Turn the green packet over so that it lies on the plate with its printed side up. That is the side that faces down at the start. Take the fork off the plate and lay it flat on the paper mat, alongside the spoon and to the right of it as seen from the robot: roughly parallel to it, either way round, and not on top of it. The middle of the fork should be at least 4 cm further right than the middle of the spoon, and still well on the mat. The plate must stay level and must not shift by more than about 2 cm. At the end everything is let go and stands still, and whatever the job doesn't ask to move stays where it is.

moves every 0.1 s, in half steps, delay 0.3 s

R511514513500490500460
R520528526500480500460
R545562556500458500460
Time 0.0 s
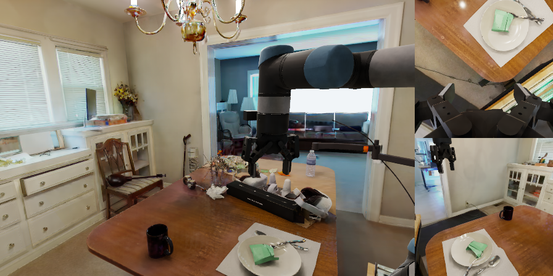C510 R543555382498600502598502521085

R565592582499438497490
R585618604499420497460
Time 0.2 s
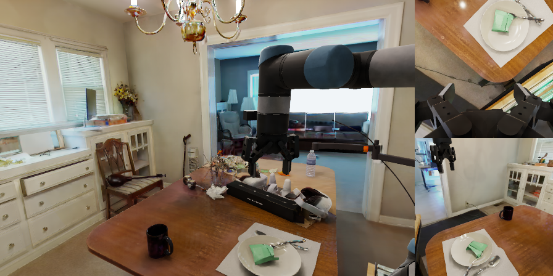C510 R543555383498600502597502523085

R599636620499410497473
R605646626499404497483
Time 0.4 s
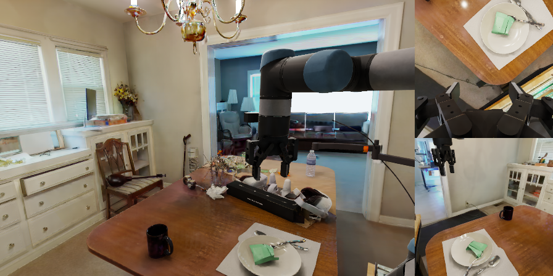C510 R545558386498600502596502529063

R609648628499402497483
R609650628499402497495
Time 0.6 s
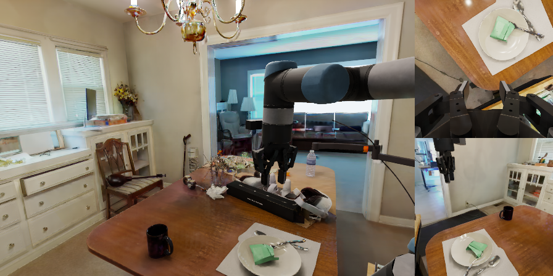C510 R551566394498600502588501547045

R610650626499402497500
R611652627499400497500
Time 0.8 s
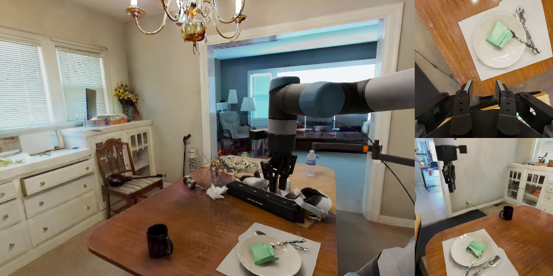C510 R557574402498600501577501564029

R611652627497400496500
R611652627497400496500
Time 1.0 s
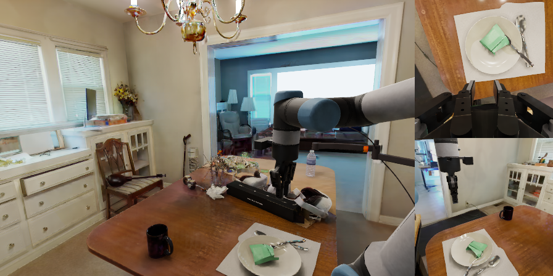C510 R563583410498600501562500579028

R610650626497400496500
R593630606499416497500
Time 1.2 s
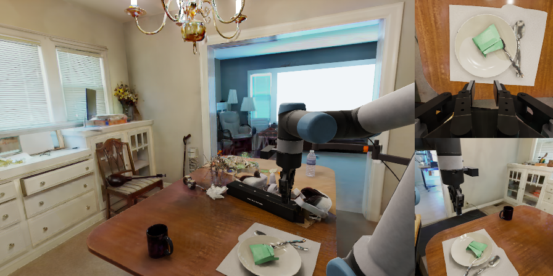C510 R570592418499600501544500590028

R578610587498430499500
R554576556498452499500
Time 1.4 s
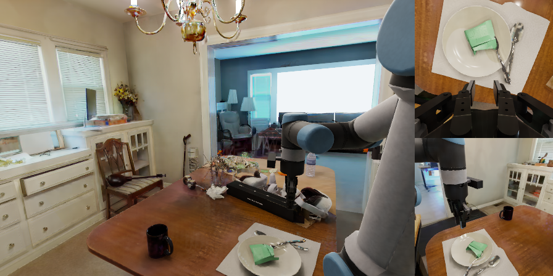C510 R576600426499600501524499597028

R534548534498470499500
R520526517498484499500
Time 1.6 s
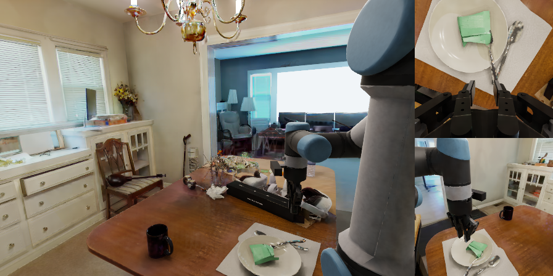C510 R582608433500600501506499600028

R510514507498492499500
R505508503
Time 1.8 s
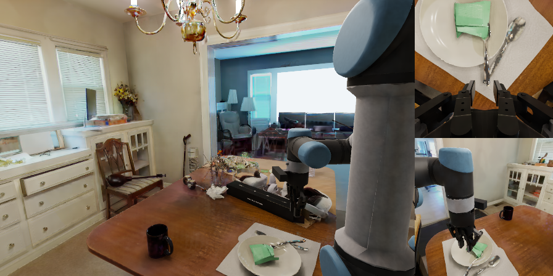C510 R584611436500600500498500600028

R504506500
R503504499
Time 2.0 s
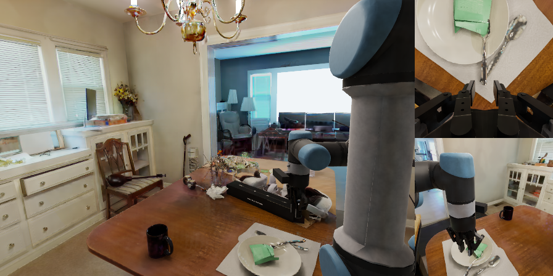C510 R585613437500600500494500600028

hold
hold
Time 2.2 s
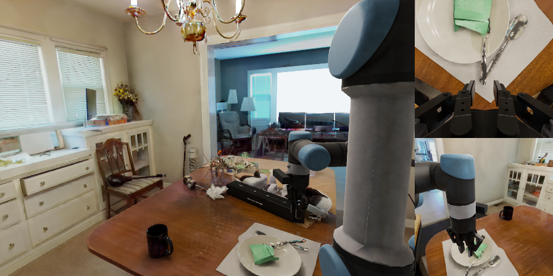C510 R586614437500600500493500600028

hold
hold
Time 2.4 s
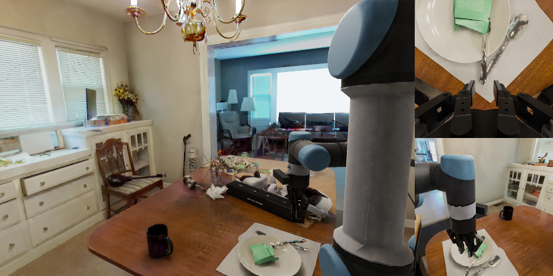C510 R586614437500600500493500600028

R498518499
R498536499500502500500
R499578497500504500500
R497616496500506500500
R497634496
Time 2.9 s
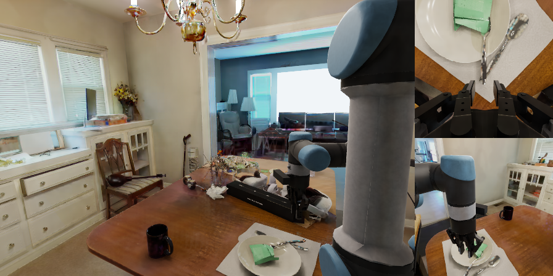C510 R586615437500600500493500600028

R496642495
R497626494
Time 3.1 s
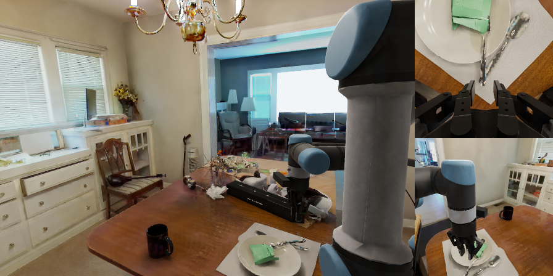C510 R586620438500600500494500600028

R497608494
R497578494
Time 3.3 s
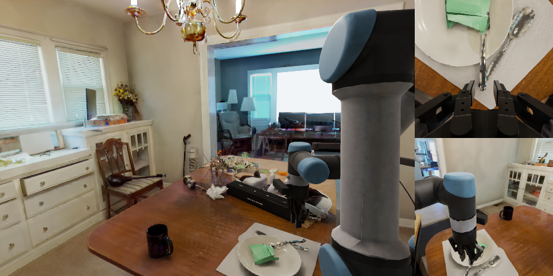C510 R586628438500600500495500600028

R497554494
R497534494
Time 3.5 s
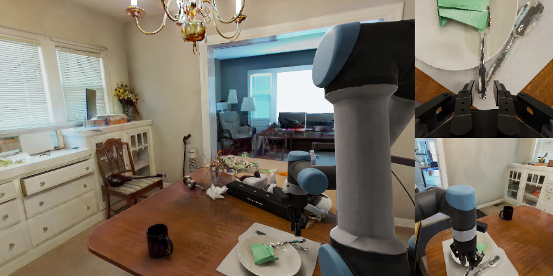C510 R586634438500600500496500600028

R497520496
R497510496500500500472
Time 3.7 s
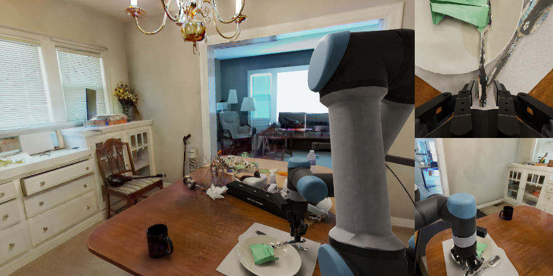C510 R586640438500600500496500600028

R497506496500500500472
R497504496500500500472
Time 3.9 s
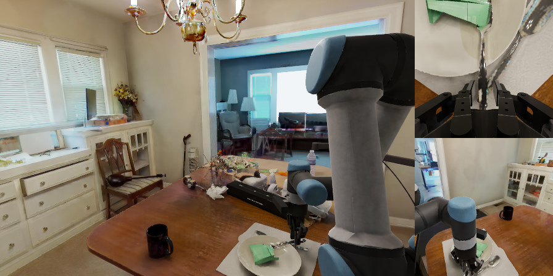C510 R586642438500600500496500600028

R497502496
R497502496499500502485
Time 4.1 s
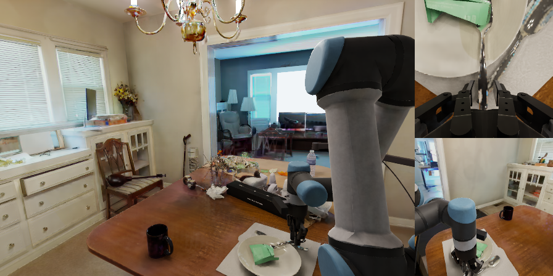C510 R586642438500600500496500600028

R497502496499500502486
R497502496499500502486
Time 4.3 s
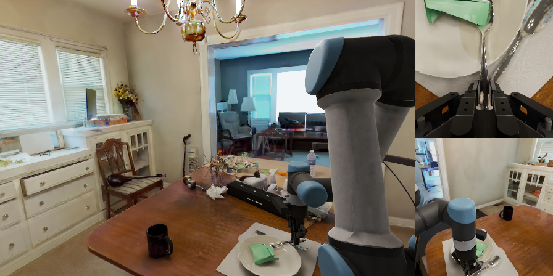C510 R586642438500600500496500600014

hold
hold
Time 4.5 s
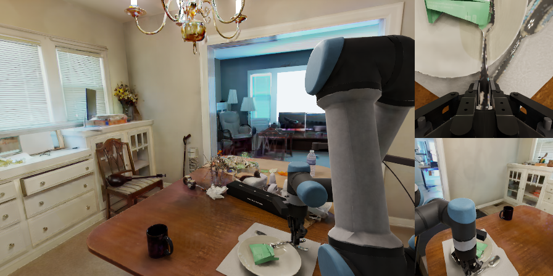C510 R586642437500600500496500600014

hold
hold
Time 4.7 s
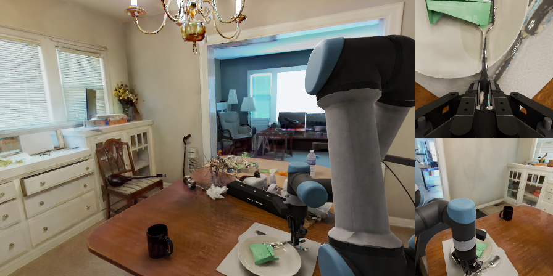C510 R586643437500600500496500600014

hold
hold
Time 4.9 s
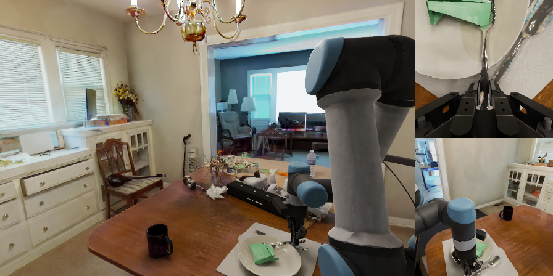C510 R586643437500600500496500600014

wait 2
R506496501501506498490
R510492503501510498490
R520482506501520498490
R529472509500530500490
R528462515500540500490
R527454521500548500490
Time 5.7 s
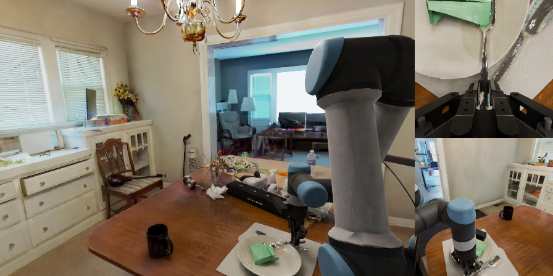C510 R586643437500600500498500600013

R520456531504554502490
R513460539504558505490
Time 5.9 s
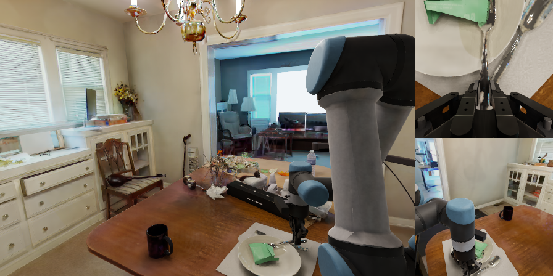C510 R588641437500600499505501600013

R512480550509556514490
R512496558510556519490
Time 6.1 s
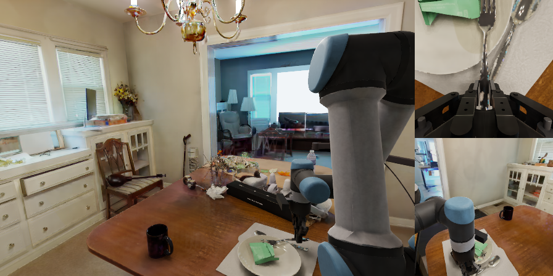C510 R590639438500600499515502599013

R511514565514552525490
R512528567515550526490
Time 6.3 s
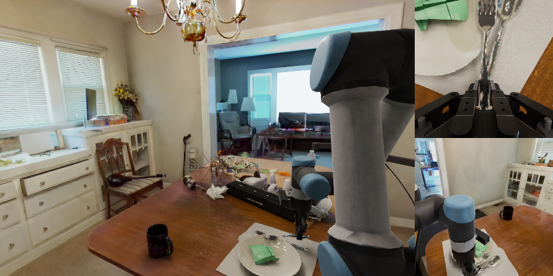C510 R590638439499600499524501597013

R510540558513540523490
R510550546511530517490
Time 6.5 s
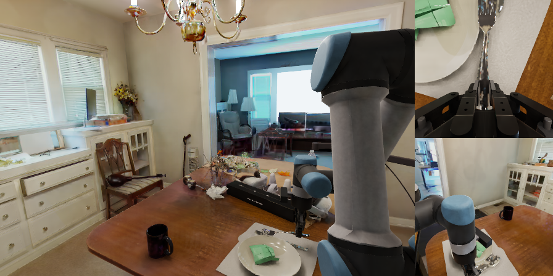C510 R591638443494600502538501593013

R506552531508520511490
R505552521505512507490
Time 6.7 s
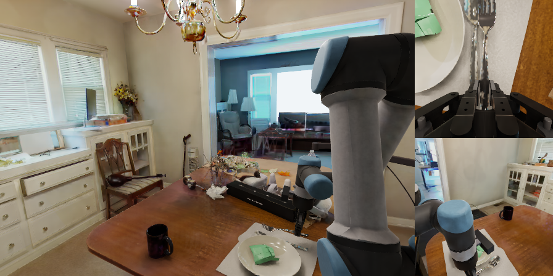C510 R591639446490599505545500589013

R502542513503506504490
R501532507
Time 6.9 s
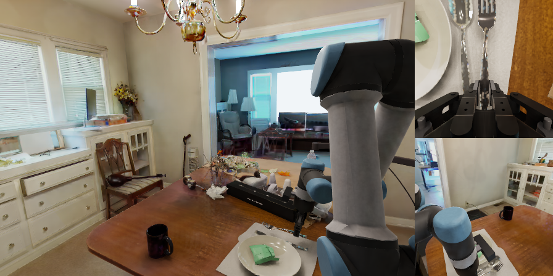C510 R592642448486599508551500586013

R500520504
R500510504
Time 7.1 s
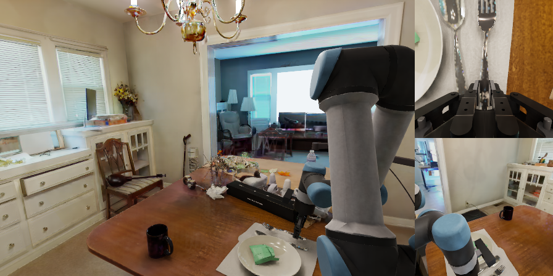C510 R592645450485598509553500584013

R500504504502500501515
R500500504503500499515
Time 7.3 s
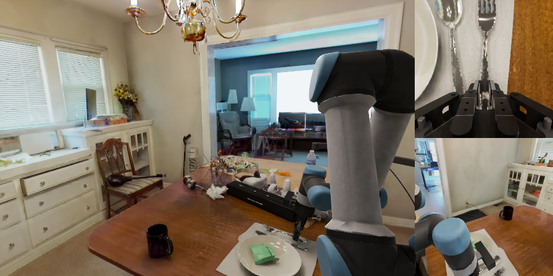C510 R592648450485598509554501584013

R500498504503500499515
R500498504501500498515
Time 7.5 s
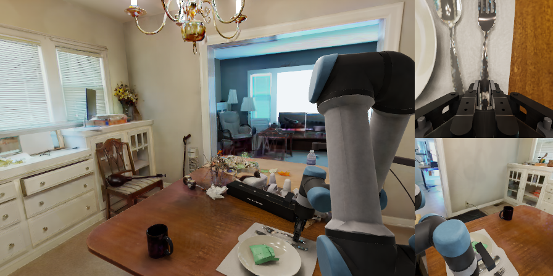C510 R592649450484598509554501584013

R499498502500500500509
hold
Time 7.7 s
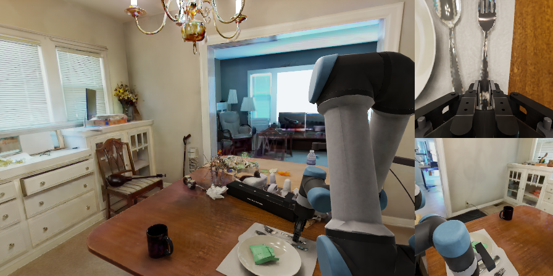C510 R592649450484598510554500584019

hold
hold
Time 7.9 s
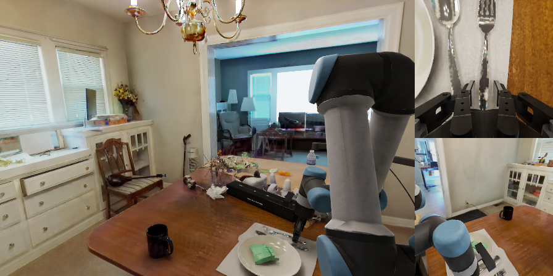C510 R593649451485598510554500584028

hold
hold
hold
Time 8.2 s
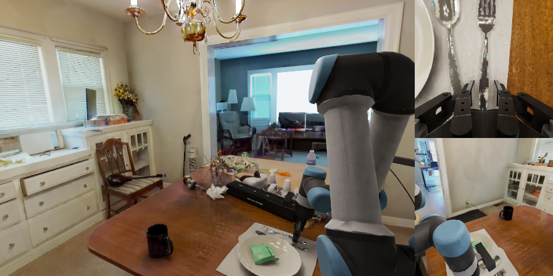C510 R593649451485598510554500584028

hold
hold
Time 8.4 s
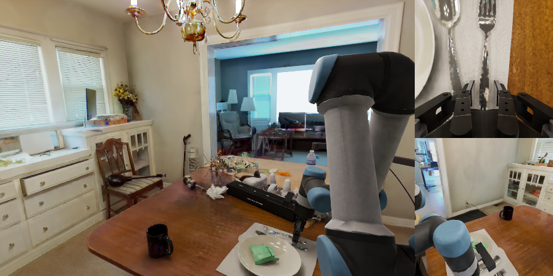C510 R592649450485598510554500584028

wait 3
R502482501
R502466501
R494434494495506504509
R489406487494514508509
R474398473483530520509
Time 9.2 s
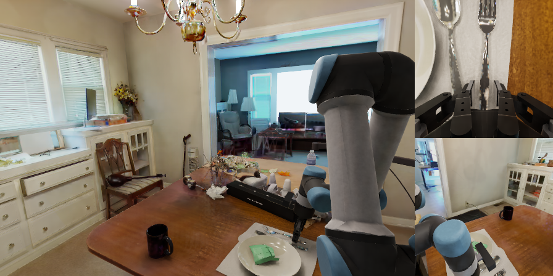C510 R592648451484598510554500584028

R461396459472544531509
R449416446465556540500
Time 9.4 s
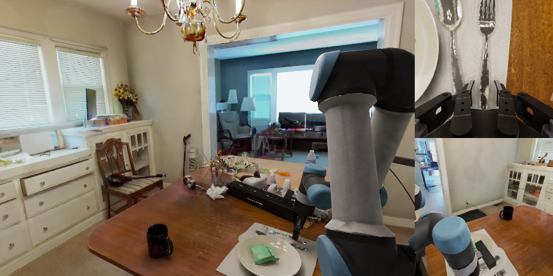C510 R592643450484598509555501584028

R441436437460564546500
R435464434456570549500
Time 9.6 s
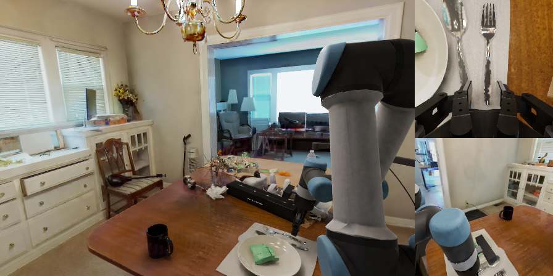C510 R591639449481598507558505581037

R435488431455572551500
R433506430454574553500
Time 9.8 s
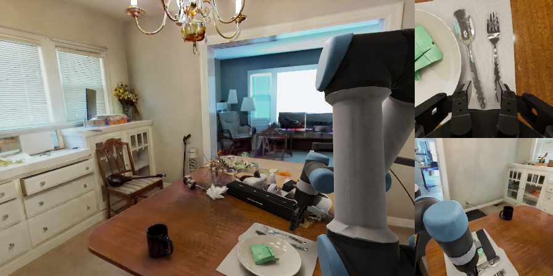C510 R587633446474597503566515574037

R431516429452574552500
R431520429452574552500
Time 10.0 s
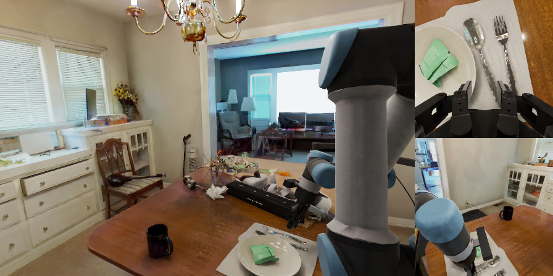C510 R583630441462593498575532559037

R433522430452574552500
R442522440459562544500
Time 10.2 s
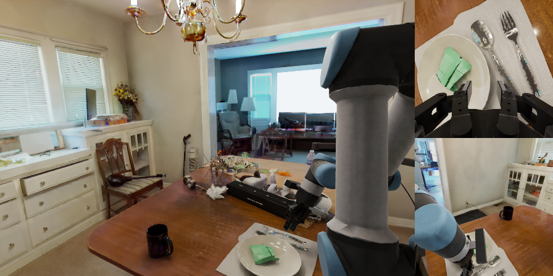C510 R579630438454589497578541547037

R452518450466552539500
R469514465477536526500
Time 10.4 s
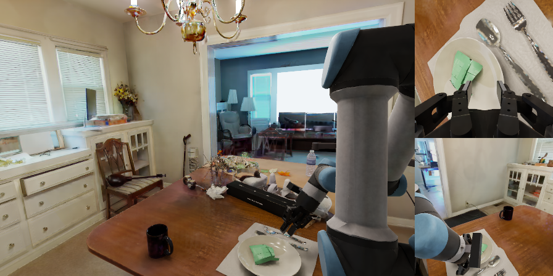C510 R574631433442582497578556527037

R481510476484522517500
R490508485491512509500
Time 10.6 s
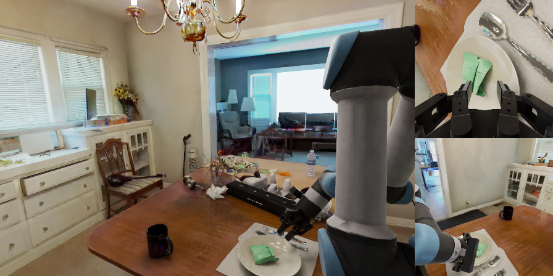C510 R571632431436577498576563515037

R496506491494506503500
R499506493
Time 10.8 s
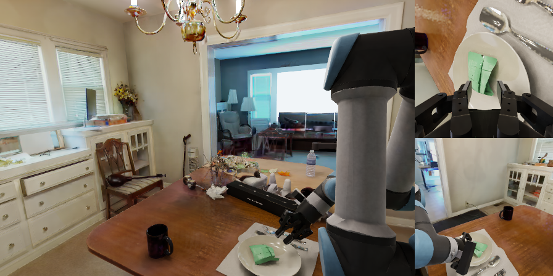C510 R569633428431572500572569504037

R500506496
R500506496
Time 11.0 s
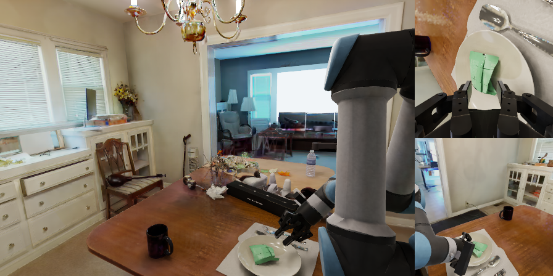C510 R568633428430571500571570502037

R500504496
hold
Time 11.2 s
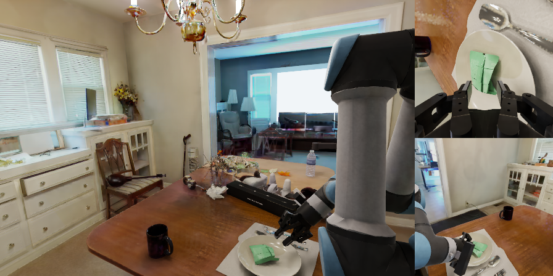C510 R568633427430571500571570501037

hold
hold
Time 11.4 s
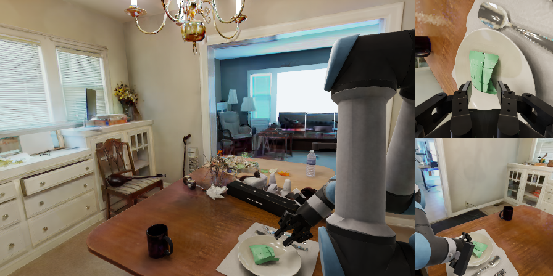C510 R568634427430571500571570500037

hold
hold
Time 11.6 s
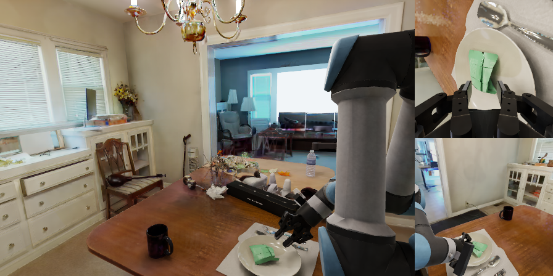C510 R568634427430571500571570500037

R492508502
R484516505
R469532506502498501500
R456544506502496501500
R452546506
R451546503
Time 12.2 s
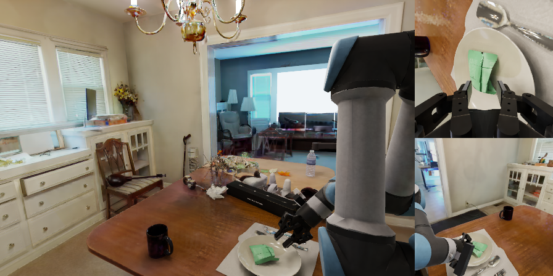C510 R568635427430571500571570500037

R453534502
R458524503
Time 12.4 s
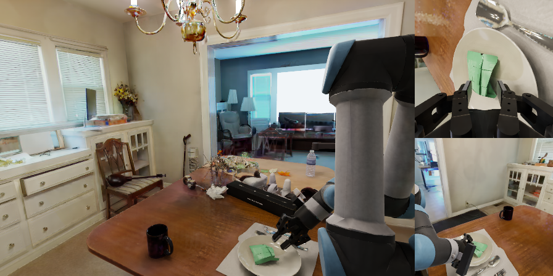C510 R565637427430571500571570500037

R465512502
R470504502
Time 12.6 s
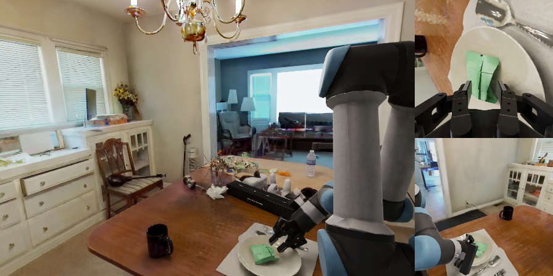C510 R563640427430571499571570501037

R477496501
R484490501
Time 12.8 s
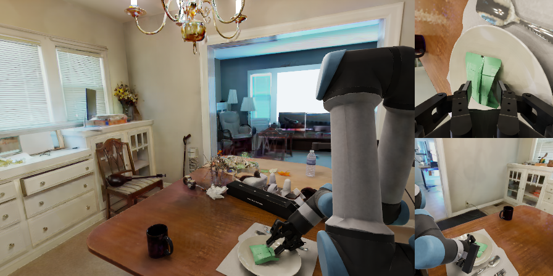C510 R560642428430571499571570501037

R488490501
R493492501
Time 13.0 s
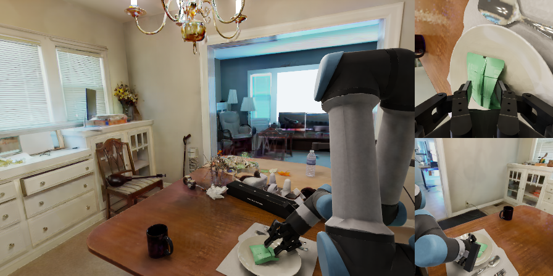C510 R558642428430571499571570501037

R495494502500498500463
R495496502500498500463
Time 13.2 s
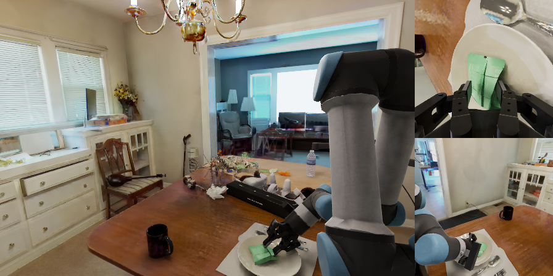C510 R558642428430571499571570501037

R496496503500498500463
R496496503
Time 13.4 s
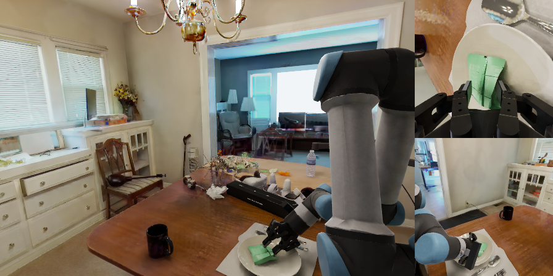C510 R557642427429571499571571501037

R498496504500500500476
R499496502500500500485
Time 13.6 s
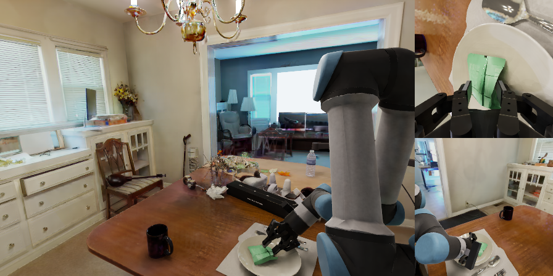C510 R557642427429571498571571501023

R499498502500500500485
R499498502500500500485
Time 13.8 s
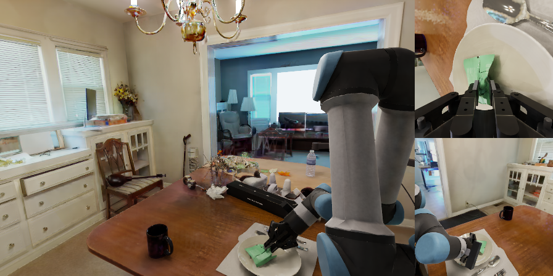C510 R557641427429571498571571501014

hold
hold
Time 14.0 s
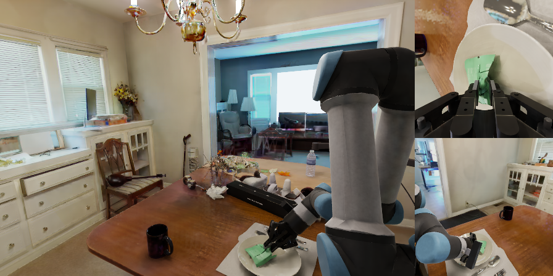C510 R557641428429571498571571501014

hold
hold
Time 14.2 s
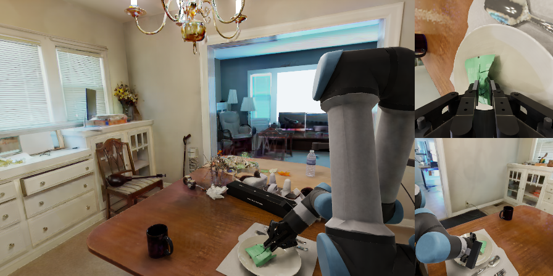C510 R557641428430571498571571501014

hold
hold
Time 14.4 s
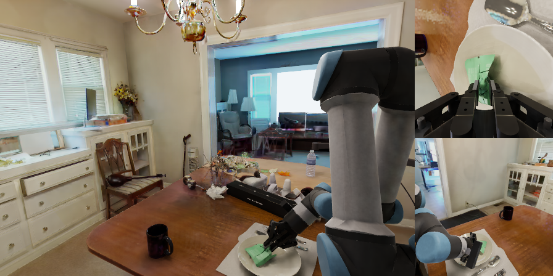C510 R557641428430571498571571501014

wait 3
R501492498500500496490
R500484500501500489490
R501464498501500476490
R501448498501500464490
R506436497500500448490
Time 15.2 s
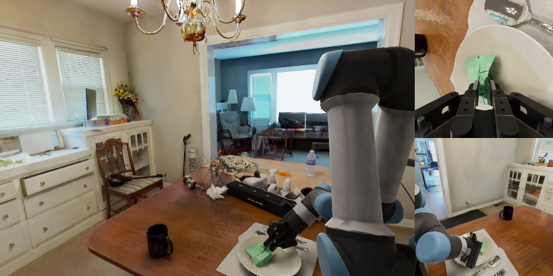C510 R557640428430571498571570501014

R512428495502500436490
R519424494502500424490
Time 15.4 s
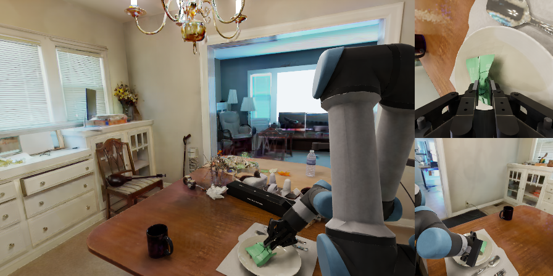C510 R557639428433574499574567501014

R523422494503500418490
R528432494506502417490
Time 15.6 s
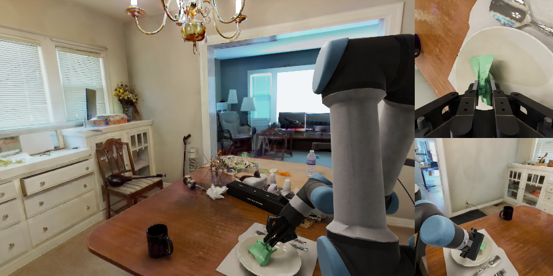C510 R557636428440580498580560502014

R532442495508502416490
R536456496511502415490
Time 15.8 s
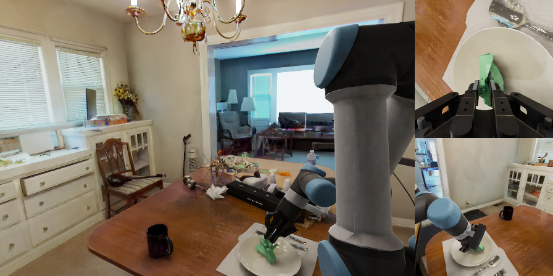C510 R558631427453588498588547502014

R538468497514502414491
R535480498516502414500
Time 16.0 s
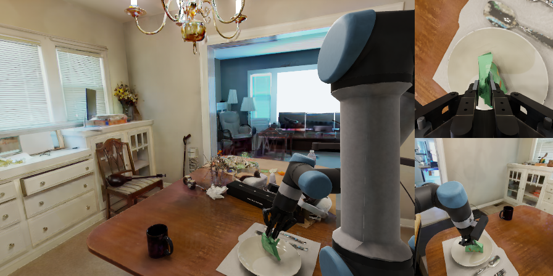C510 R560626427473596499596527502009

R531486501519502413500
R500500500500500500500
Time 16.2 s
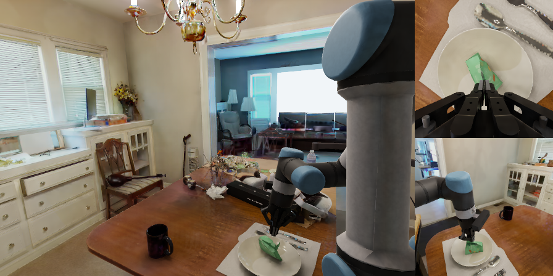C510 R561625426486599500599514502001

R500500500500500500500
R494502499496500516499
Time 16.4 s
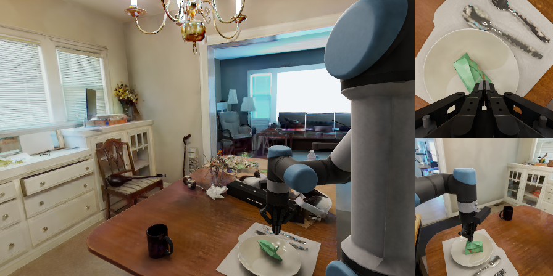C510 R564623426509600504600491502001

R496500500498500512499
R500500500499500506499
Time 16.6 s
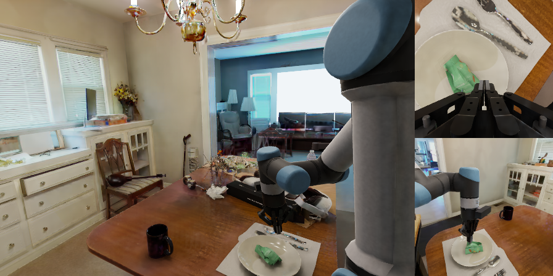C510 R565623426515599505599485501001

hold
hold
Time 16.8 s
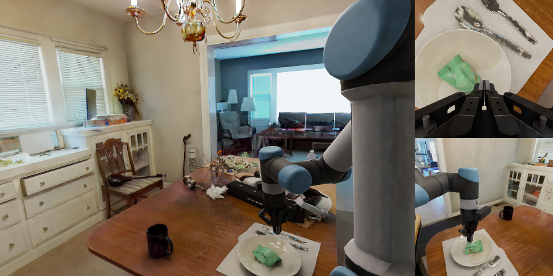C510 R564623426511599505599489501001

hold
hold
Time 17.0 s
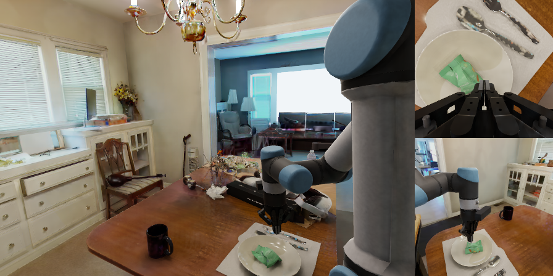C510 R564623426509599504600490502001

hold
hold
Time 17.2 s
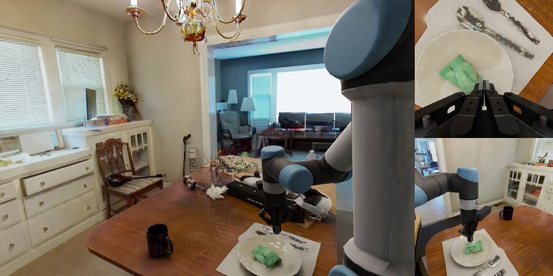C510 R564623426509599504600491502001

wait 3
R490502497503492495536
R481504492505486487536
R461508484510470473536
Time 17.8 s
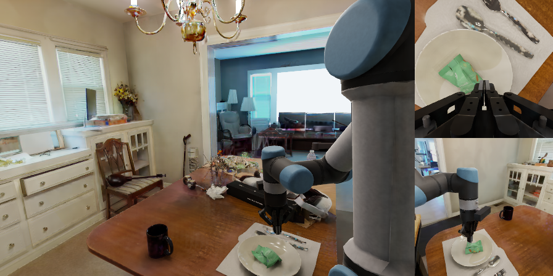C510 R564623426509599504600491502001

R444512477514458460536
R429516471517446450524
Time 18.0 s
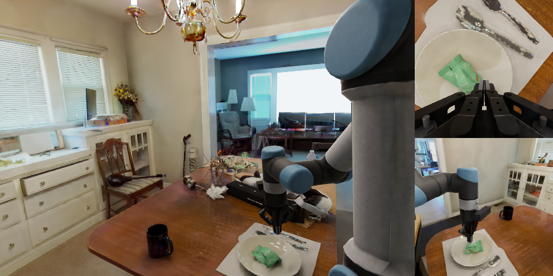C510 R564623426510599505599490503001

R418518470521438443509
R414524470521434439500
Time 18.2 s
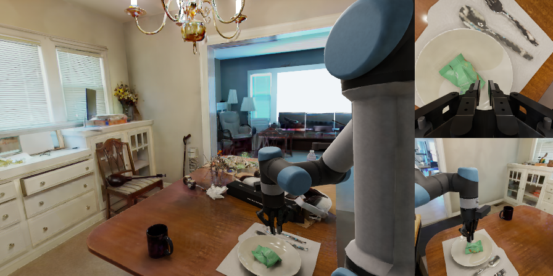C510 R562624425516598508598484509028

R412530469522432437500
R416538471522432437500
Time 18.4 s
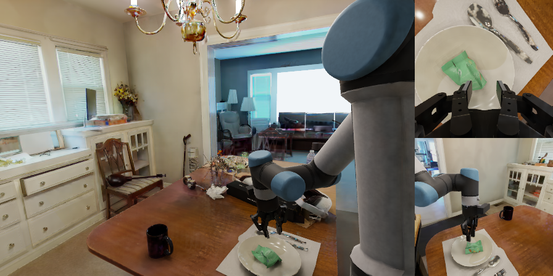C510 R559625424523597512596475516037

R417544472524434438500
R431542477519442447500
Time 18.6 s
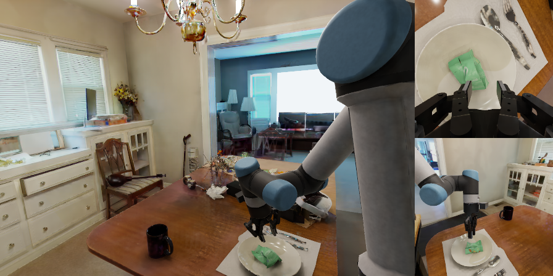C510 R553626421535591522586460530037

R441538480517452455500
R460528486511468470500
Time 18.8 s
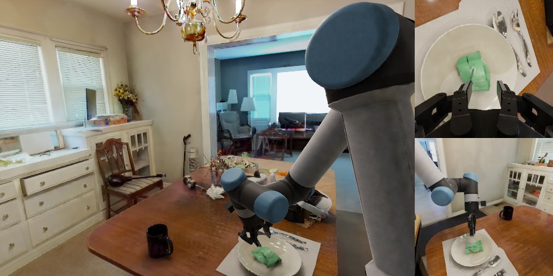C510 R548628420543585532575447539037

R473518490508480481500
R484512496504488488500
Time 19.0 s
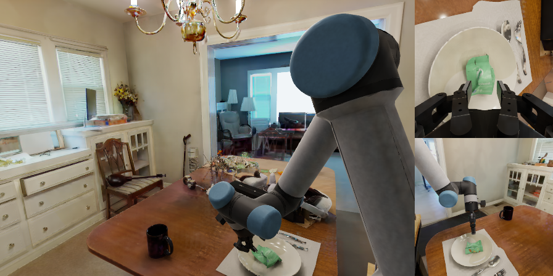C510 R545630419547580539566440544037

R490508497503494495500
R494506499
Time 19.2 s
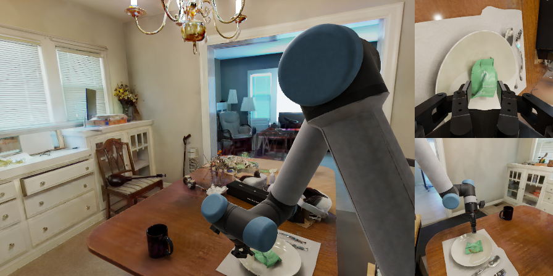C510 R542632418549575545558434547037

R494504499
R496502500
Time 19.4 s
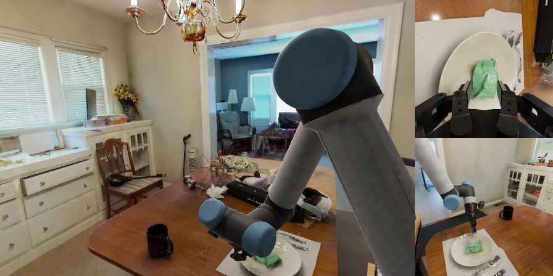C510 R542633417550573547555432548037

hold
hold
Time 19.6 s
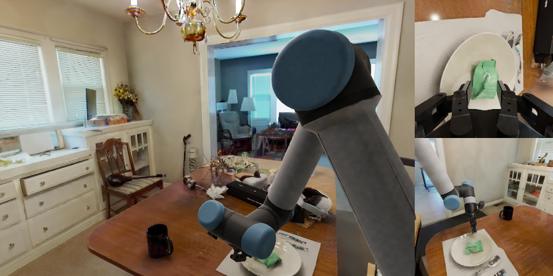C510 R541633417550573548554431548037

hold
hold
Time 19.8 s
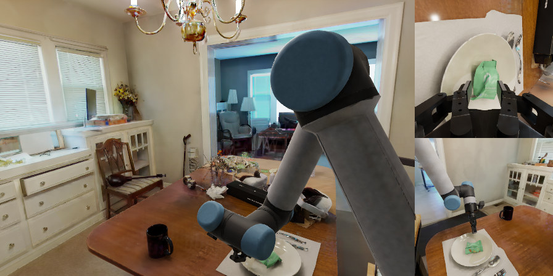C510 R541633417550572548554431548037

hold
R500502504497510501495
R500504509497518501495
R498506521497540501495
R497508532496558503490
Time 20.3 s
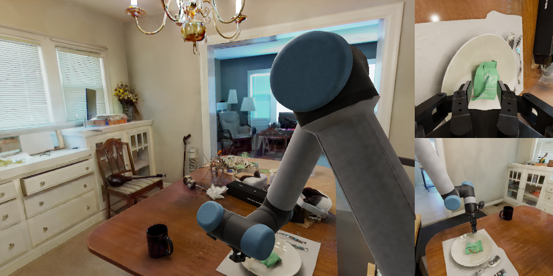C510 R541633417550572548554431548037

R496510541496574503500
R496510546496582503500
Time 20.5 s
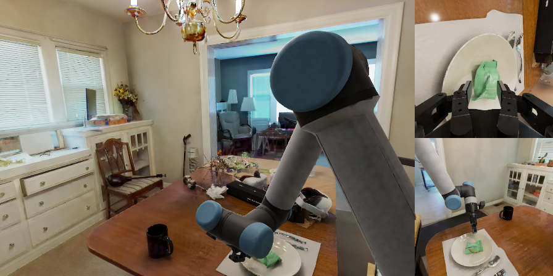C510 R540634418552573545556431546033

R499514545496586503500
R503516542496588503504
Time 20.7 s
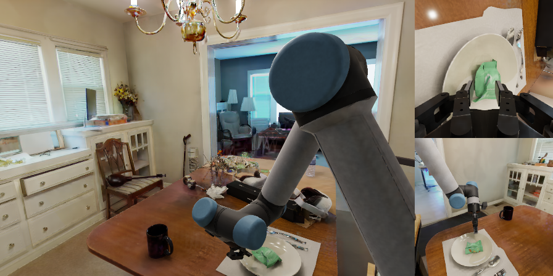C510 R540634420557573538562432539032

R509524534495590504505
R515530528497590505505
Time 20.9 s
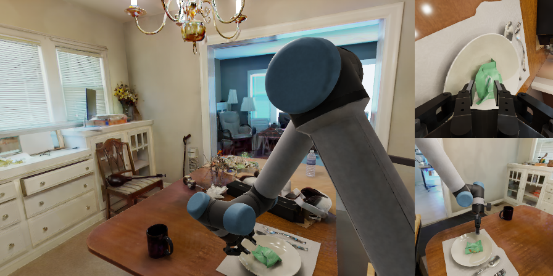C510 R540635422560574529567433531028

R517528520497578505505
R515526515500566504500
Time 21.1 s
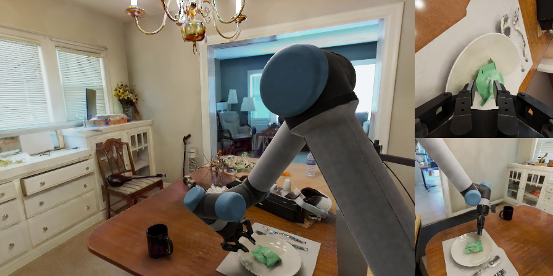C510 R539636425565575514573434516027

R510518510499546502500
R508512506499528502500
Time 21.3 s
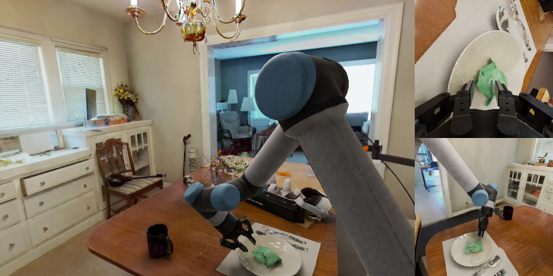C510 R540637426565576505575434506031

R505506503500516500500
R504504502500508500500
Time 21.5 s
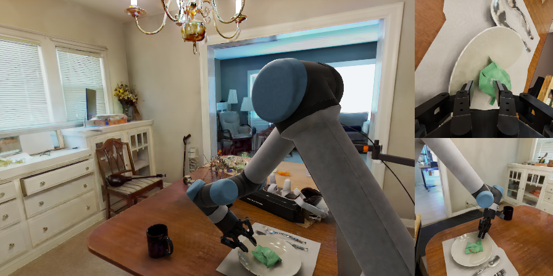C510 R541639427565576495576435495032

R504502502
hold
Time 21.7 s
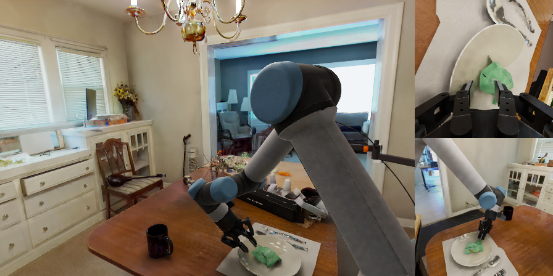C510 R541640428564576490576435489032

hold
hold
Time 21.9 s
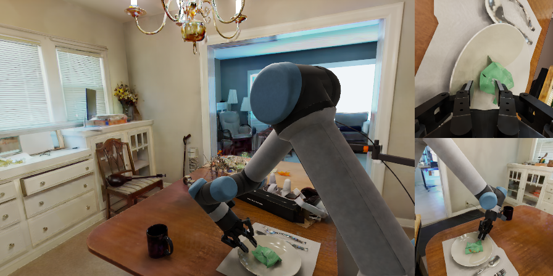C510 R541640428564576490576435489032

hold
hold
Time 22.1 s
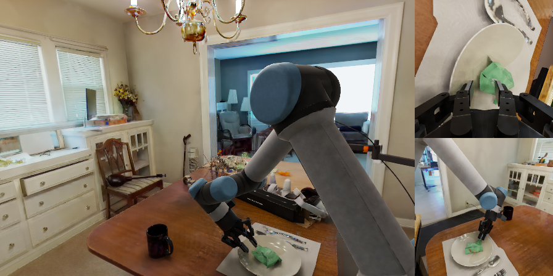C510 R541640428564576489575435488032

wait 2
R504506497500500500495
R508510498500500500495
R515518497500500500495
R521522495
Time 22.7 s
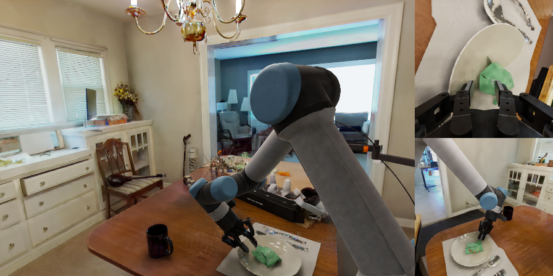C510 R542640428564576489575435488032

R526522493
R529520493
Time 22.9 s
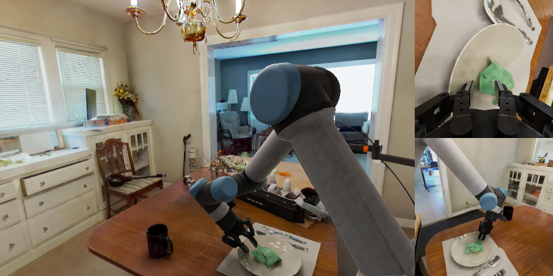C510 R542641428563576489575436487028

R528516494
R526510493
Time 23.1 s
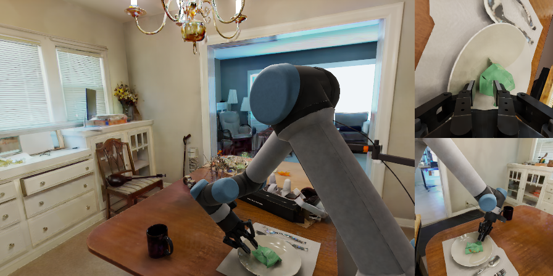C510 R543642428563577489575436487027

R521502495
R515494497
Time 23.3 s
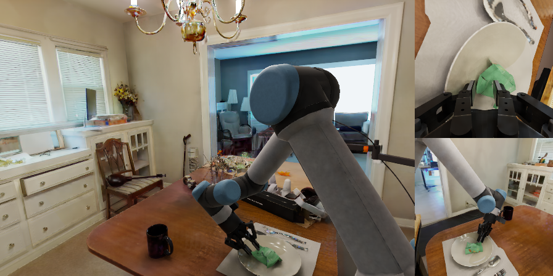C510 R544643427563577489575436487027

R510492498
R505492498
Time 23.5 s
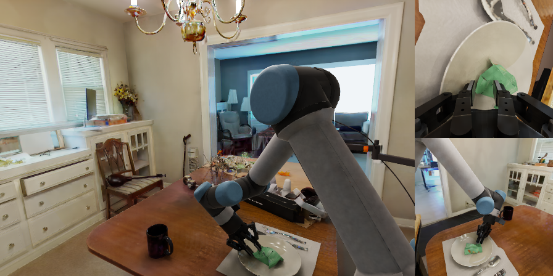C510 R546644427563576489575436487027

R503492499500498500473
R501494498500498500473
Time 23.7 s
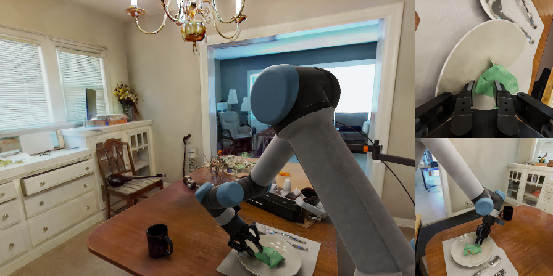C510 R547644427564576489575435488027

R500494500500498500473
R500496500
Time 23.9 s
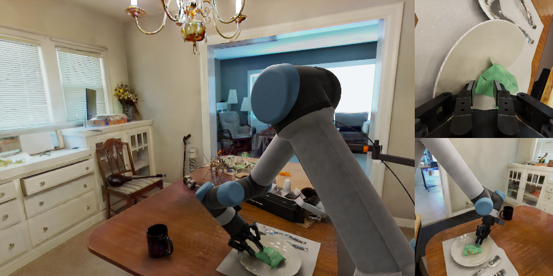C510 R547644427564576489575435488027

R500496500502500501486
R500498500500500500490
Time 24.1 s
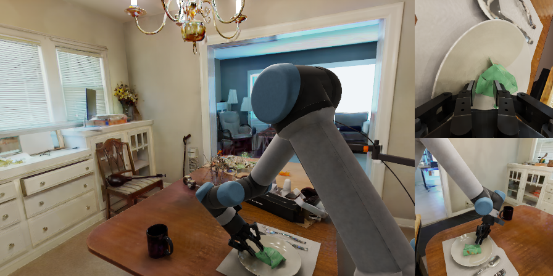C510 R548643427564576489575435488014

R498500499500500500490
R498502499500500500490
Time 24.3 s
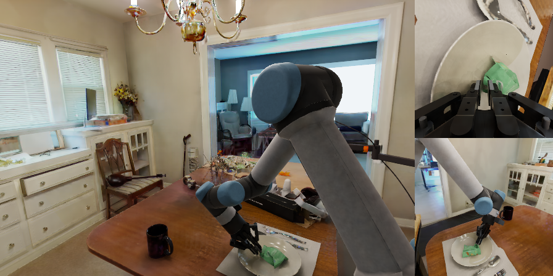C510 R548643427564576489575435488010

R498502499
hold
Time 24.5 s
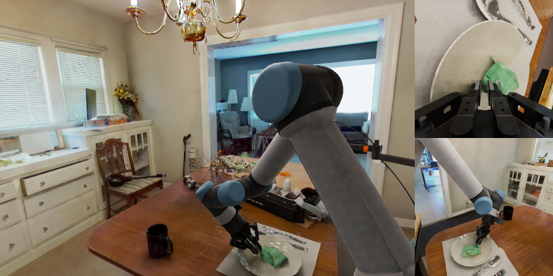C510 R548643427564576489575435488010

hold
hold
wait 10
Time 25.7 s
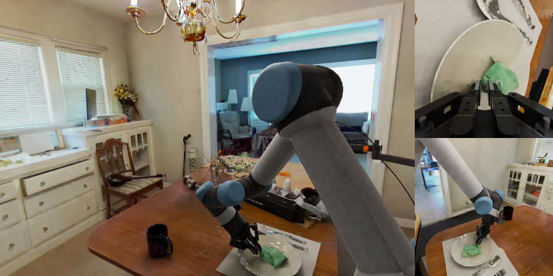C510 R547643427564576489575435488010

hold
hold
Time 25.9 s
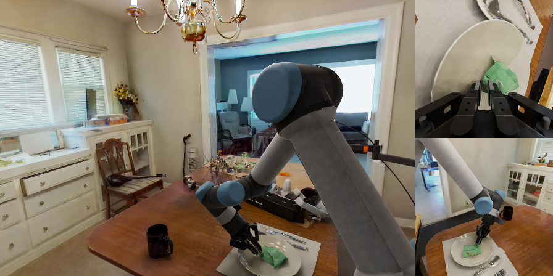C510 R547643427564576489575435488010

hold
hold
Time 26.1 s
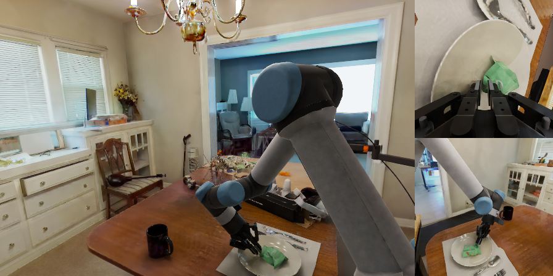C510 R547643427564576489575435488010

hold
hold
hold
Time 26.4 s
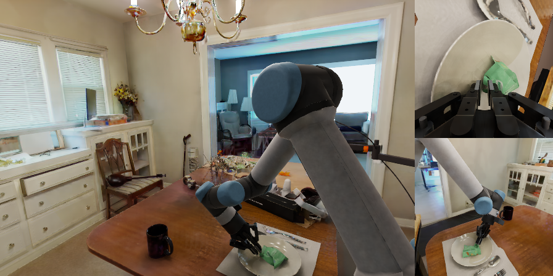C510 R547643427564576489575435488010

hold
hold
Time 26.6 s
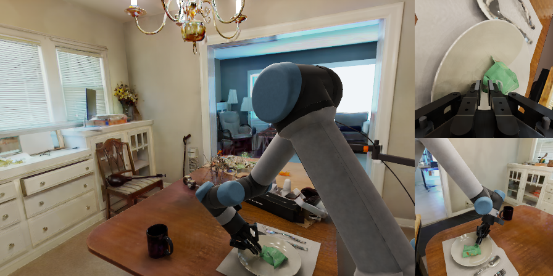C510 R547643427564576489575435488010

hold
hold
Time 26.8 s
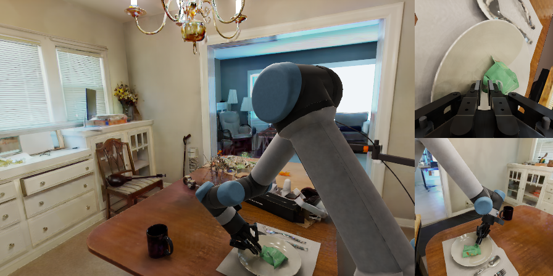C510 R547643427564576489575435488010

hold
R498496499
R496494498
R492486494
R486478488
R482468486
R481462485
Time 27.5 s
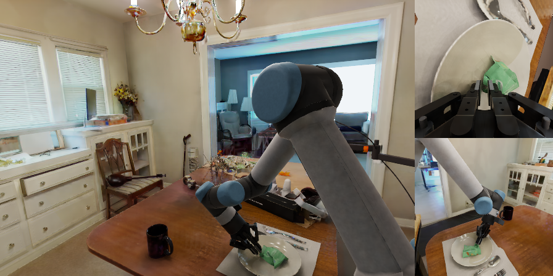C510 R547643426564576489575435488010

R482462486
R485466490
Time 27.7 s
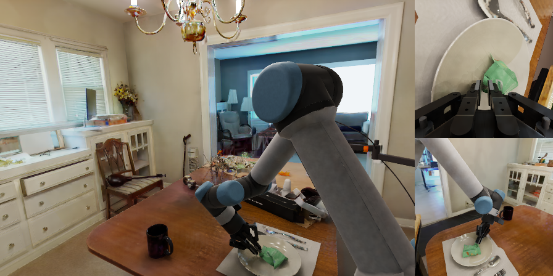C510 R547642426564576489575435488010

R489474492
R493482496
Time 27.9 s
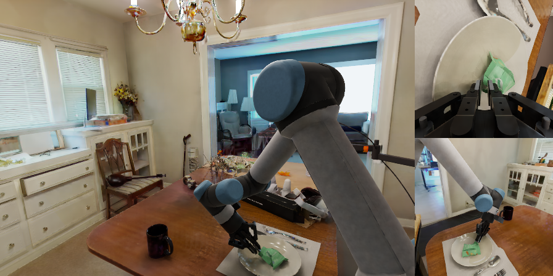C510 R546640425564576489575435488010

R495488497
R496490500
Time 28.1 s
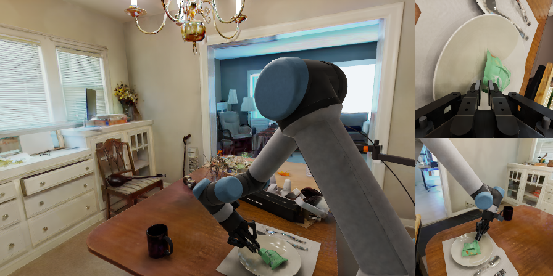C510 R545638424564576489575435488010

R497492501
R497492501
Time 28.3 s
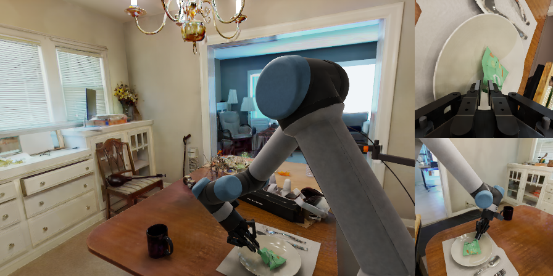C510 R545638424564576489575435488010

R497494501
R497496501
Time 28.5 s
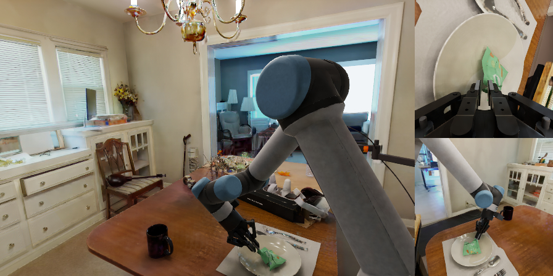C510 R545638424564576489575435488010

hold
hold
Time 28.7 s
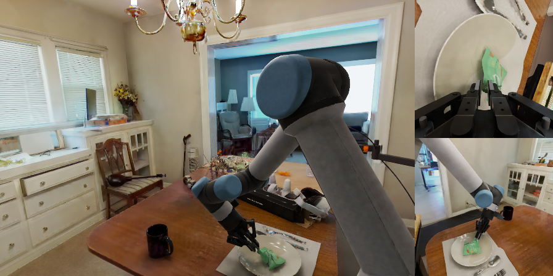C510 R544637424564576489575435488010

hold
hold
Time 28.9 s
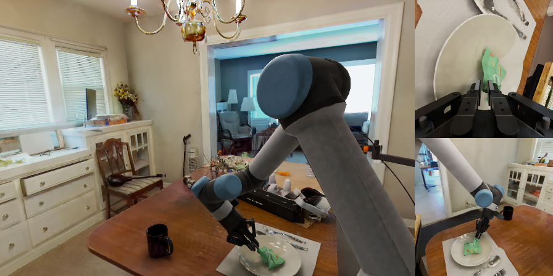C510 R544637424564576489575435488010

hold
R499504497
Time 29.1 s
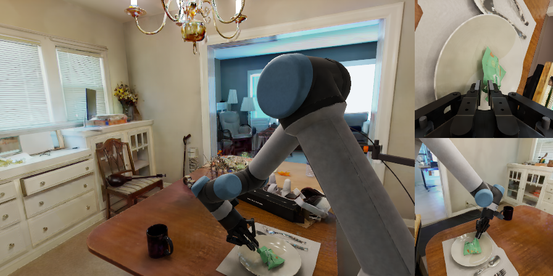C510 R544637424564576489575435488010

R497508496
R494516494
R490524493
R490532493
R490534493
R492532494
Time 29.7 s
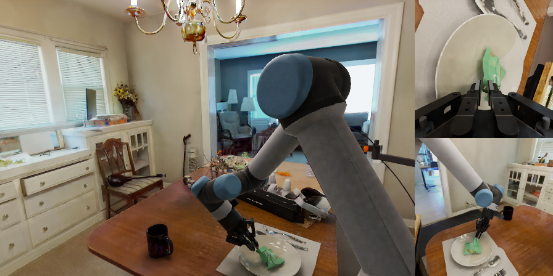C510 R544637424564576489576436488010

R494528494
R496520495
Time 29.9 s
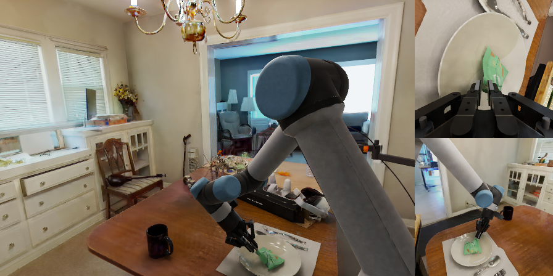C510 R543639423563577489576436488010

R499516497
R499512497
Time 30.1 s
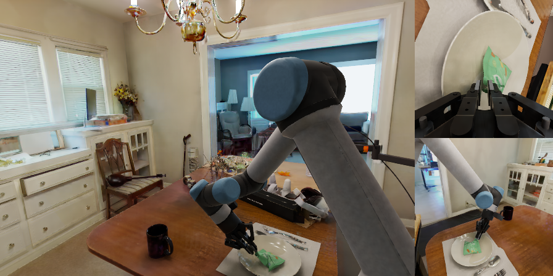C510 R542640423563577489576436488010

R501510498
R501508498
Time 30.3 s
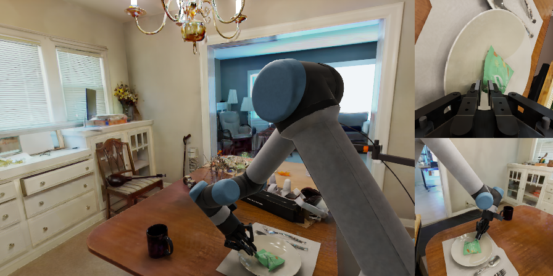C510 R542641423563577489576436488010

R501506498
R501504498
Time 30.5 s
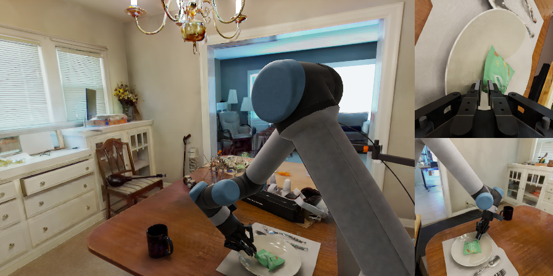C510 R542641423563577489576436488010

hold
hold
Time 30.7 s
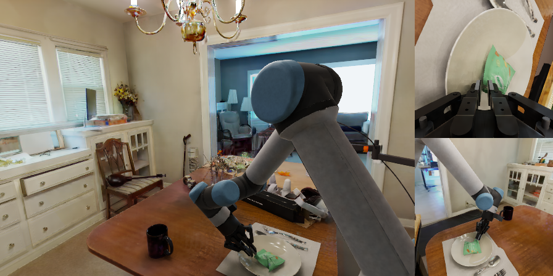C510 R542642423564576489575436488010

hold
hold
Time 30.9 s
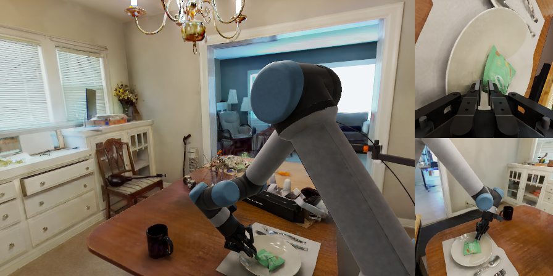C510 R542642423564576489575435488010

hold
R500500500500500500514
R500500500500500500510
R500500500500500500510
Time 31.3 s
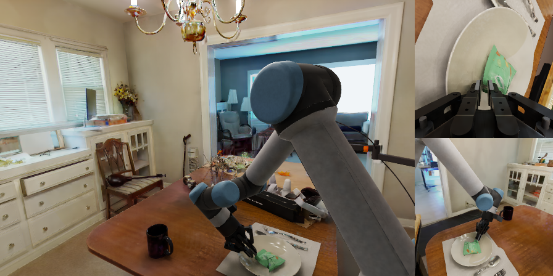C510 R542642422564576489575435488009

R500500500500500500510
hold
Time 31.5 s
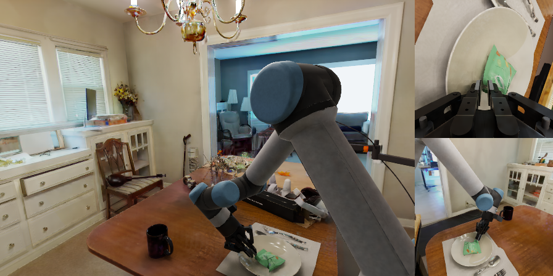C510 R542642422564576489575435488009

hold
hold
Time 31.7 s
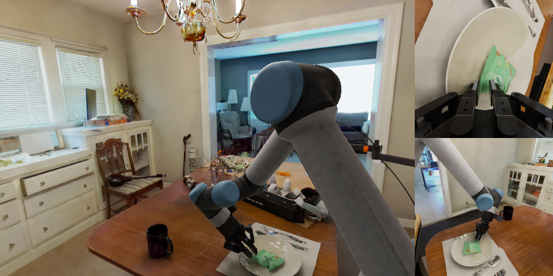C510 R542642422564576489575435488020

hold
hold
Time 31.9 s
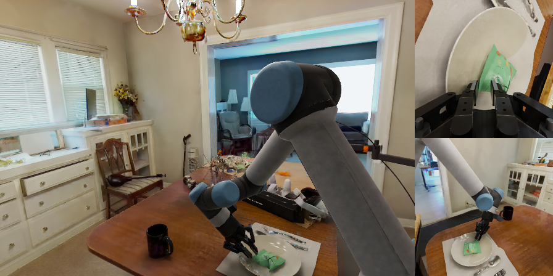C510 R542642422564576489575435488020

hold
hold
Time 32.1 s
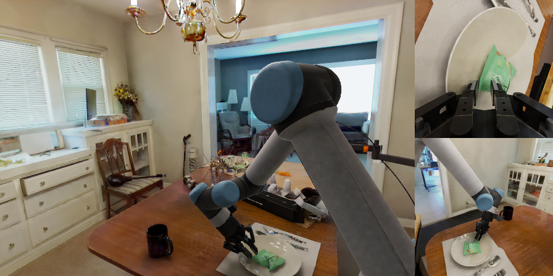C510 R542642422564576489575435488020

hold
R496496500
R490492502
R483482502
R475476505
R469454506
R465436506
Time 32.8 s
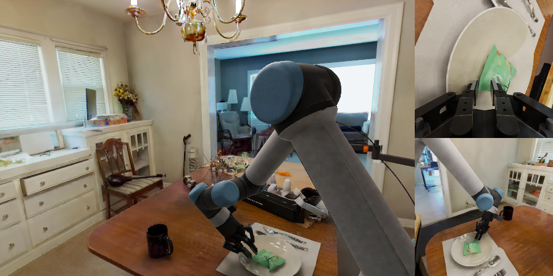C510 R542642422564576489575435488020

R467404507
R468380508
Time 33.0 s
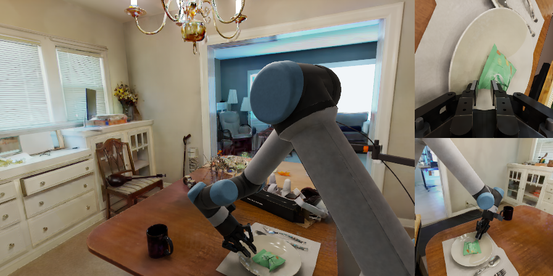C510 R540641423564576489575435488020

R474376507
R478378507
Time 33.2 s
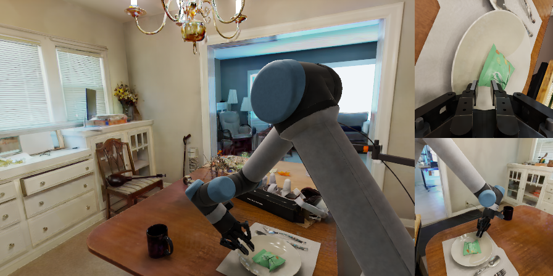C510 R538637423564576489575435488020

R485408503
R490438502
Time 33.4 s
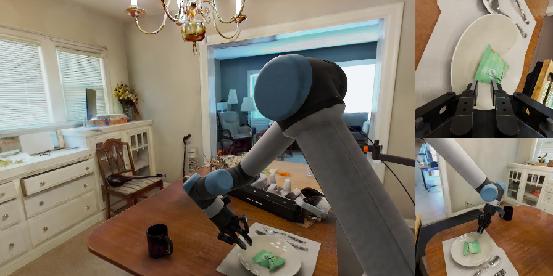C510 R536630423564576489575435489020

R495462502
R496478503
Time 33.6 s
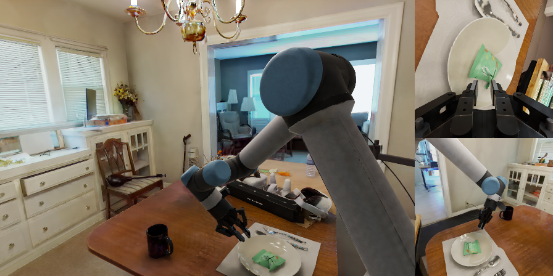C510 R535625424564576489575435489020

R499486502
R499490502
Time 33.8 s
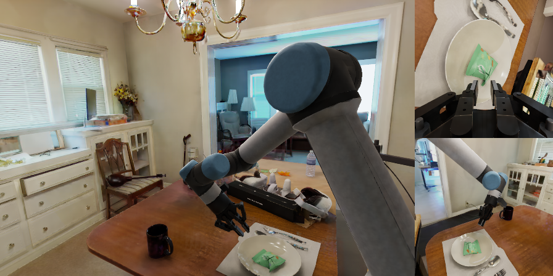C510 R535621424564576489575435489020

R499492502
R499496502
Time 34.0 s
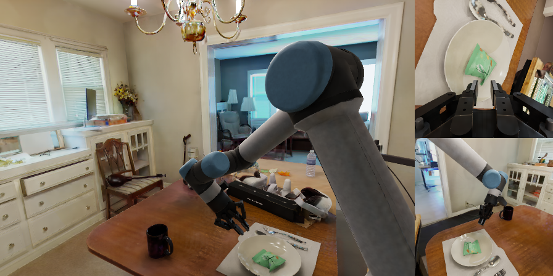C510 R534620424564576489575435489020

hold
hold
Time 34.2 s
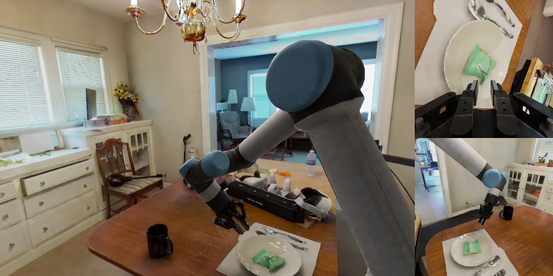C510 R534619424564576489575435488020

hold
hold
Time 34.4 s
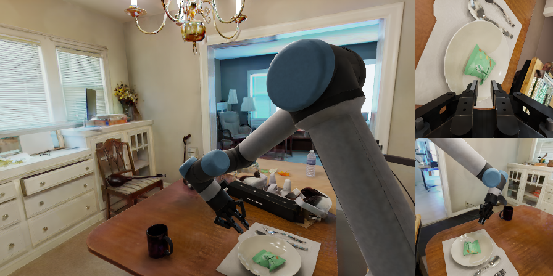C510 R534618424564576489575435488020

hold
hold
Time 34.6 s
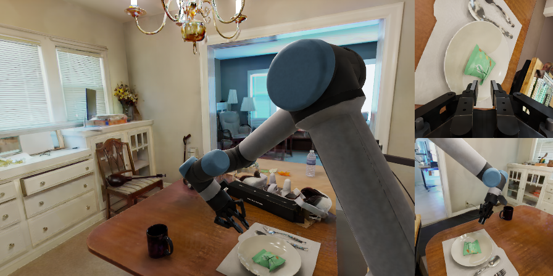C510 R534618424564576489575435488020

hold
hold
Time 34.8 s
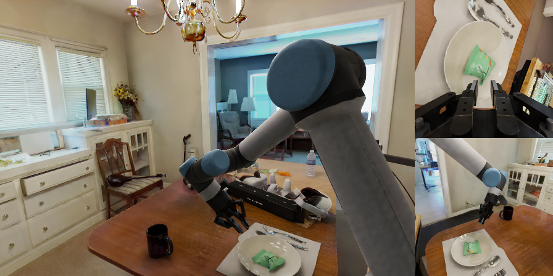C510 R534618424564576489575435488020

hold
hold
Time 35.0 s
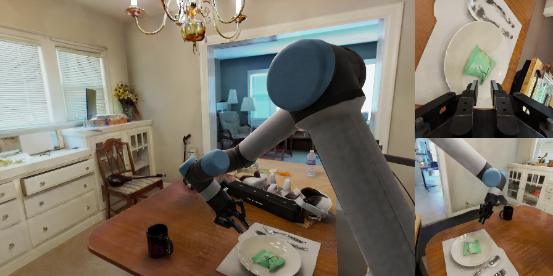C510 R534618424564576489575435488020

hold
hold
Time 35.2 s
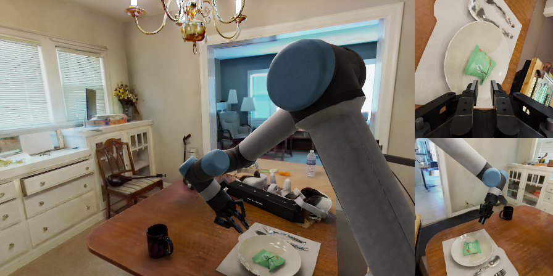C510 R534618424564576489575435488020

hold
hold
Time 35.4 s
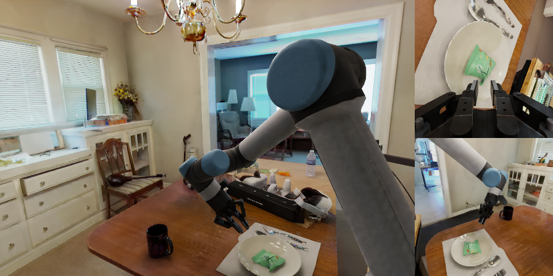C510 R534618424564576489575436488020

done
